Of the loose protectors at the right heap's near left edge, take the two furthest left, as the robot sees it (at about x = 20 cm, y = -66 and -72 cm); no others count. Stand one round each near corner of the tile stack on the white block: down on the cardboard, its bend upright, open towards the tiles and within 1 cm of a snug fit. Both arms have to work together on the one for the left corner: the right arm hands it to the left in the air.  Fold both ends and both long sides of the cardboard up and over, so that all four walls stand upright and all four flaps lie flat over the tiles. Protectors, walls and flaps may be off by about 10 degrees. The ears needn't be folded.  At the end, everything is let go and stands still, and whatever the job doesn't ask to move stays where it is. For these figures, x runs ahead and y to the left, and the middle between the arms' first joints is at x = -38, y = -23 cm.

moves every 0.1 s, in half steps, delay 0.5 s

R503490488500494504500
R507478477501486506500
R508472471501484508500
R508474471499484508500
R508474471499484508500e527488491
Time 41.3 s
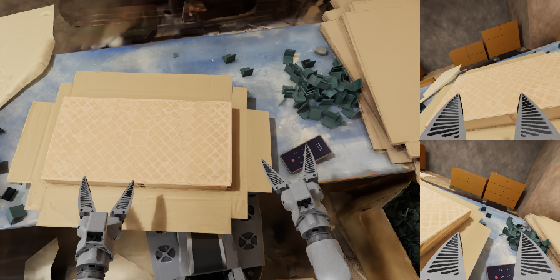C567 R552692321489535593591467523119e547657156 L426693305493537593596528497119e386631159

R508472471501484508500e535488490
R506478468501482508500
R508478469499482510500
R510474471499482510500
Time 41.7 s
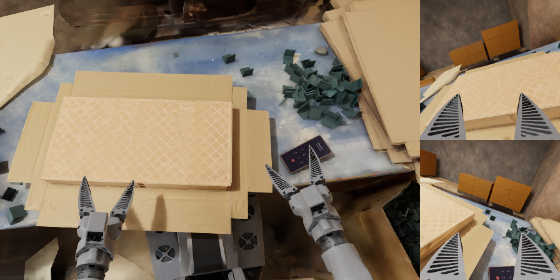C567 R553688316478534591590472533119e549655155 L426693305493537593596528497119e386631159

R509470475501482510500
R508470481499482510500
R508470487497482512500
R503476504492484513500
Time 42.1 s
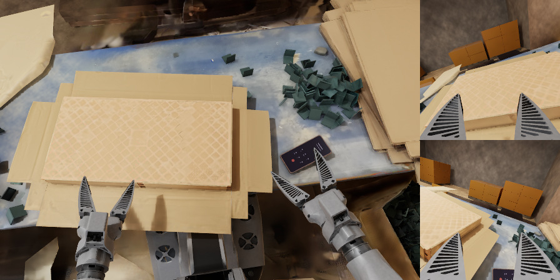C567 R555681309463532587587478545119e556654155 L426693305493537593596528497119e386631159

R502482520490486513500
R496490536487490510494
R494496548485494510494
R493502558485498508494
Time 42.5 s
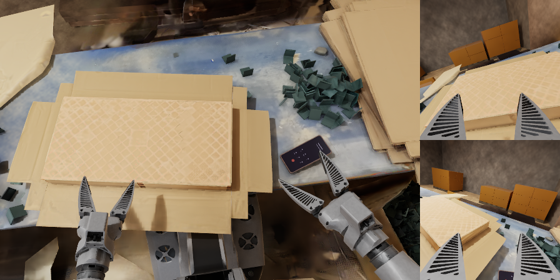C567 R557675306450530581582486556119e568657158 L426693305493537593596528497119e386631159

R493504562485500504500
R492504566485502504494
R492504569483502504500
R491504573483502506494
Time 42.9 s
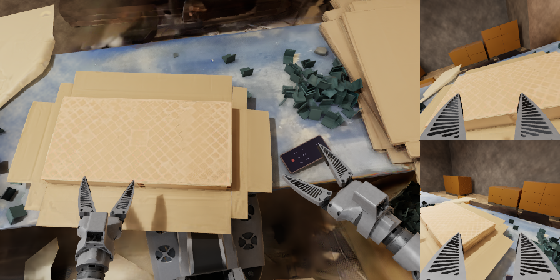C567 R556673311443532576580498561113e583661167 L426693305493537593596528497119e386631159

R489502575483502506500
R492500549490500503500
R494500550490500503500
R491506561483502506500
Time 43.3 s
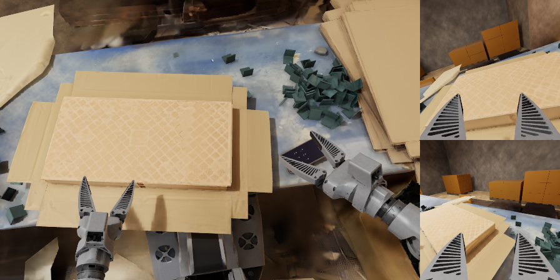C567 R554675326443539572580510558105e601665186 L426693305493537593596528497119e386631159

R496502552488502503500
R497498556490500503492
R492504566483502506492
R497498554488502503500
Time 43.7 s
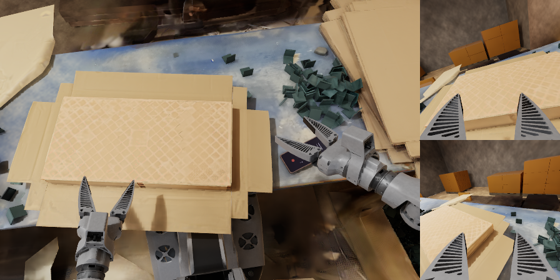C567 R552676337442544568580520556102e610666204 L426693305493537593596528497119e386631159

R503498555488502501496
R502510563483504504500
R506502549490504501500
R514500550490504497500e516450552
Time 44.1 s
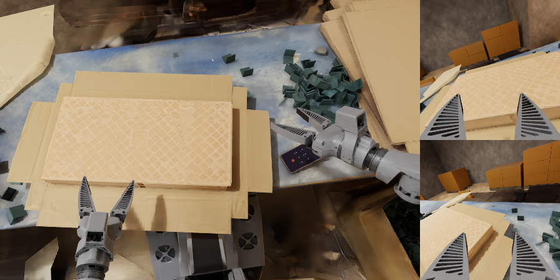C567 R551678346441548564580528553093e615663218 L426693305493537593596528497119e386631159

R517516556482506496500
R533520562483508492494
R540516555485508490494
R541516543487508490495
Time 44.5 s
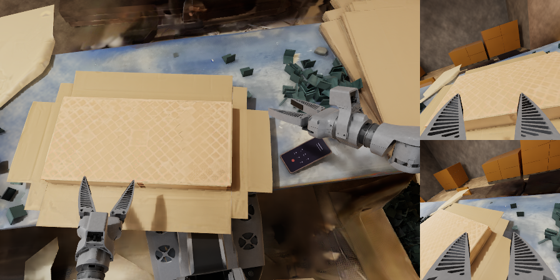C567 R551680356441553561581534549089e619655232 L426693305493537593596528497119e386631159

R540514535489506489500e498458546
R533514524491504489500e495488542
R531486530497504492500
R527476529499504494500
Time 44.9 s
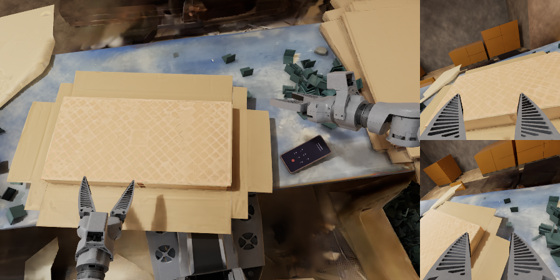C567 R557687366446565554584537539083e621643244 L426693305493537593596528497119e386631159

R528488521497504492500e492508531
R528488521499504492500e486524535
R526496519499504492500
R535516512493506491500
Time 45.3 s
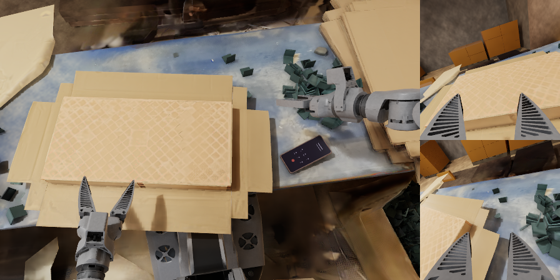C567 R563694368453573550588534534082e621638251 L426693305493537593596528497119e386631159

R542520515489506489500
R550520520490506485494e473516555
R549518524490506483494
R546520520490506485500
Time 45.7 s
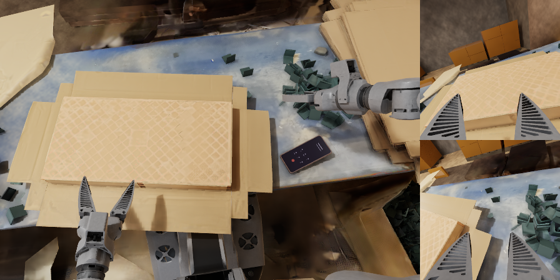C567 R568695370458577549590530531082e619640257 L426693305493537593596528497119e386631159

R538516519491506489500
R540510519493506489500
R540504521495506489500
R538502521495504489500
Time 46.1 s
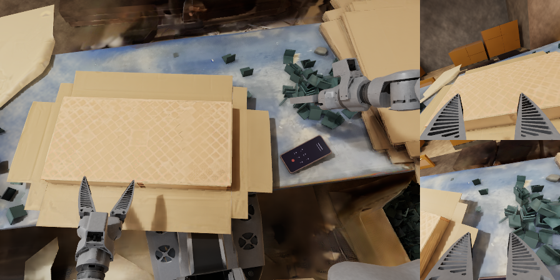C567 R579703372469585542595522524075e615642264 L426693305493537593596528497119e386631159

R536506518495504489500
R532502520495504489500
R534510516493506489500
R536504520495506489500
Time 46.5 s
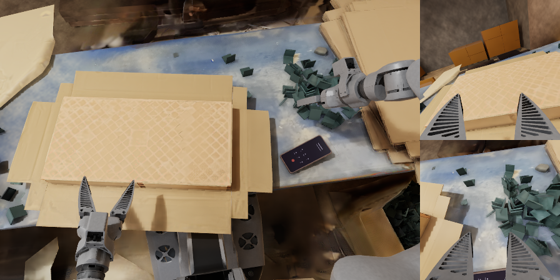C567 R587710373479591536597516519075e611640272 L426693305493537593596528497119e386631159

R534506520495504489500
R522504515495502493500
R516500514497502496494
R517498512498504496494
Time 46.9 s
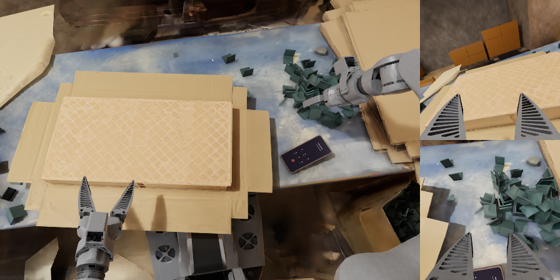C567 R593714374486594531598510515075e609637276 L426693305493537593596528497119e386631159

R513504506497502496500
R512506503
R509500507498502496500
R509502505
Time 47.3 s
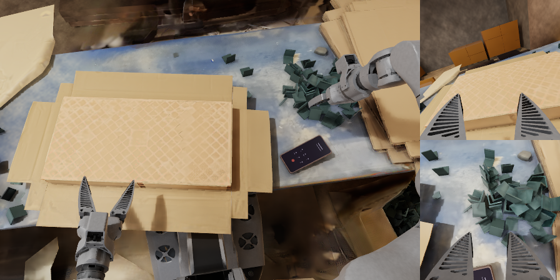C567 R599717377492596527599504512071e606634281 L426693305493537593596528497119e386631159

R506504503498502498500e499480506
R510506501496500498500e499476508
R504484521
R502484518
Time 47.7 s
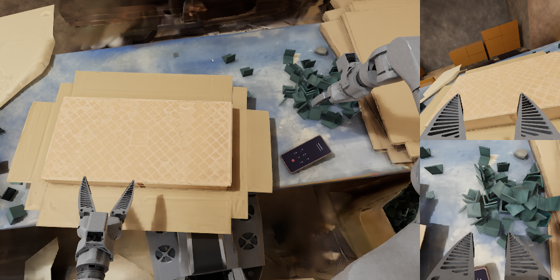C567 R601718378495597526599502511069e605632284 L426693305493537593596528497119e386631159

R501494506
R502498502
hold
hold
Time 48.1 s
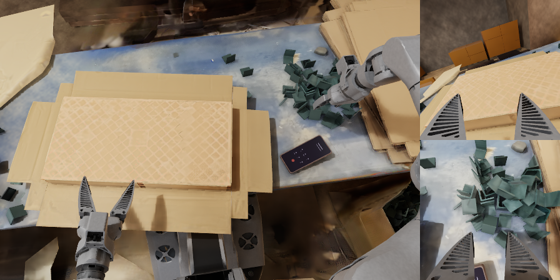C567 R602719377496597524599501511069e604631285 L426693305493537593596528497119e386631159

hold
hold
R496526514500502498500
R495554526500504498500
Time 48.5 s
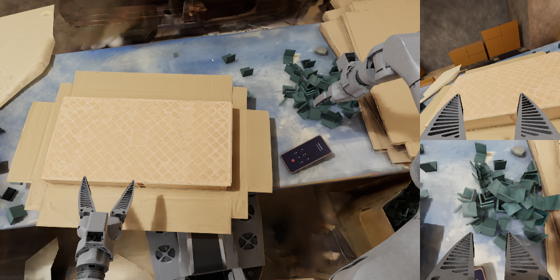C567 R603719378497597524599501511069e603631286 L426693305493537593596528497119e386631159

R494568519498504500495
R498564514498502500495
R499540506
R500532502
R502534500
R502536498e496504502
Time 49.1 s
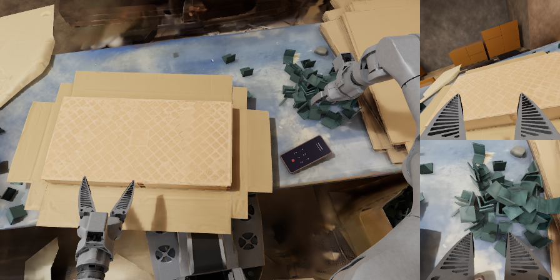C567 R602727383498597525600500509066e600633288 L426693305493537593596528497119e386631159

R502532498e498502500
R497506510
R495508507
R498514502
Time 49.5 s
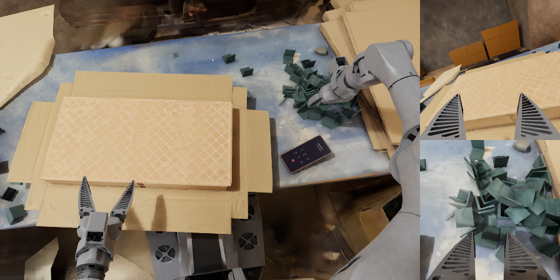C567 R602734383498597524600500509064e597635289 L426693305493537593596528497119e386631159

R498518498
R503516494
R503516494
R503516494
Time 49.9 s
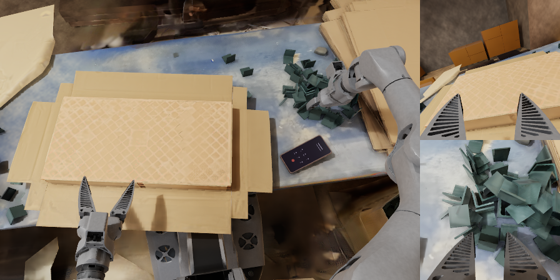C567 R602737384498597525600500509064e597636290 L426693305493537593596528497119e386631159

R505518493
R505518493
R505514495498500500495
R503510494500500500495e504494498
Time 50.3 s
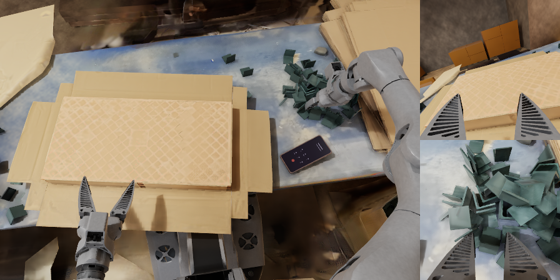C567 R601738384498597525600500509064e596637290 L426693305493537593596528497119e386631159

R502506496500500500492e506494497
R501494506502500500492
R502496504500500500492
R502498500500500498492
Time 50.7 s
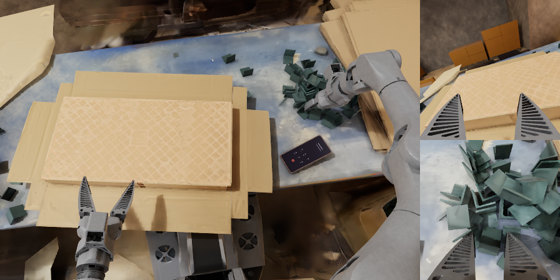C567 R602741383497597524600500509061e596637290 L426693305493537593596528497119e386631159

R498498500500500500492
R496500498500500502492
R500500498500500500492
R504500498500500498495
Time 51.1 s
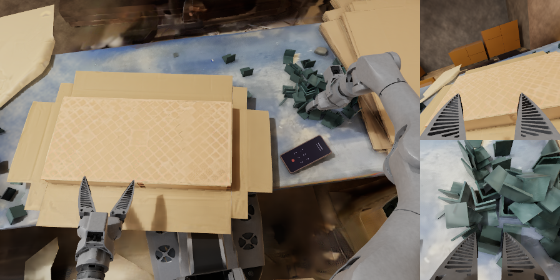C567 R602741384498597524600500509050e597637289 L426693305493537593596528497119e386631159

R500500498500500500495
R498500500500500502506
hold
hold
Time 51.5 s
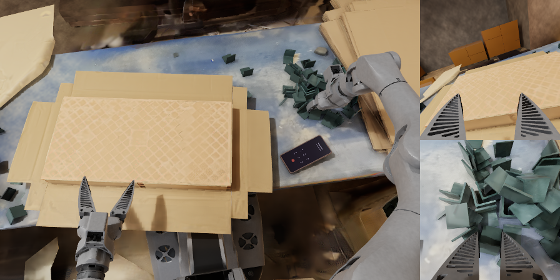C567 R602741384498597525600500509045e597637289 L426693305493537593596528497119e386631159

hold
R502476500 L517496496507502493500
R502450498 L533492490512502485500
R499430494 L534496488512502483500
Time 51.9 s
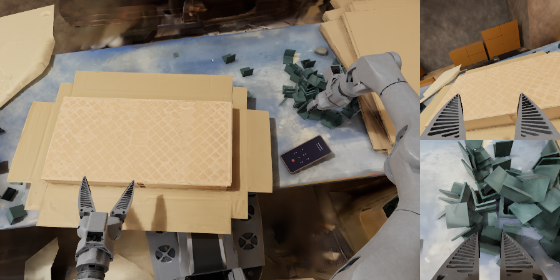C567 R601741384497597525600501509045e597636289 L426693305493537593596528497119e386631159

R491422491 L529494489512502485500e527516473
R491426489502500504500 L525494491510502487500e530518471
R471438486506494515500 L525490491512500483500
R450448482509490523500 L535490490516502482500
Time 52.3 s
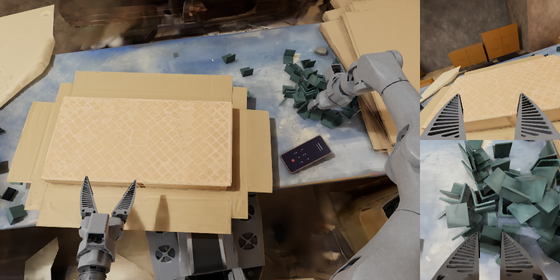C567 R602737383498597524600500509045e598635289 L429692304495533594597523497119e387631158

R458466485508492521500 L527492493514502488500
R453472488509492523500 L529490493514502486500
R439470487511488527500 L543486491517504480500e521534492
R459480489508492521500 L531490494514502488500e517528494
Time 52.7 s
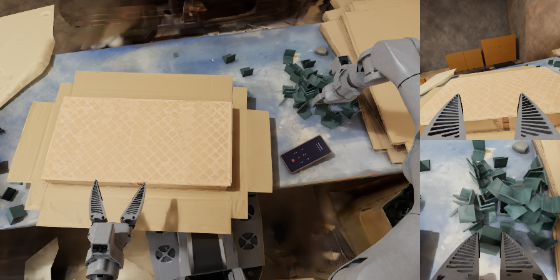C567 R598723380492596526599505512045e604629284 L437690302501525597599510497119e391634155

R459484487508492521500 L537488496516504486500
R442478483511488527500 L557488497519508480500
R458484485510490519500 L542488499514506486500
R467488486508492517500 L543488509513508492490
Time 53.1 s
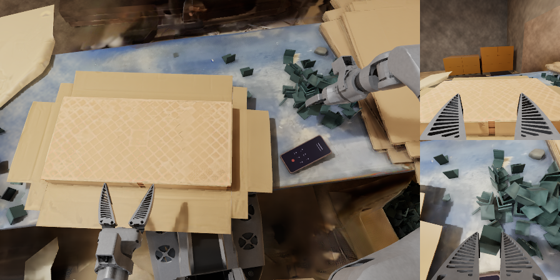C567 R588717377475592530596520519045e610628277 L444689300505516599600499495119e393639155

R457484487508492521500 L563492514513512492490
R454484484507490523500 L566492518515514494500
R454486482508490521500 L563494530512516499487
R456488481508490521500 L562498538507518507487
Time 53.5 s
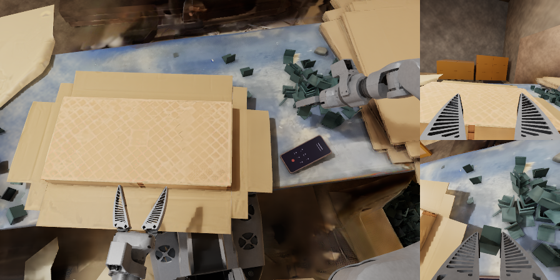C567 R579714374460586532591532526045e615629270 L452687299509506599599489491119e396647156

R454488478508490521500 L563502542505518509494
R472496484505494513500 L543500527503512506500
R470496484504494515500 L539500531503512508486
R458488483506492521500 L554506537503516512486
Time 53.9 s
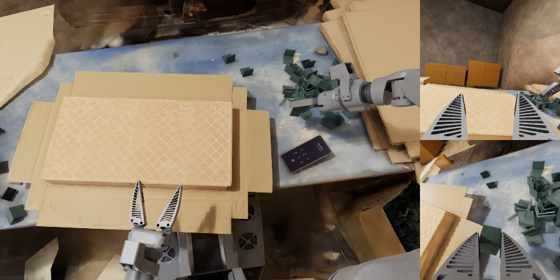C567 R569709371444575534582545535044e618630265 L467687303521497598597486479097e398657161

R452488480505490523500 L561504546503520512493
R467494486504494515500 L539498531503514508500
R467492486504494515500 L539498531503512508488
R454484480506490521500 L554504537501516510488
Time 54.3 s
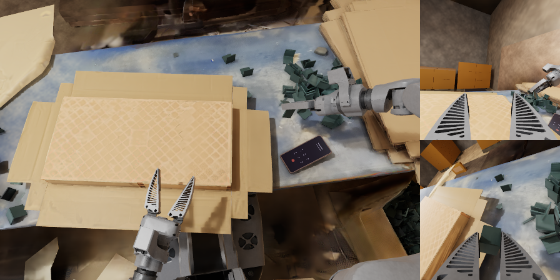C567 R562706368434567534574552542044e619631261 L477688309531497595595492469082e397664168

R450484480507490523500 L555502543503518512493
R448486480507490525500 L555498545503518512489
R444484477507488527500 L559502547503518512489
R454488482507490523500 L549500542503516510494
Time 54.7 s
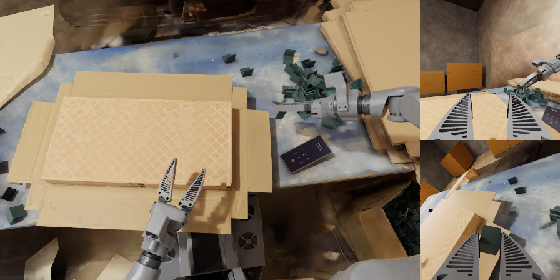C567 R555704366426559533567558547044e619632260 L485689314539499592592498461073e396669175

R452488482507490523500 L547502542501516510489
R450486480507490523500 L548504540501516510489
R456488481506492521500 L542502537503514510494
R475496489503496512500 L525500525501508506500
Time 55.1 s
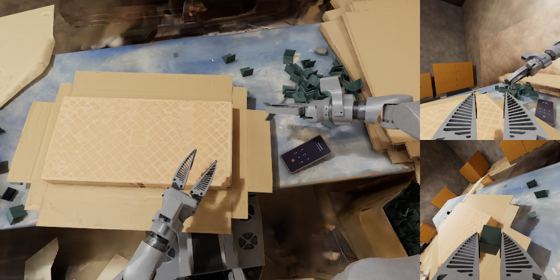C567 R544699362414541529550565556044e619635259 L499690323552502585585507448053e396676187

R479498489503496510500 L520500521502506504489
R477492489503494512500 L524502519500508504489
R477494489503494512500 L522502519500506504495
R481496494503496510500 L518502516500506504500
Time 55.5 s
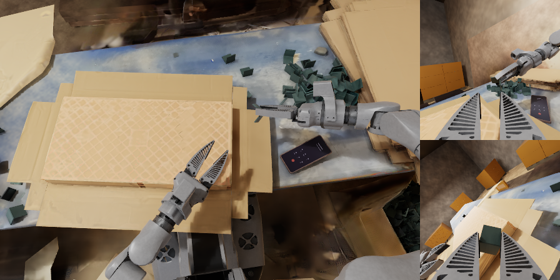C567 R535696359408528526538568562044e618638260 L507691329560505580579513440041e397680197

R485498492501498508500 L515504512
R489500493501498506500 L511502509500504502500
R491500493 L509502507
R491498495502498504500 L509502507500502502500
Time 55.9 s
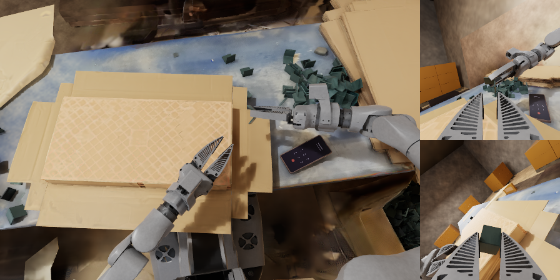C567 R531694357405520523530569565044e617640262 L512692333564507577575516436029e398682204

R491498495501498506500 L511504505500504502500
R491498495501498506500 L509502507
R495500495 L507502507
R496500498 L506502503
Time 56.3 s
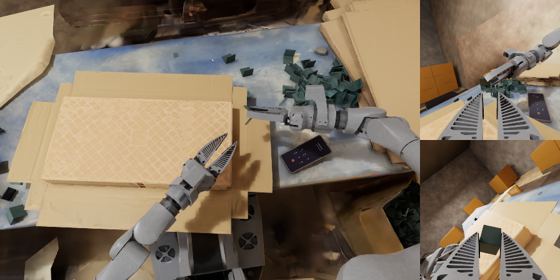C567 R529693357404517521527569567044e616641262 L514692334565508575573517434029e398683207

hold
hold
hold
hold
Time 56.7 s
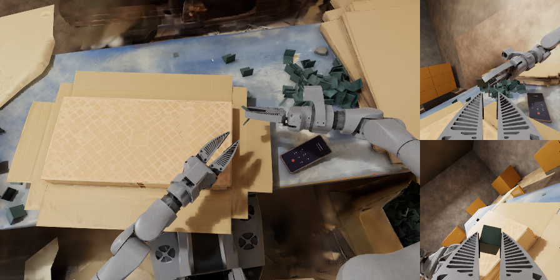C567 R527693356403515521525569568044e616642263 L515692335567508574572518433029e398683209

hold
hold
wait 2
L512502520500500502500
L525502539498500504500
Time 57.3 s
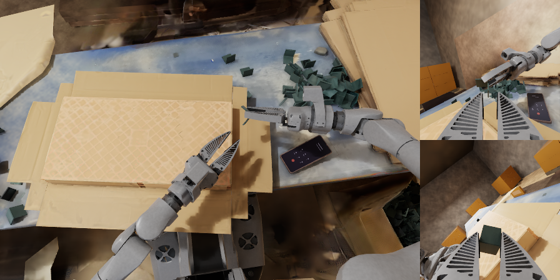C567 R527693356403514521524570568044e615642263 L516693336567509574572518433029e400684212

L529496546
L525492541
L517496526500498500500
L513498522
L514500520
L512498520
L508498515
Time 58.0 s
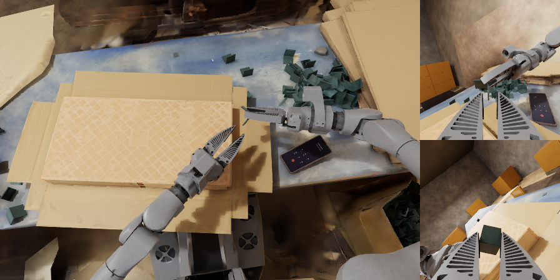C567 R527693356403514521524570568044e615642263 L521693342567511574572518433029e403686217

L505498511
L503500510
L503500510
L505498511
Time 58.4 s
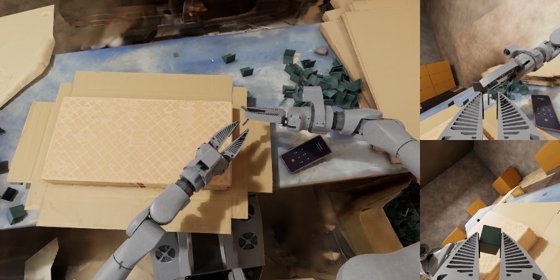C567 R527693356403514521524570568044e615642263 L524693346566511574572518433029e406688221

L505498509
L505500509
L501500506
L500498504500498500495
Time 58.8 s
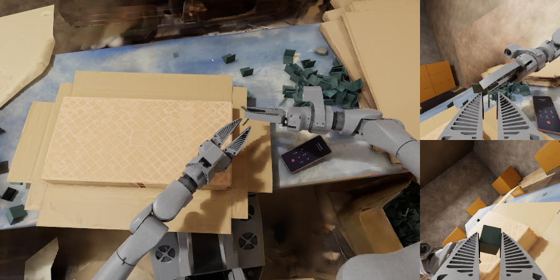C567 R527693356403514521524570568044e615642263 L525694348566511574572518433029e408689223

L498498504500498500495
L500496502500500500491
L500496502502500500491
L500496500502500500491
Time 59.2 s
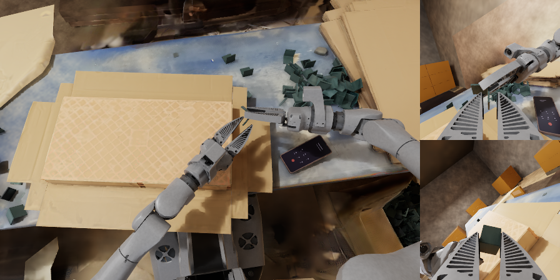C567 R527693356403514521524570568044e615642263 L526694349566511574572518433029e409689224

L500498500500500500493
L498500500500500500494
L498498500500500500495
L500498500500500498495
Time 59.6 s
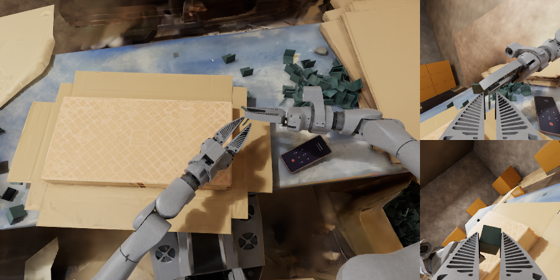C567 R527693356403514521524570568044e615642263 L526694349566511574572518433015e409689224

hold
hold
hold
L500498498500500500506
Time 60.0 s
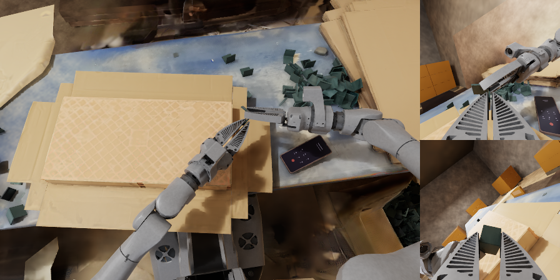C567 R527693356403514520524570567044e615642263 L526694349566511575572518433004e409689224

hold
hold
hold
hold
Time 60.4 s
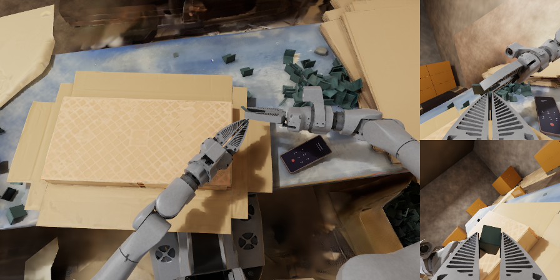C567 R527693356403514520524570568044e615642263 L526694349566511575573518434003e409689224

R502502500500500500526
R502502500500500500526
R502500500500500500516
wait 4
R529496493
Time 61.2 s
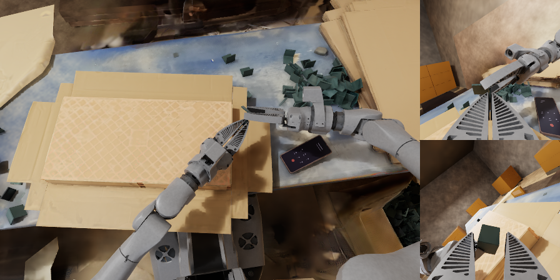C567 R527693356403514520524570567068e616642263 L526693349566511575572518434003e409689224

R558492489
R560496489
R561502499495504491500 L493506475499508508500
R569506508492508483500 L486508448498518514500
R553498512496508485500 L487506456499514512500
R539500527494510479500 L488508452498514514500
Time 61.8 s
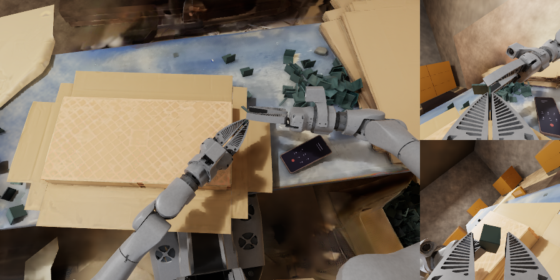C567 R532691355403513520523570568068e616641262 L526693349566511575572518433003e408688224

R534506538491512471500 L485508438498520518500
R521496529496508481500 L487506458501514512500
R521496527496508481500 L487508456501514512500
R532508536491512473500 L485508438498520516500
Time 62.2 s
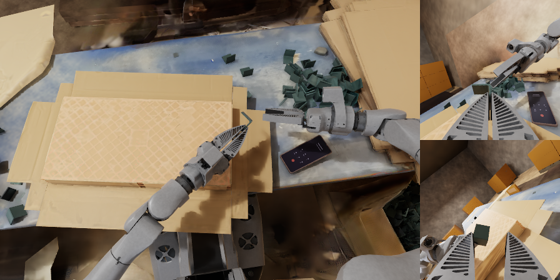C567 R544693355405521524532570564068e618639259 L525694342571516569566522428003e403685223

R537504543492514467500 L481508427498522520500
R539506541492514465500 L479512427500522520500
R544508540492510465500 L481512427500524520500
R546512538494506465500 L481512425498524520500
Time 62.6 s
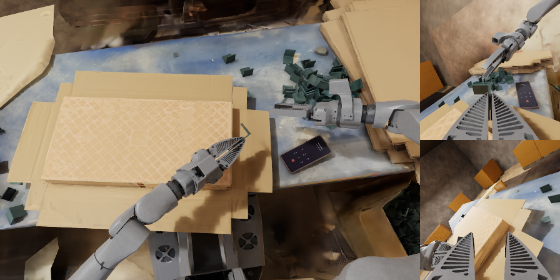C567 R549695360412537528547567557068e619635259 L522696332576523561555527421003e394679222

R550516538496504463500 L481510427499522522500
R554520535499500462500 L478510429499522522500
R531506524499500478500e486502529 L487504458499514512500
R532508520500496480500e487506527 L487504458501514512500
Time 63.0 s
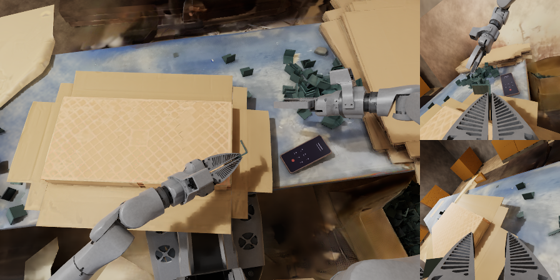C567 R559699369428562533569555547068e618631262 L518698316581536546535532412003e384669220

R556548505498492469500 L485506442500520516500
R559544511500488466500 L480508429500524520500
R557536515502486466500 L478508431500522520500
R531516510502490480500 L487504460501514512500
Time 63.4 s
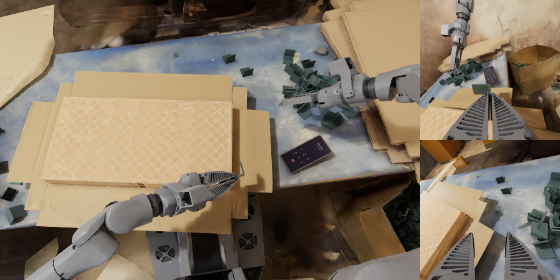C567 R567700375441574533578541546068e616629268 L515700305582545535521534408003e378660221

R525512509502492484496 L489520476499510508500
R537520511502490480500 L488530480499508508500
R535520512503490478500 L486532484501508508500
R519506510501494488500 L491518493503504504500
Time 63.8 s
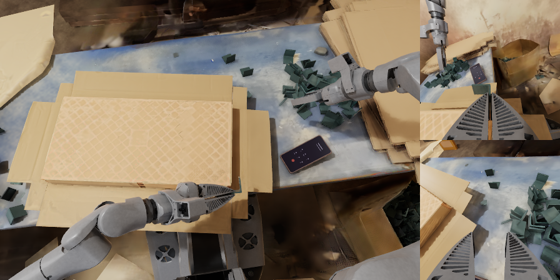C567 R580710377458586529582523552068e613630273 L512701291580555523503535406003e375653221

R515504510501494490500 L494518503
R519508508503494488500 L495522507
R517508508503494490500 L495522507
R517506508501496490500 L497516508e504516497
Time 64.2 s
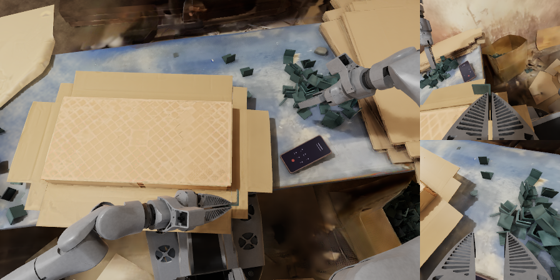C567 R587715378468591527581511557064e612630275 L510706286578560517494534406003e373649221

R513504506501498492500 L497514508e506516497
R509502505501498494500 L499510506
R512504503501498494500 L497510506
R509502505501498494500 L497510506
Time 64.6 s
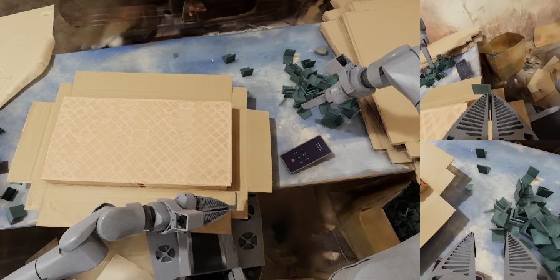C567 R590717379473593527580506560064e611630276 L509710286578560517494534406003e373650221

R509502505503498494500 L497510506
R509500505503498494500 L499508506
R507500505 L499506506
R505500505e498508502 L499502508
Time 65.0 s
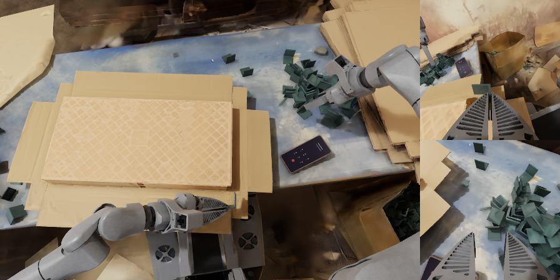C567 R592718379476593526579503561064e611630277 L509712286578560517494534406003e374651220

R503498504 L499500508
R500506496 L499500506
R500502496 L499500506
L499500506
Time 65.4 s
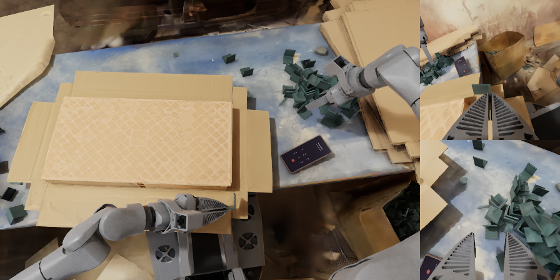C567 R593718380478594527578500562064e611630277 L509713286578560517494534406003e374651220

L500500504
hold
hold
hold
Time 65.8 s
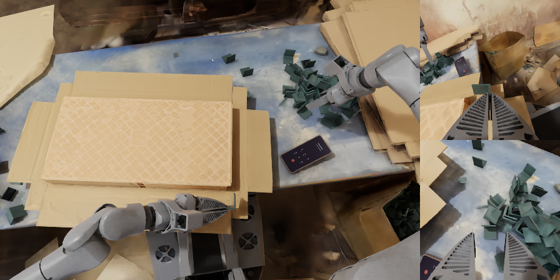C567 R593719380479594527578500562064e611631277 L509713286578560517494535406003e374651220

hold
hold
hold
R487502508505500495500 L498510520
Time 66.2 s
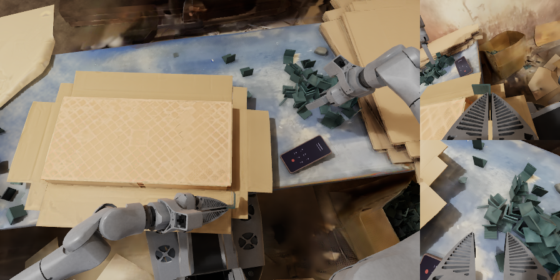C567 R593719380479594527578500562064e611631277 L509713287578560518494535406003e374652220

R474502515509500489500 L493522541498502500500
R462510512509500489506 L490522553
R467520510509502489506 L491516555
R479538506505500495500 L495510544
R490552501 L494504535
R498556504 L493500523
R500558502 L490502517
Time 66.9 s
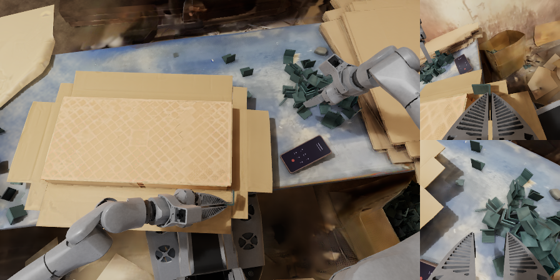C567 R590718383485593533578490562065e611632276 L507718293578560516494534406003e376655223

R500558502 L490502513
R498558500 L493502511
R498550500 L493502507500500502514
R498542500 L492504503500500502509
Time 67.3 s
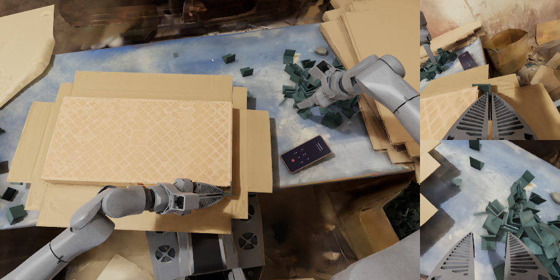C567 R588726385488593536578487561068e610635277 L507719299579560516493534406003e377657226

R496524498498500502495 L494504499500500502505
R496512498498500502495 L496502503
R496506498500500500492 L496502503
R497506496500500500492e498510498 L496502503
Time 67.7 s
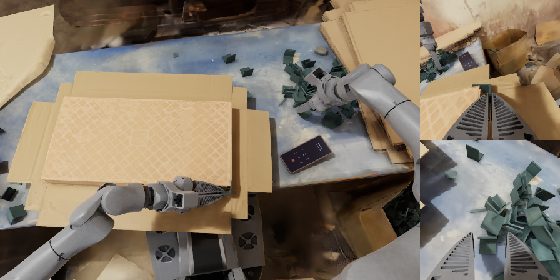C567 R589736386488593536578487561068e608638277 L506719299579560515492534406009e377657227

R497506496500500502492 L496502503
R499510490498500502492 L496502503
R502502498500500500492 L496502503
R498498502500500500492 L496502503
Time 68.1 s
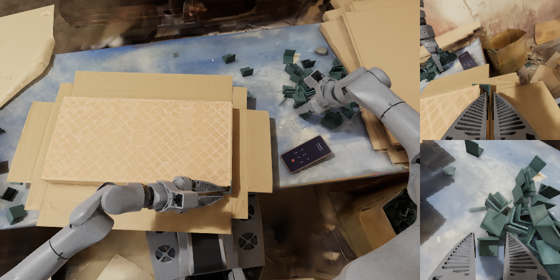C567 R589738386488593536578487561062e607640278 L506719299579560515492534406011e377657227

R496498503500500500492 L496502503
R498498504500500500492 L496502503
R502498500500500500492 L496502503
R502500498500500500495 L496502503
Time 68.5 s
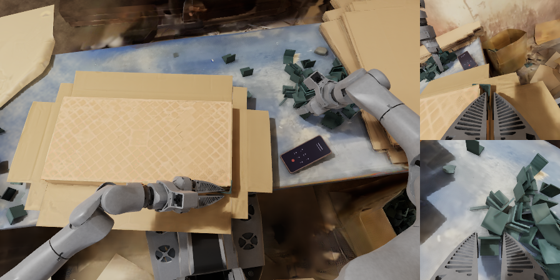C567 R589739385488593535578487561047e607640278 L506719299579560515492534406011e377657227

R502500500500500500506 L496502503
L486494500
L474486499
L468478496
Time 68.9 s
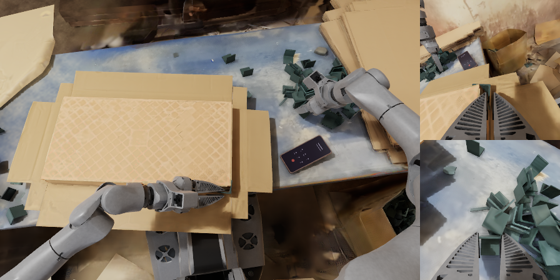C567 R589739386488593535578487561045e607641278 L506719299579560515492534406011e377657227

L473478491
L484484486
L488486486
L489486489
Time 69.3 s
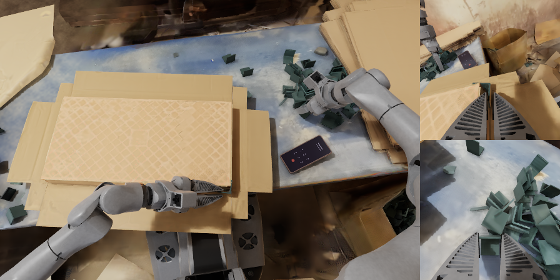C567 R589739386488593535578487561045e607641278 L503718300578560516493534406011e376655226

L489488489
L493488489
L495490489e500500486
L497490492e500504484
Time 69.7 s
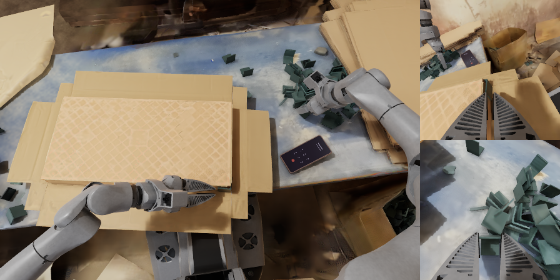C567 R589739386488593535578487561045e607641278 L498715299578561516493535406011e374650223

L497494490
L497492492
L495492491
L499494490
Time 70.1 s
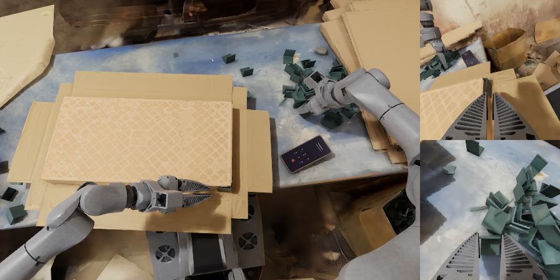C567 R589739386488593535578487561045e607641278 L496713299578561517493535406011e373647221

L503496490e501506492
L505496493e503508492
L505498495
L502498496
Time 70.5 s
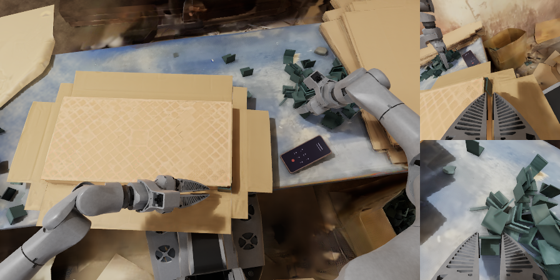C567 R589739386488593535578487561045e607641278 L494712299578561517493535406011e372647220

L500498496
hold
hold
hold
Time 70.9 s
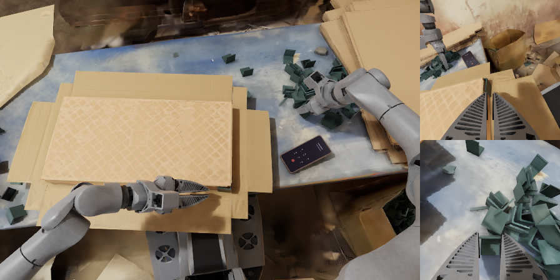C567 R589739386488593535578487561045e607641278 L495712298578560516493534406011e372647219

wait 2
R500474498 L496488516502496496500
R502448496 L490478531503492492500
R502424496 L488478533503490490500
R503418492500500502500 L488482529503492492500
R503420492 L491484523501494492500
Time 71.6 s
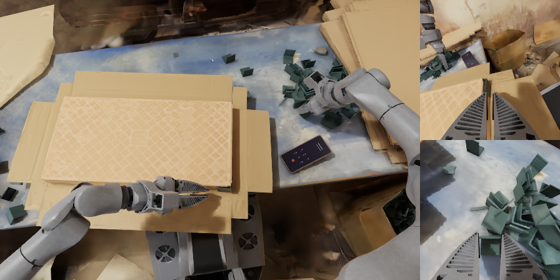C567 R589738385488593535578488561045e608639277 L494711298578560516493535406011e372647218

R479436487499500510500 L493482527503492492500e505516489
R450452482496500520500 L493482527503492492500e505516489
R437462474493500523500 L491486525503492494500
R460474485496500514500 L492490519500496496500
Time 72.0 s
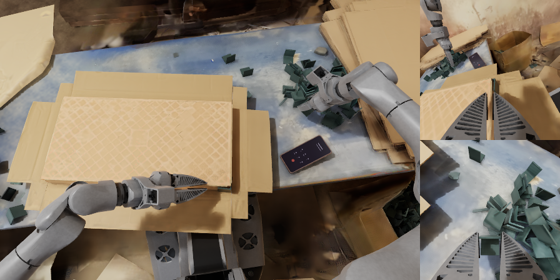C567 R589726384486593534578489562045e609636276 L492707304580556522499537407011e372647217

R458480483496500516500e503506494 L496488518501496494500
R440478477495498522500 L493484523503494494500
R432492462489498525500 L491480527503492492500
R455494474492498515500 L494488519501496494500
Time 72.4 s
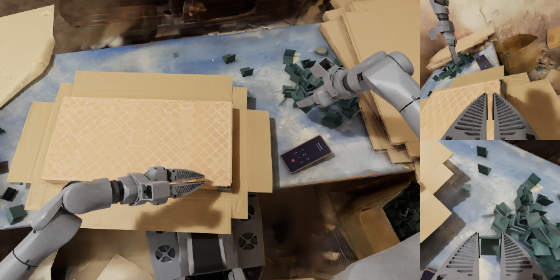C567 R580717380476592532578499562045e611633275 L491703308581552526505539408011e373649215

R456486481496500516500 L494488519501496494500
R439482474493500521500 L493482523503494494500
R435480474493498523500 L491480527503492494500
R454486482496498518500 L494488517501496494500
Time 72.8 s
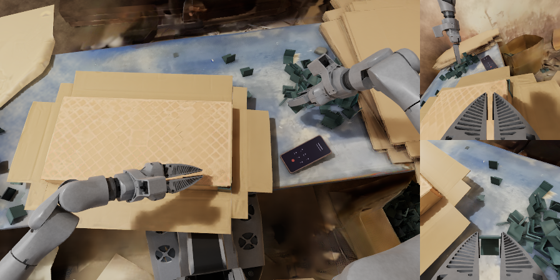C567 R570713377464589529577511563045e611633275 L490701312582549529509540409011e373649215

R454486482496498518500 L494488519501496494500
R443482475493498521500 L491484525503494494500
R433478474493498525500 L490480529503492492500
R456486483494500515500e498516498 L494486519503494494500
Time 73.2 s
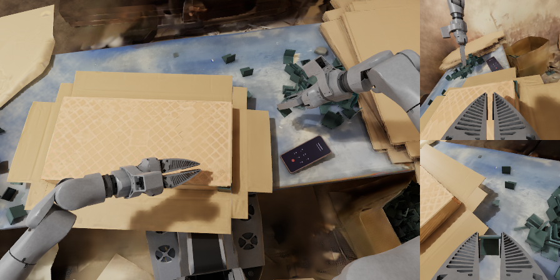C567 R559710373452584525574523563045e612634274 L488698315582546533513541410011e373650214

R456488481494500515500e496520498 L490488517503496494509
R442498465489498521500 L487484523503494492509
R430492461489498525500 L485482526503492492506
R452488480494498515500 L490488517501494494500
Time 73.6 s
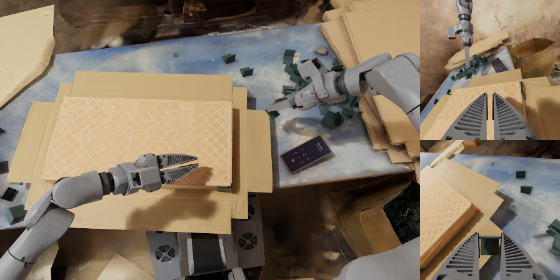C567 R547705369440577522569536563045e612635273 L487695320583543536518541411011e374651214

R454488480496498516500 L488490515501496494512
R438482476493498521500 L483488520503496492512
R433480472493498523500 L481488522503494492507
R454488482496498516500 L488492515501496494500
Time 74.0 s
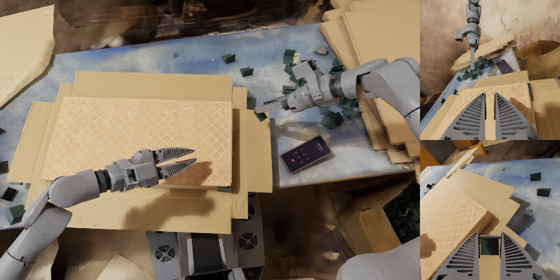C567 R537702365430569518563548561045e612638273 L485692323583539540522542412018e374652213

R454488480496498516500e495524495 L488492513501496494512
R438480476493498521500e493530495 L486490514501496492512
R428494459487498525500 L484490514501494492507
R451496474492498517500 L489494511501496494500
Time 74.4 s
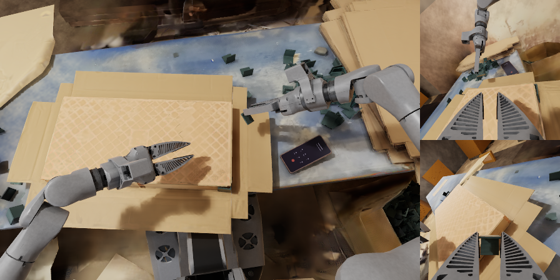C567 R526698361421559515555558560045e611641272 L482690326583535543526543413029e375653212

R454490480496498516500 L489494511501496494513
R438478476493498521500 L486492514503496494513
R433478472493498523500 L484492514503496494507
R452488480496498516500 L489494511
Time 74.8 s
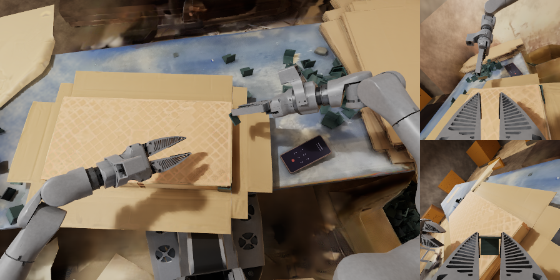C567 R516695357414549512546567558045e610644271 L480689328583532545530542414039e375655211

R460490483496498514500e489528495 L489494509500498496512
R460486483494500513500e488528497 L491494509500498496512
R463500475492498513500 L491494509500496496507
R470502480495498509500 L493494509
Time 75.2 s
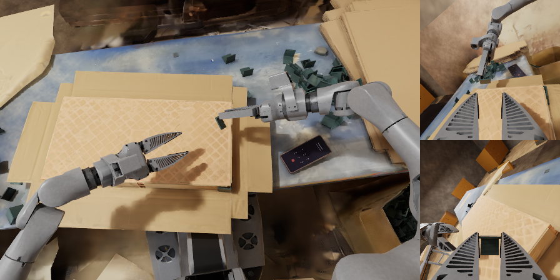C567 R504691353407537509535575556045e609648270 L477688330583529547533543416050e376656210

R475494489497500508500 L493496507500498496500
R481494492497500506500 L493496505
R483494492497498506500 L495496505
R485492494497498506500 L498496504
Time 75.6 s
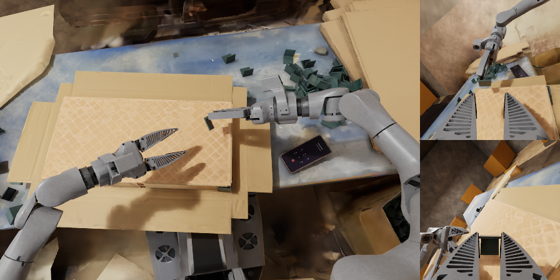C567 R498689350405529508529578555045e608652270 L476687332583527548535542416060e376656210

R489494495 L497496506500498496500
R489496495498500504500 L498496504
R489496493498500504500 L496498503
R487498492498500504500 L495498505
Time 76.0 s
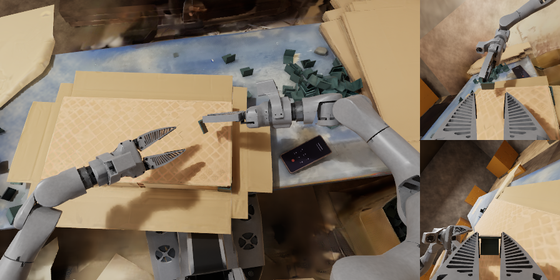C567 R494688349404525507525580554045e607654270 L475687332583526549536542417060e376657209

R491498495 L495498505
R495498495 L498496504
R496498498 L500496502
L500496502
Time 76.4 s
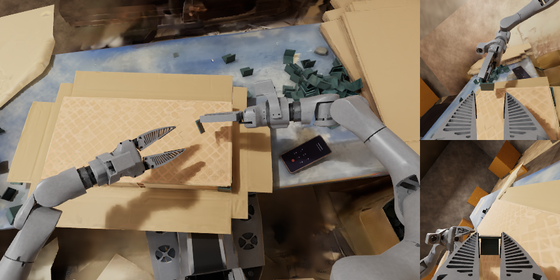C567 R492687348403523507523581554045e606655270 L475686333583525549536542417060e376657209

hold
hold
L518502516
L537506531500502498500
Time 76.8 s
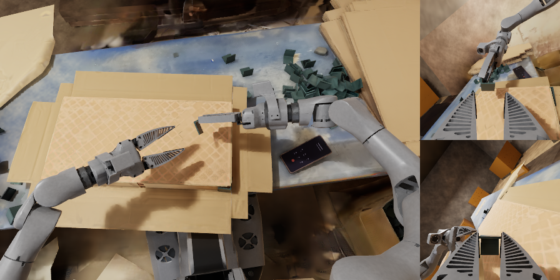C567 R492687348403523507523582553045e606655270 L474686333583525549537541417060e377657210

L538508535
L530504534
L521504523
L516506518
L516508516
L514508514
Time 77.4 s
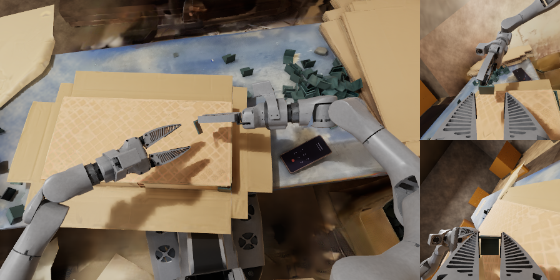C567 R492687348403522507523582553045e606655270 L480687336584524548536540416060e378660214

L513506512
L507508509
L505508507
L505508507
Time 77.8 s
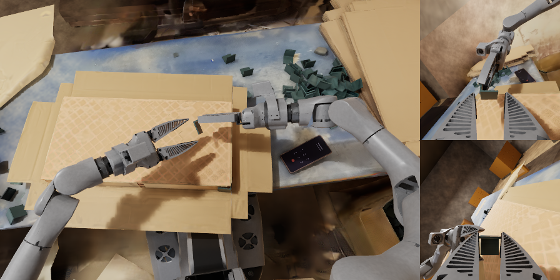C567 R492687348403522507523582553045e606655270 L485688340584524548536541416060e380663219

L507508507
L505508509
L505508507
L503508506
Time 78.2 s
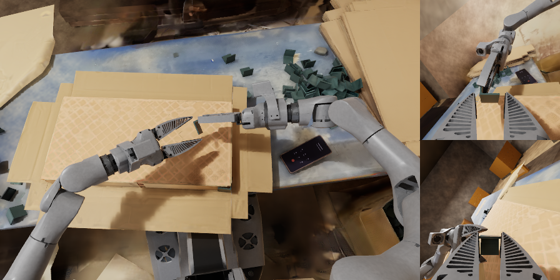C567 R492687348403522507523582553045e606655270 L487688341584523548536541416060e381664221

L502508504500500500495
L500508502500500500495
L500506500500500500491
L500506498500500502491
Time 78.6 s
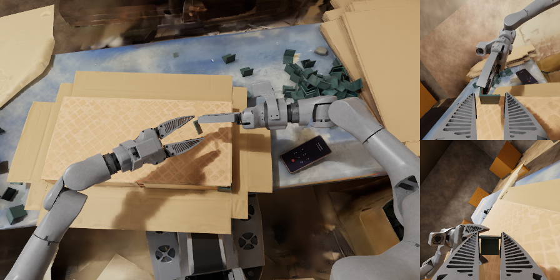C567 R492687348403522507523582553045e606655270 L489688342584523548536541416060e381665222

L500506498500500502491
L500506498500500502491
L500504500500500502491
L500502500500500500491
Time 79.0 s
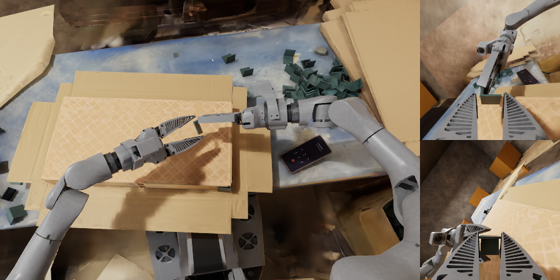C567 R492687348403522507523582553045e606655270 L489689343584523549537541417051e382665223

L498502500500500500495
L498502500500500500495
L500502500500500500495
L500502500500500500506
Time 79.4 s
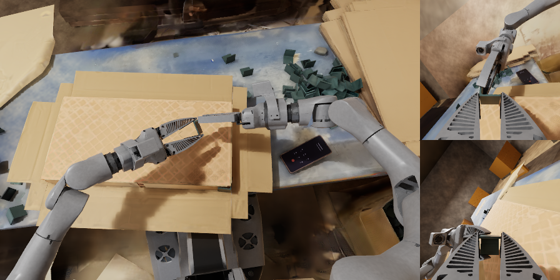C567 R492687348403523507523582553045e606655270 L489689343584523548537541416043e382665223

hold
hold
R500500500500500500525
R500500500500500500525
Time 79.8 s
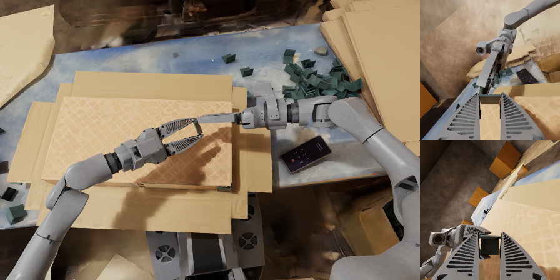C567 R492687348403523507523582553045e606655270 L489689343584523548537541416043e382665223

R500500500500500500516
hold
hold
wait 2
R531494498
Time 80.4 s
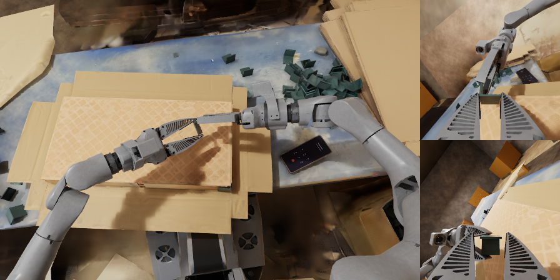C567 R492687348403523507523582553068e606655269 L489690343584523548537541416043e382665223

R559486495
R566492500
R566502520496510500507 L477498493500492498500
R568510536490516501507 L453500486500484498500
R554510533490514503500e504508486 L462506479500488498500
R539518541486520502509e497518490 L465510474500488498500
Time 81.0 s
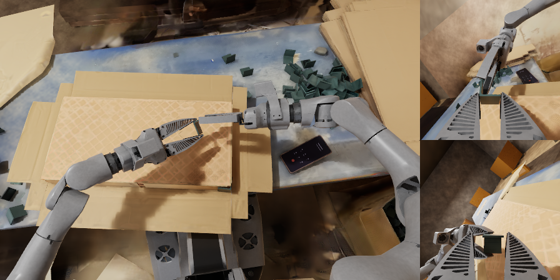C567 R497685347403522506521582553068e608653268 L489690343584523548537541416043e381665221

R532536550479526504509 L451504476500484496500
R524536537484520502506 L467508476498490498500
R525530543486520502510 L467510476498488498500
R531528558481526504509 L450500478500484496500
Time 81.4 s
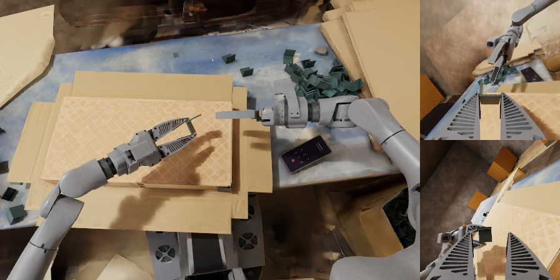C567 R508684353403520514525585547075e610652265 L481689341580522556545542421043e380663214

R527524546486520502505 L467508476500488496500
R527524546486520502509 L463508475500486496500
R533528560481526504509 L445502475500482498500
R528526548486520502506e488520497 L458508477498486498500
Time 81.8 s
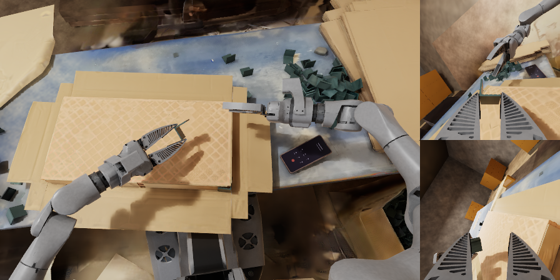C567 R512689360405520524528590534084e610654264 L473689339575521563552542425043e379661204

R525524541488518503509e489522495 L459510475500486498500
R523530543483522504509 L442504477502480498500
R525532543484522502506 L443506473500480496500
R529526546486522502510 L443508471500482496500
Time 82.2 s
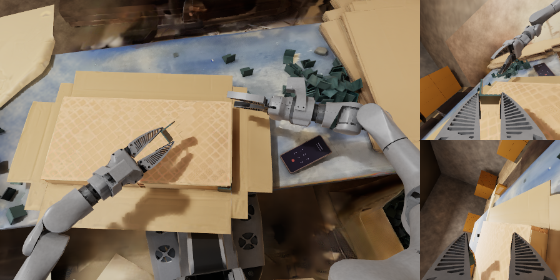C567 R517693371409521536529594518095e609657264 L462689335567518572561541432043e380659193

R530524548486522502509 L437506472500480496500
R530526550486522502505 L433506472500478496500
R522518533490514503500 L458504481500486498500
R522518533490514503509 L458504481498488498500e512484467
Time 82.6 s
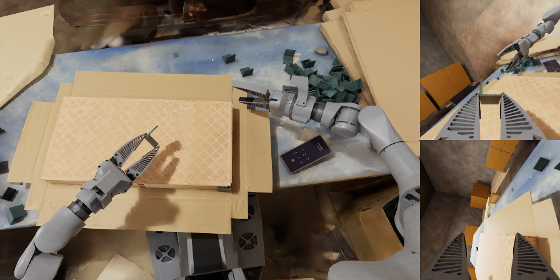C567 R521697379414523546528596505104e607660264 L452690331558517580570540441043e383657182

R525522541488518503509 L442502477498484496500
R528524550486522502506 L433506472497480494500
R520518533490516501500 L458504481498488496500
R510512513496506500500 L460502481499488494500
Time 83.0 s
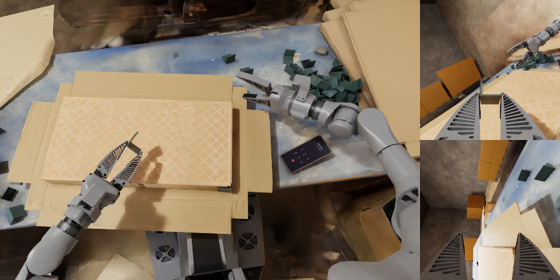C567 R525700388420525554525596492112e606661264 L438692327547516587578538451043e388655170

R506506503 L442504477497486494500
R506504501 L429510471493482493500e514472465
R504502500 L456508479495488495500
R504502502 L460510479493490493500
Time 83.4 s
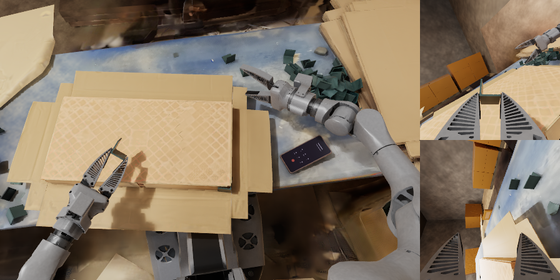C567 R529703395426528561522596482118e605662264 L428693323538516591584535459043e392652163

L445508475493488491500
L435514470491486491500
L456512479493490495500
L456514479491492495500
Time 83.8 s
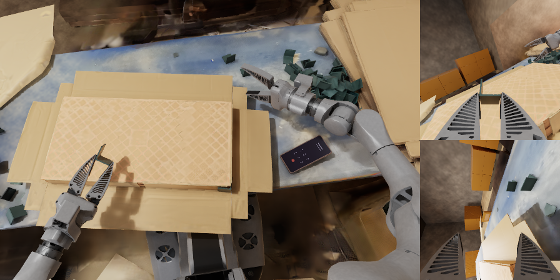C567 R529704395426529561522596482118e605663264 L418694319530518594589531465043e394649158

L445514473489490491500
L435518468487488490500
L456516479491492493500
L458516479491492493500
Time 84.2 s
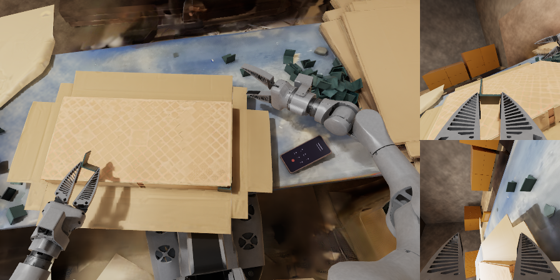C567 R529704395426529561522596482118e604663264 L406696314523521595593525472043e396645154

L443516473489490491500
L433518468487488490500
L456514479491492493500
L458514479491492493500
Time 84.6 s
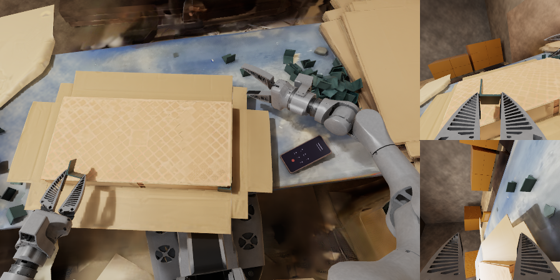C567 R530704395426529561522596482118e604663264 L396698309518527595596517477043e397641151

L443516473489490491500e511496491
L433520468487488490500e511498491
L456510481491492493500
L458514485493492493500
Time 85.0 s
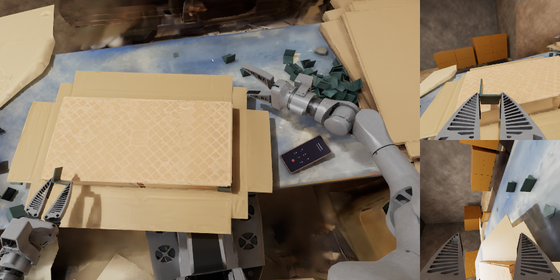C567 R530704395426529561522596482118e604663264 L387700305514532594598511481043e398638149

L450522482491492493500
L448522482491492493500
L465514490493494495500e500510504
L480518502e499522508
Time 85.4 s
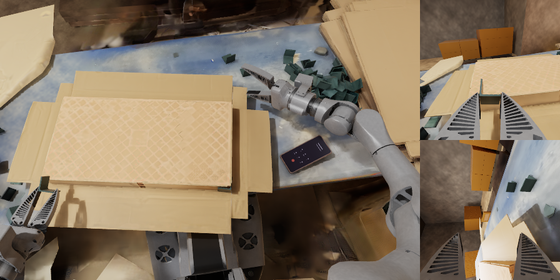C567 R530704395426529561522596482118e604663264 L376703300510538592599505487043e399637148

L487522510
L491524511
L493514511
L495510511
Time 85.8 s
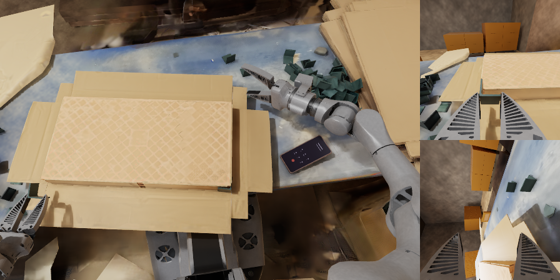C567 R530704395426529561522596482118e604663264 L367708296507543590600499493043e398637149

L495508509
L497506508
L497506506
L497508506
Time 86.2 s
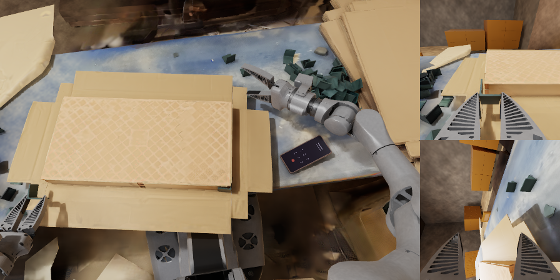C567 R530704395426529561522596482118e604663264 L365712298506544590600498494043e397640151

L497508508
L497504506
L498500504
hold
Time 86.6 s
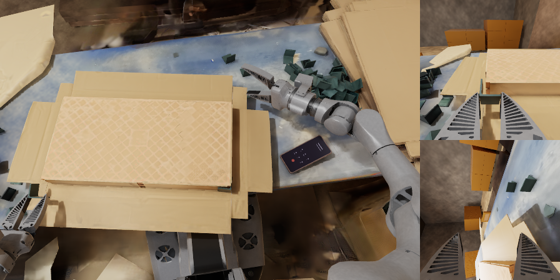C567 R530704395426529561522596482118e604663264 L364714299506544590600498494043e396642152

hold
hold
hold
hold
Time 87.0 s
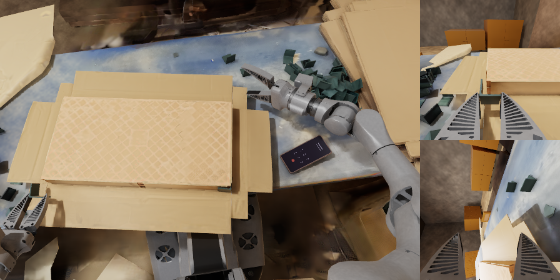C567 R530704395426529561522596482118e604663264 L364715299506544590600498494043e396642153

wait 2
R483512510 L504512517
R463522522 L506526533
R457532525 L503524541
R462534528 L501518538
R473538521 L502510532
R482540516 L503506527
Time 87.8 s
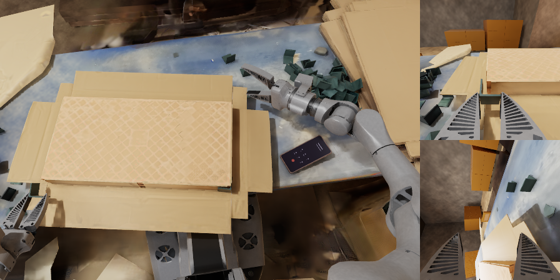C567 R529704396426529561523596482118e603664265 L365716300507544590600499493043e395643154

R484534512 L504504517
R481524510 L507504509
R478514511 L503502504
R478510511
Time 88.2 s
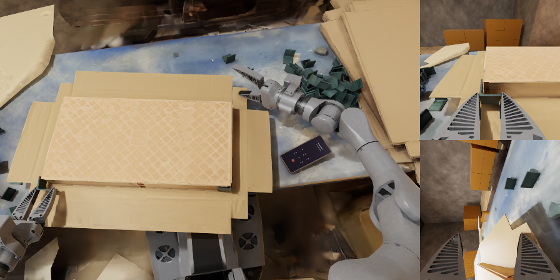C567 R521712400426529561523596482118e596667270 L366720308507543590600499493043e393647159

R478508511 L502502500498498498515
R478508511 L502502500498498498515
R485506506 L502498500500500500510
R492502501
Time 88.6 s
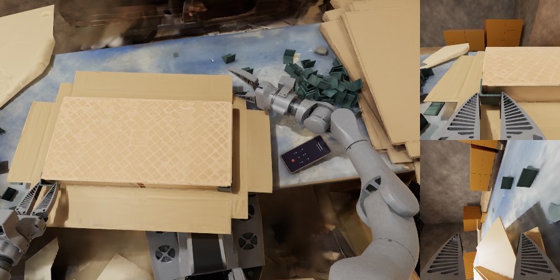C567 R518717403426529561522596482118e591669273 L367721310507543590600499493043e392648160

R498480498 L499488478
R498458498 L497482455
R504444498 L499474439500500502511
R505448493 L500470434501500506511
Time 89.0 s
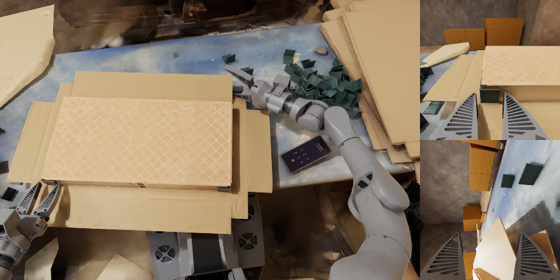C567 R515718405426529561522596482118e588669275 L367721310506544590600499493056e392648159

R503460490e518502482 L503476444501500506507
R502456482e523502475 L504488454502502520508
R498454468 L507490463504506533507
R497470473 L507494477503504523500
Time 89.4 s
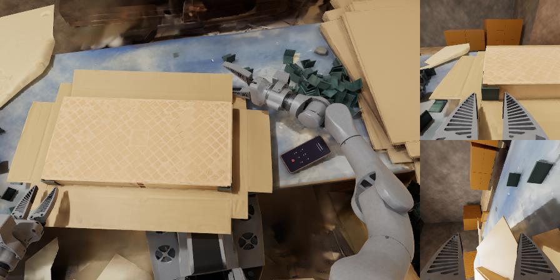C567 R515709404426529560523596482119e591668274 L366716302506543590600501493062e396644154

R498472469 L506494481503502523507
R499466458 L507494479504504533507
R499462443 L509492475506506537509
R500470437 L509490475506506537506e545512477
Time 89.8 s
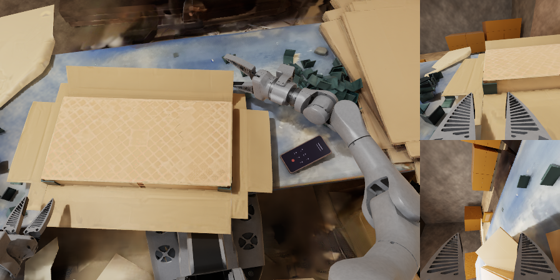C567 R515699401426528561523596483119e597667270 L367713294502542591598515491071e401640148

R499484429 L509490477506504535509e549516480
R499498423 L507488479508504533507
R501510446e520500454 L504492486506502521500
R492530451e505516458 L502498484504502521506
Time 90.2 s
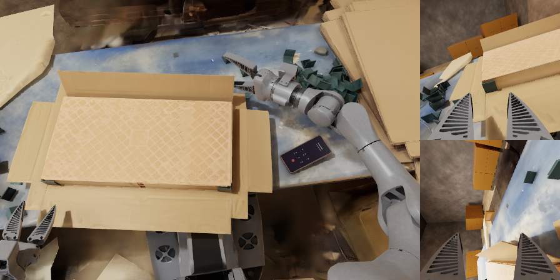C567 R514690395426528561522596483120e603664264 L368712290497539592593535489078e407640144

R475556437 L502498480503504529506
R478546449 L502498482504502521500e535516492
R475538461 L502498482504502521506e539520493
R466534466e487532474 L502494480505502529506
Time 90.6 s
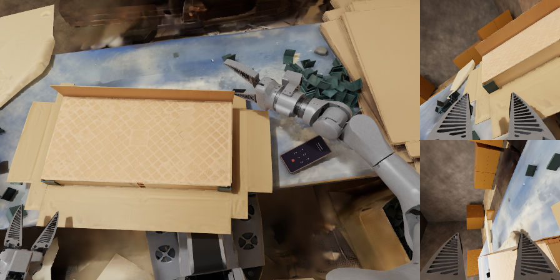C567 R515685384426527562522596484120e611660254 L370710287492534594583554488086e414641141

R470536466e483536472 L503492478506504533508
R481542472500500504500 L505492478506504533506
R494530483 L505494478506504531508
R499518492 L505494478506504531506
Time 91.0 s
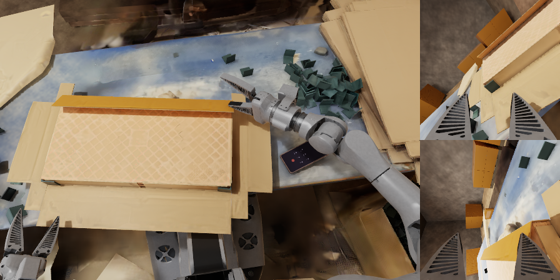C567 R509692375426528561523596483120e612664247 L371709283488530595570570487093e420643139

R514488484500502502500 L505494478504504531508
R527464473502502504500 L504492480505502529506
R523476475 L502496486504500519500
R515502474496504502500e508496467 L500496486504502519506
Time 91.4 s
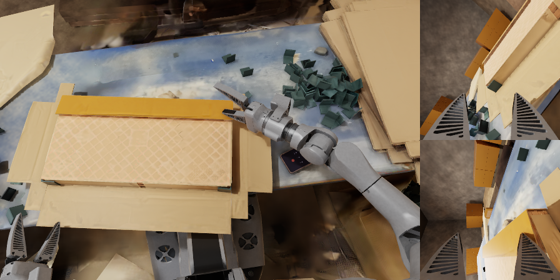C567 R506696371425526561521596484120e611666244 L373707279486522596551585488101e426646138

R517500476498506502500e503508460 L502496484503504527505
R514514471496506502500 L504496480505504529507
R514520471496506500500 L504494480507504529506
R513512477498506500500 L504494480504504531508
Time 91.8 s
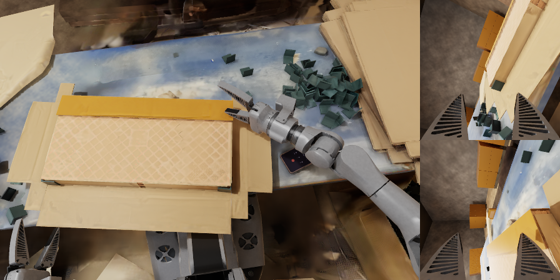C567 R509691368425524562519597486120e613664240 L374706277484517597537592489107e430647138

R511512479498506500500e496512465 L504494480504502531506
R510512481498506500500e492518465 L501496488504500517500
R511512479496506500500 L499498494e496496498
R511512479496506500500 L496502498e490492497
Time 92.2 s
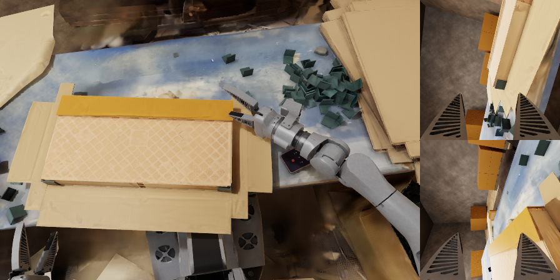C567 R512689364428523565517597485120e615663234 L375705273485511598517598491114e434649138

R511512477496506500500 L498502498
R515512476498508500500
R518512472498508500500
R525512461496512500500
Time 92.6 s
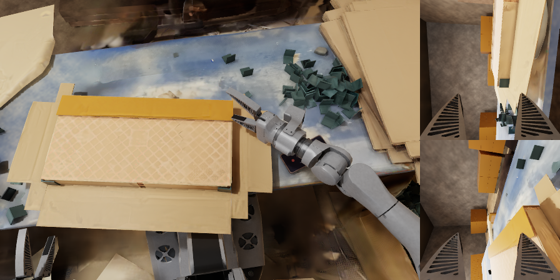C567 R515689361430523568517597485120e615664227 L376704271485507599504600494118e437650139

R532512450496516500500
R536522436496518502500e479504395
R541524430498518502500e472500386
R533520444496514502500
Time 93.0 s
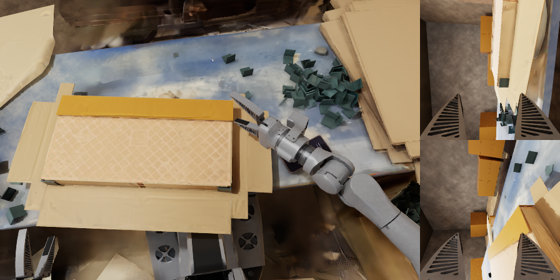C567 R518688357434523572516597484120e614664218 L376704271485507599504600493118e436650138

R531518443498512504500
R534516438502512502500 Le490494499
R536522432500514504500 Le490492497
R536524432500512504500
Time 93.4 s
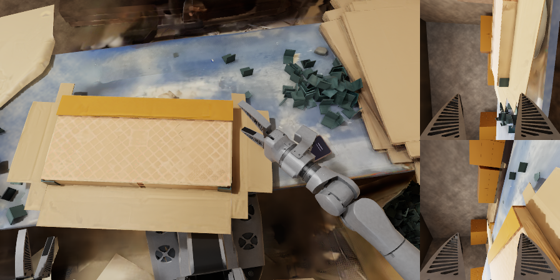C567 R524689348441522578515597484120e612664205 L376704271485507599504600493118e436650138

R534524432502510504500
R531528427503508504500
R518522452e466480446
R518528450498504502500e462482449
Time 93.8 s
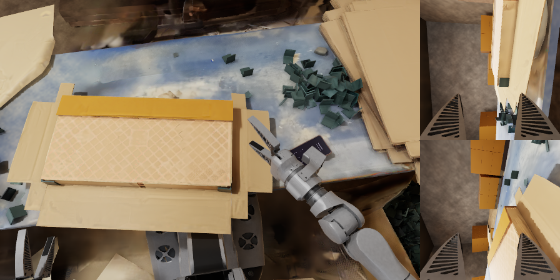C567 R531692335448519583511598484120e606659186 L376704271484507599504600493118e436649138

R523524440502506502500
R526528435502508504500
R527530431502506504500
R527528431502506504500e449472452
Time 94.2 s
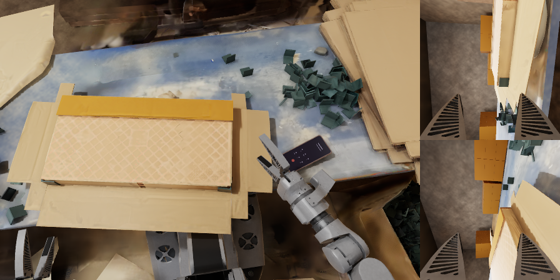C567 R535694325451516586509599487120e601653173 L376704271485507599504600493118e435649138

R526530437502506502500e445480455
R517520462
R514516467500504502500
R510512467
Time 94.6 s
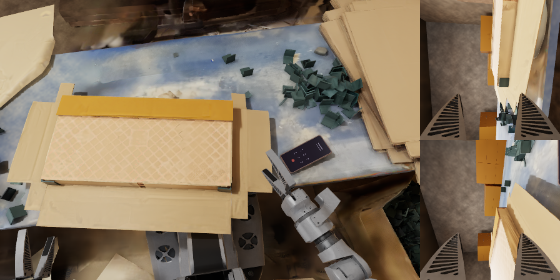C567 R540698313454511588506599491120e592649163 L376704271485507599504600493118e435649138

R510516467500502502500e462496479
R508514471e456504481
R512508481502504502500
R512504487
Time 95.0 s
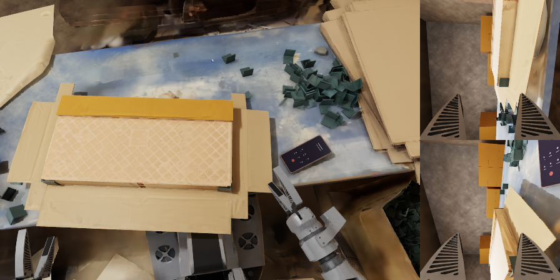C567 R543700306456509589505600493120e586646158 L376704271485507599504600493118e435649138

R505506489
R501506488e475504493
R502506486e467506490
R507504491500502502500
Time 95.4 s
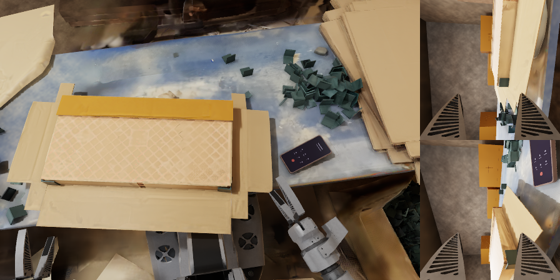C567 R545702300457508590504600493120e581645155 L376704271485507599504600493118e435649138

R507504493
R505502495
Re480506496
Re480506496
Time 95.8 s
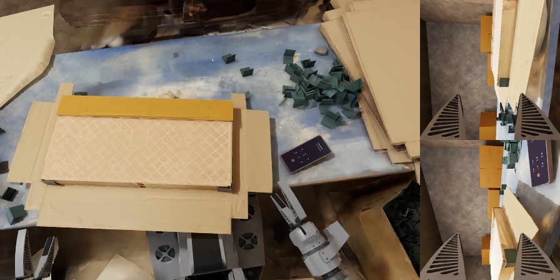C567 R546703298457507590503600494120e578645154 L376704271485507599504600493118e435649138

hold
hold
hold
hold
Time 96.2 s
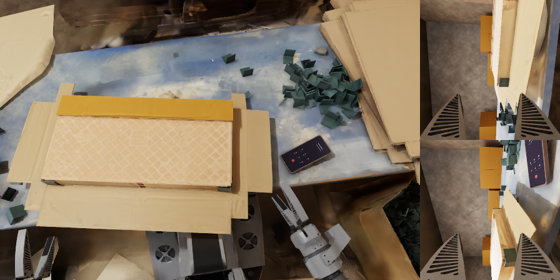C567 R546703297457507590503600494120e575646154 L376704271485507599504600493118e435649138

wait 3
L499530506
L501560512
Re478510497 L499552510
Re472512499 L499536522
L502540534
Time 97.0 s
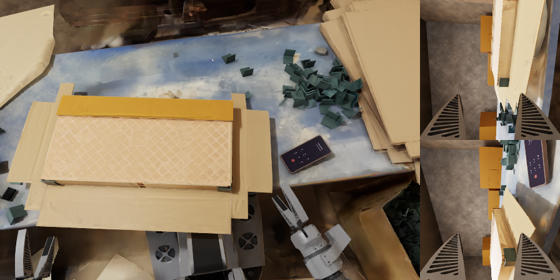C567 R547703297458507590503600494120e573647153 L376705271485507599504600494118e434650139

L502530549
L501512557e484526518
Re472512499 L502478547e487506505
Re468514500 L500450534
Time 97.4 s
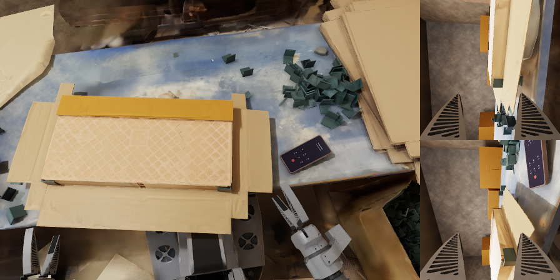C567 R547704297458507590503600494120e572647153 L376713274485507599505600494118e433655142

L502444536496502502500
L501446544494500499500
L502462532
Re472512501 L502466534496500502500
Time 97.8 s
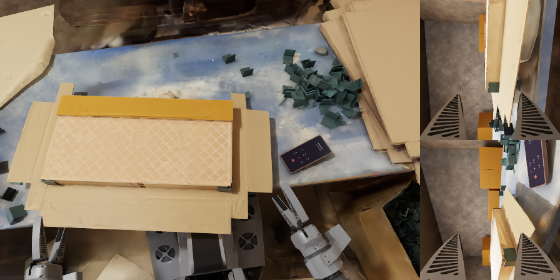C567 R547704297457507590503600494120e570648153 L377715283485507599505600494118e431659144

Re469514502 L498464546492500501500
L499466538
L501468542496500500500
L499466554492500499500
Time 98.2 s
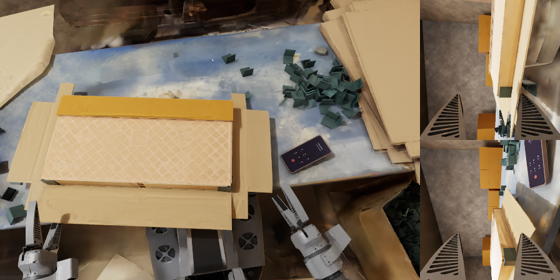C567 R547704297458507590503600494120e566650153 L377704291485510598505599490119e430658144

Re473512503 L501468542e475506509
Re471512503 L502474547496500502500e468510514
L503480559492500499500
L504476551
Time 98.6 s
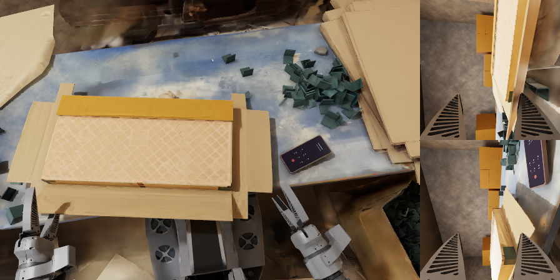C567 R547704297458507590503600494120e564651154 L377700298485515598506599486119e428659144

L503484557496502500500
Re475510503 L502496569494500499500
Re473512505 L503492557
R500500500 L500500500500500500500
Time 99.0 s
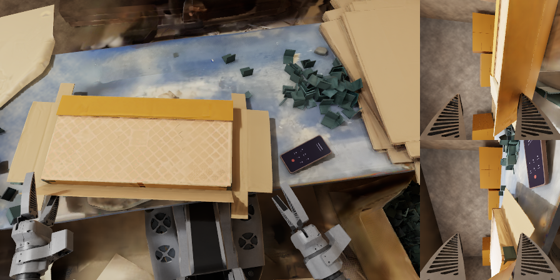C567 R547704297458507590503600494120e561653154 L378695308485520597506598481119e424661148

R500500500 L500500500500500500500
L501516494
L500506504
hold
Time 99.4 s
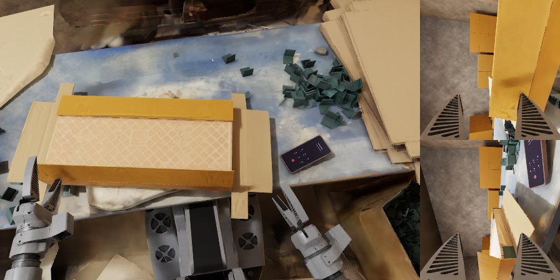C567 R547704297458507590503600494120e560654154 L379694317485522596507597478119e419665152

hold
hold
hold
hold
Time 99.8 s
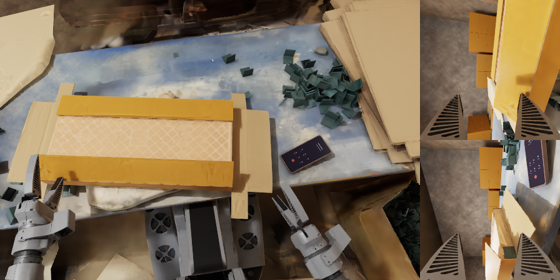C567 R547704297458507590503600494120e559654154 L379694316486523596508597478119e419666153

L497514473502500502500
L494528447506500503500
L495532455
L496534453500500500500
Re483508504 L495532441504500500500
Re481510506 L495544429504498500500
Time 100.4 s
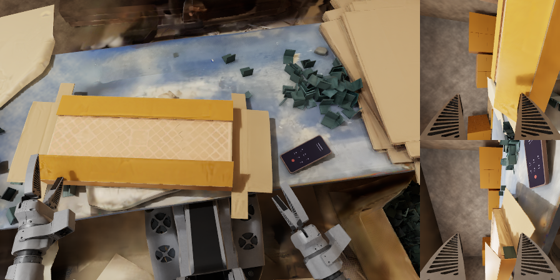C567 R547704297458507590503600494120e558654155 L379694315486522597507598479119e419665152

L495546427504498500500
L498532453e504476484
L496532453502500500500e500476486
L497534441504500500500
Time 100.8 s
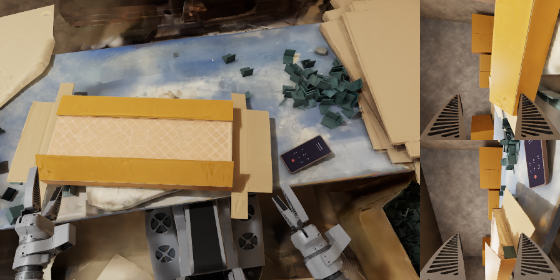C567 R547704297458507590503600494120e558655155 L378700304485517597506598483119e424660147

L497532455
L498530453502500500500
L499532441506500501500
L495542429504500500500
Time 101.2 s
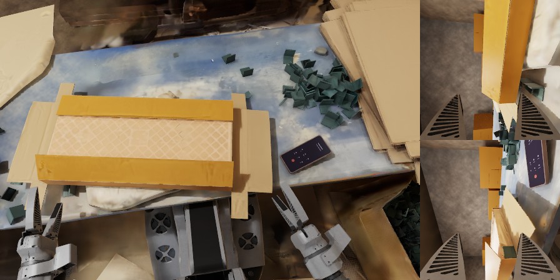C567 R547703297458507590503600494120e556655155 L377705294485514598505599487119e427656143

L495542429504500500500
L497528455
L501520490
L505516513502500500500
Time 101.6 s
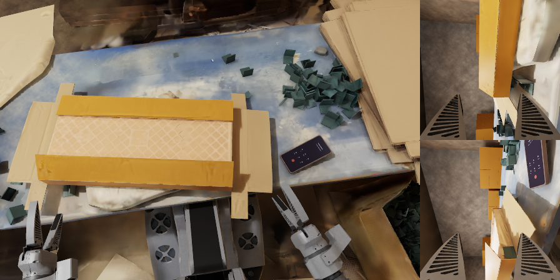C567 R547704297458507590503600494120e556656155 L376710284485510598504599491119e427654142

L502508531
L501494544e484514512
Re492506503 L503464541e488496501
Re492506503 L502442531
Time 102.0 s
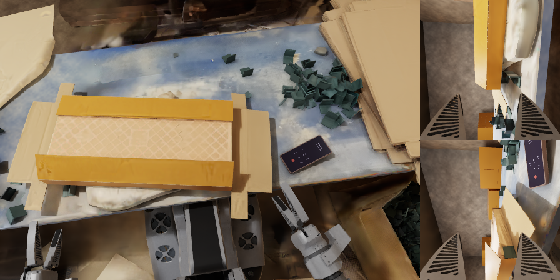C567 R547704297458507590503600494120e556656155 L376715277485509598504600492119e427654142

L502442534498500500500
L502448547494500497500
L502464534
L502464536496500500500
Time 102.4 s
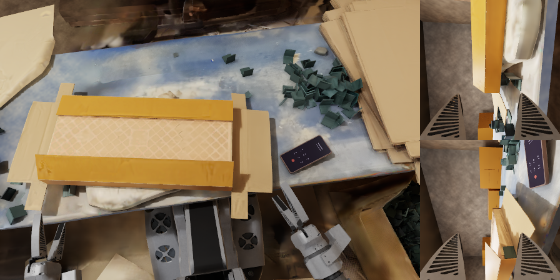C567 R547704297458507590503600494120e556656155 L377712285485508599504600493119e426655143

L500460548492500499500
L501464538
L503468541496500500500
L501466555494498497500
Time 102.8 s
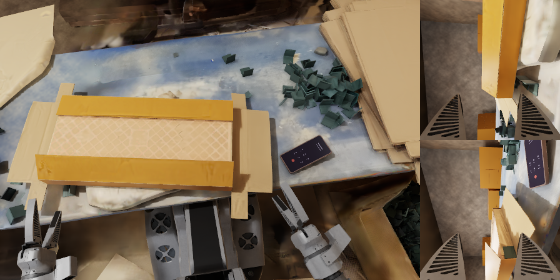C567 R547704297458507590503600494120e555656156 L377704292485511598504599490119e425654143

L503468543
L503474545498500500500e468510518
L503480559494500499500e456516529
L508480553
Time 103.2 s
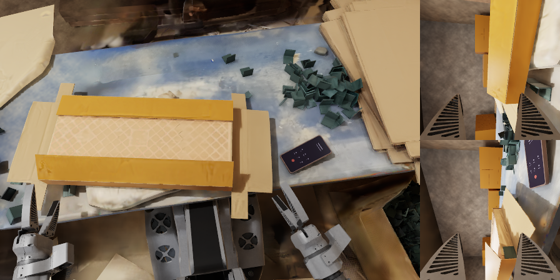C567 R547704297458507590503600494120e555656156 L377699299485516598505599484119e423655144

L507488555496502498500
L506498567494500497500
L506492553
L502498549500500500500
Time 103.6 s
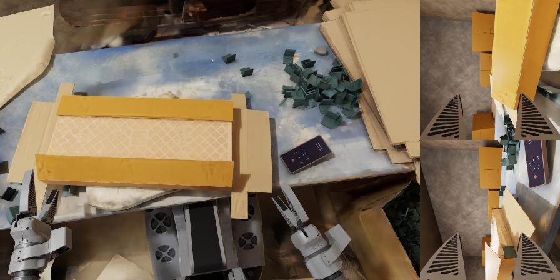C567 R547704297458507590503600494120e555656156 L377694311484520597505598480119e417659149

L502514553496500500500
L499522542
L497524528
L477496503502500500500e484490502
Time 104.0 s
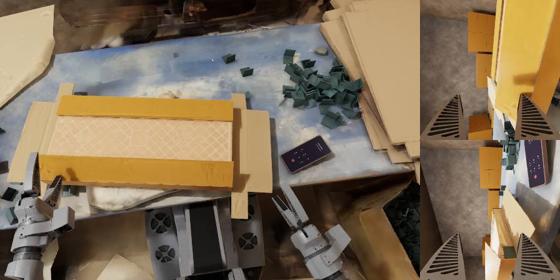C567 R547704297458507590503600494120e555656156 L378693320485523596507597478119e412664155

L460462485506500501500e483474488
L464460480
L459486475504498500500
L445498471504496502500
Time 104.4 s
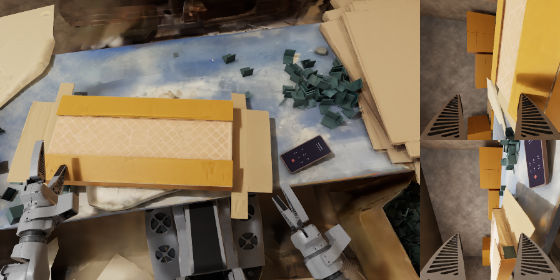C567 R547704297458507590503600494120e555656156 L378697328485524596507597476119e407667160

L436504466504496500500
L436508466504496500500
L436512466504496500500
L434512466504496500500e485478494
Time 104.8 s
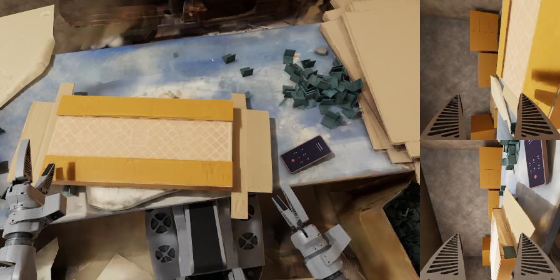C567 R547704297458507590503600494120e555656156 L370690325484521597505598480119e406665159

L458510479e486482496
L458512479502496502500
L445508473506496503500
L432510466504494502500
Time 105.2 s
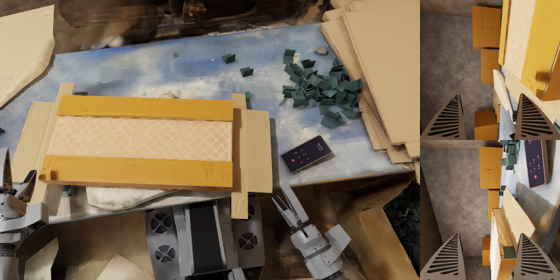C567 R547704297458507590503600494120e555656156 L355690318480516597504599484119e405661157

L456508479
L464522484504498500500
L454538480506496501500
L458542483e484500514
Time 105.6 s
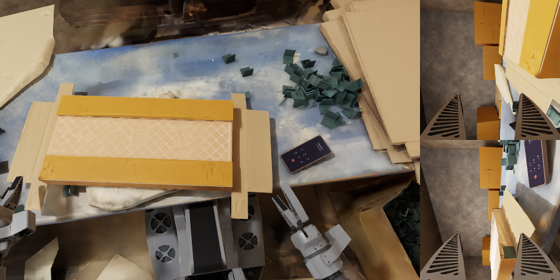C567 R547704297458507590503600494120e555656156 L345691313477514596503599487119e403659157

R498528502 L482550496504498500500e484506518
R495556505 L500566502
R495544505 L498554500
R497542512 L498548504502500502500
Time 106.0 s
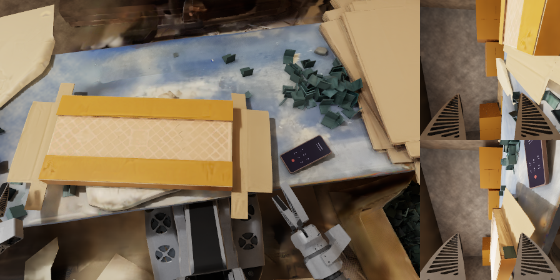C567 R547704297458507590503600494120e555657156 L336695309475511596502599489119e401659159

R492554513 L503562508504502502500
R495540511 L501550506
R489516527 L493522525
R481506542 L489514543
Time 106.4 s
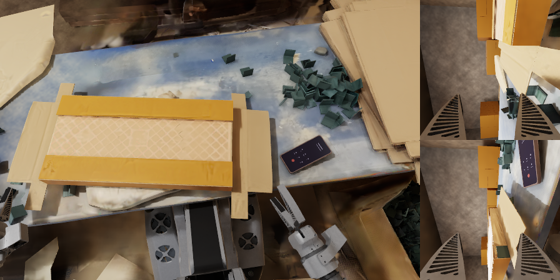C567 R546711297457508590503600493120e555660158 L334706309474509596502600491119e399662163

R478504550 L485508555
R478500552 L483502556
R486470535 L494474535
R494442519 L502450514
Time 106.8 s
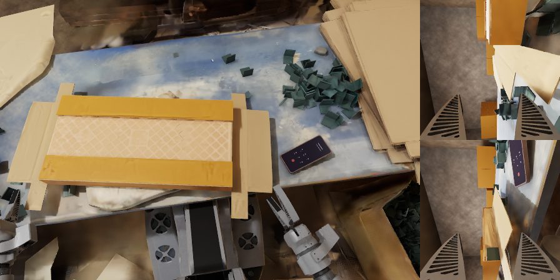C567 R544718300457507590503600493120e554665162 L335714311474508596501600492119e398666168

R489430509 L522438505498498498500
R481432504498498500500e507468473 L538448501e509476459
R463432506494494497500e513470475 L552452500494500497500e509474459
R445438507491492495500 L556460501490502497500
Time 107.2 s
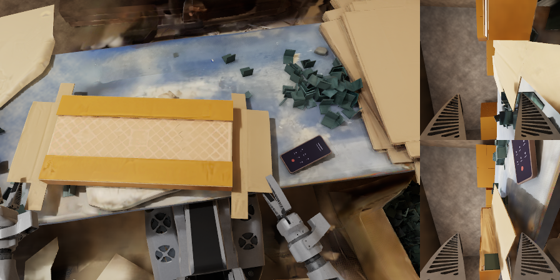C567 R540716309457507590503600494120e553668164 L333712321475508596501600492119e396667172

R435444508492490497500 L556460505492500497500
R439452509492490499500 L556464505492500497500
R455466507494492499500 L542474503
R449470508496490500500 L546478504497500496500
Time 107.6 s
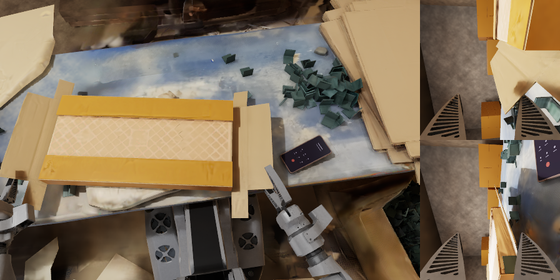C567 R537704311456509589505600492120e553666162 L338702322474511596501599489119e397665168

R434472510496488500500 L558482505495498495500
R444474509498490500500 L554484505494500497500
R446482512498490500500 L552494500494500499500e507494489
R438490513496488500500 L560502501
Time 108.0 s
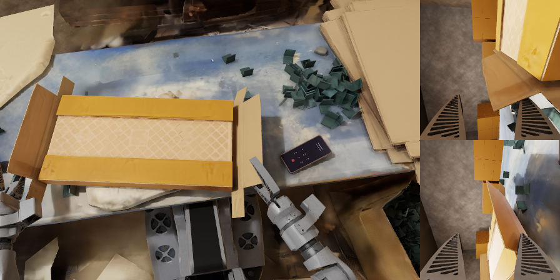C567 R525696312451516585509599486120e554665161 L349695324475516595502599484119e400663163

R444488511498490500500 L558502501496500498500
R450492510500492502500 L540506499
R461502509 L534510498
R469508508498498500500 L530512500498500500500
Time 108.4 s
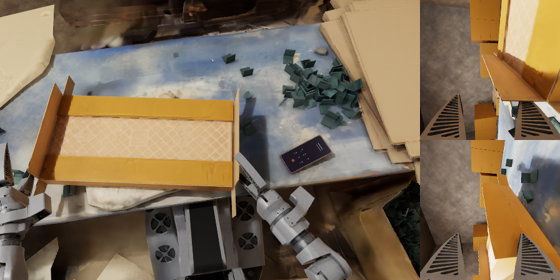C567 R513693314444521580513598483120e555668164 L360692325474520595504598480119e402663161

R475508505 L524508499e500498498
R479504506500498500500 L518508498
R489502505e505506507 L510506499
R492508503 L508508499
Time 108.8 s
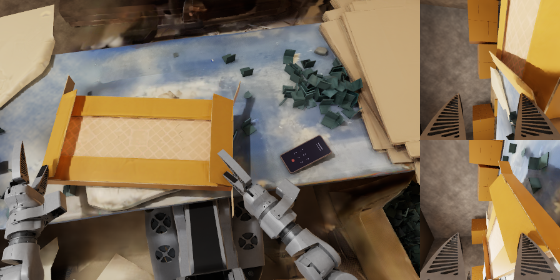C567 R504692315440521577514598484120e555672167 L368693325475522594505598479119e404663160

R492512501 L508510499
R492510503 L506510499
R494508503 L504512498
R494508503 L502512498
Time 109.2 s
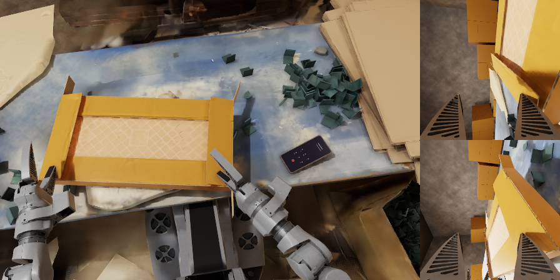C567 R500693316439522576515598484120e554674169 L372694325474522594505597478119e404664160

R494508503 L502514498
R496506503 L500510500
R498502502 L498506500
L498504498
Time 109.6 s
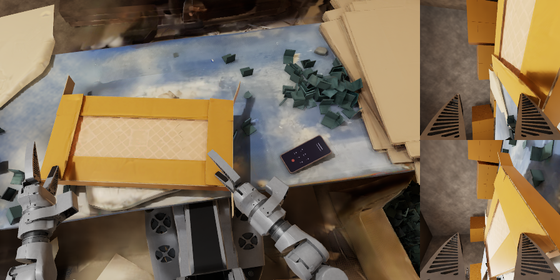C567 R499696316439522576515597483120e554674170 L374695326475522594505598478119e404664160

L498504498
L498504498
L498504498
hold
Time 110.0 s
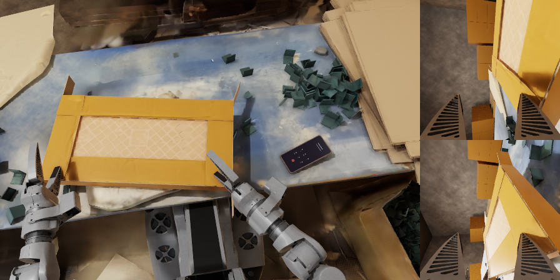C567 R499697317439522576515597483120e554674170 L374696326475522594505598478119e405665160

hold
hold
hold
hold
hold
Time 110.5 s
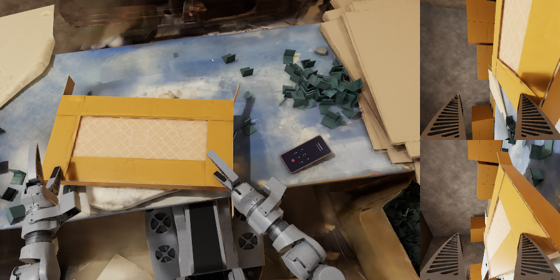C567 R498697317439522576515598483120e554674169 L374697326475522594505598478119e405664160

hold
R509470493 L493474495
R520438486 L483446492
R534426484 L477428491
R542430483 L473430493
R544438483 L464432496
R542444483 L460434497
R524470489 L482460500e480476500
R505490495 L500488502e488486501
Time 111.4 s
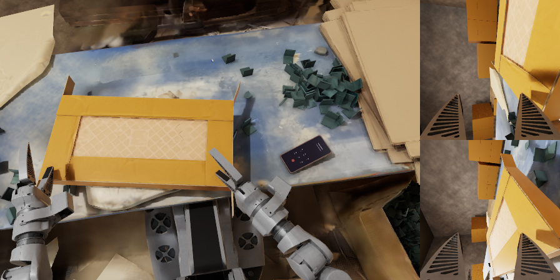C567 R502687315439522576514598483120e556673168 L369689323473522594505597478119e404662158

L506500503
L504496502
L502496502
L504496502
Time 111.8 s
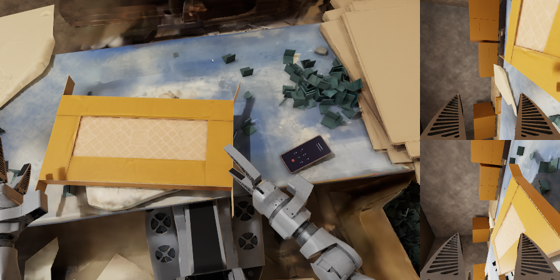C567 R510677313439522576514598483120e562671167 L361677322474522594505597478119e401657157

hold
hold
hold
hold
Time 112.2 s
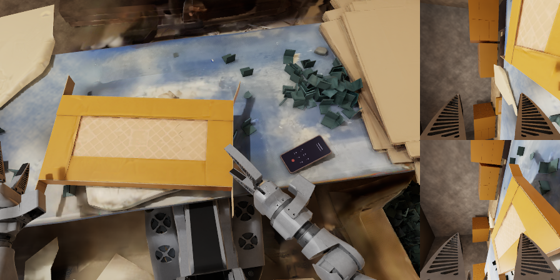C567 R510677313439522576514598483120e563670166 L362677322474522594505597478119e400656157

hold
hold
hold
hold
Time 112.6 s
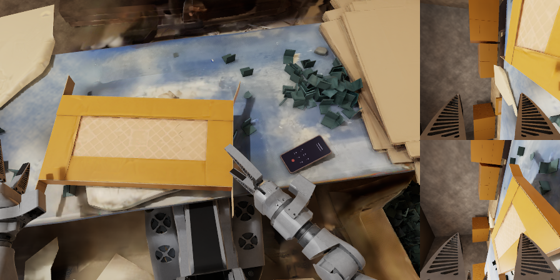C567 R510677312439522576514598483120e563670166 L362677322474522594505597478119e400656157

hold
hold
hold
hold
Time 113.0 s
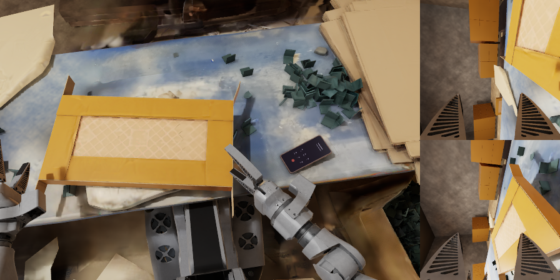C567 R510677312439522576514598483120e563670166 L362677322474522594505597478119e400656157

hold
hold
hold
hold
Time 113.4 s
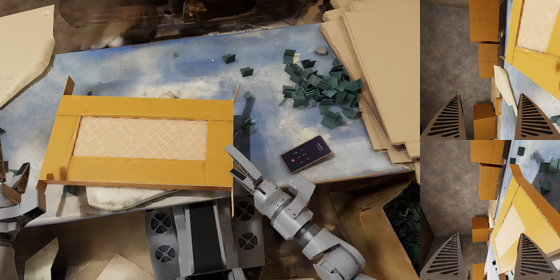C567 R510677312439522576514598483120e563670166 L362677322475522594505597478119e400656157

done
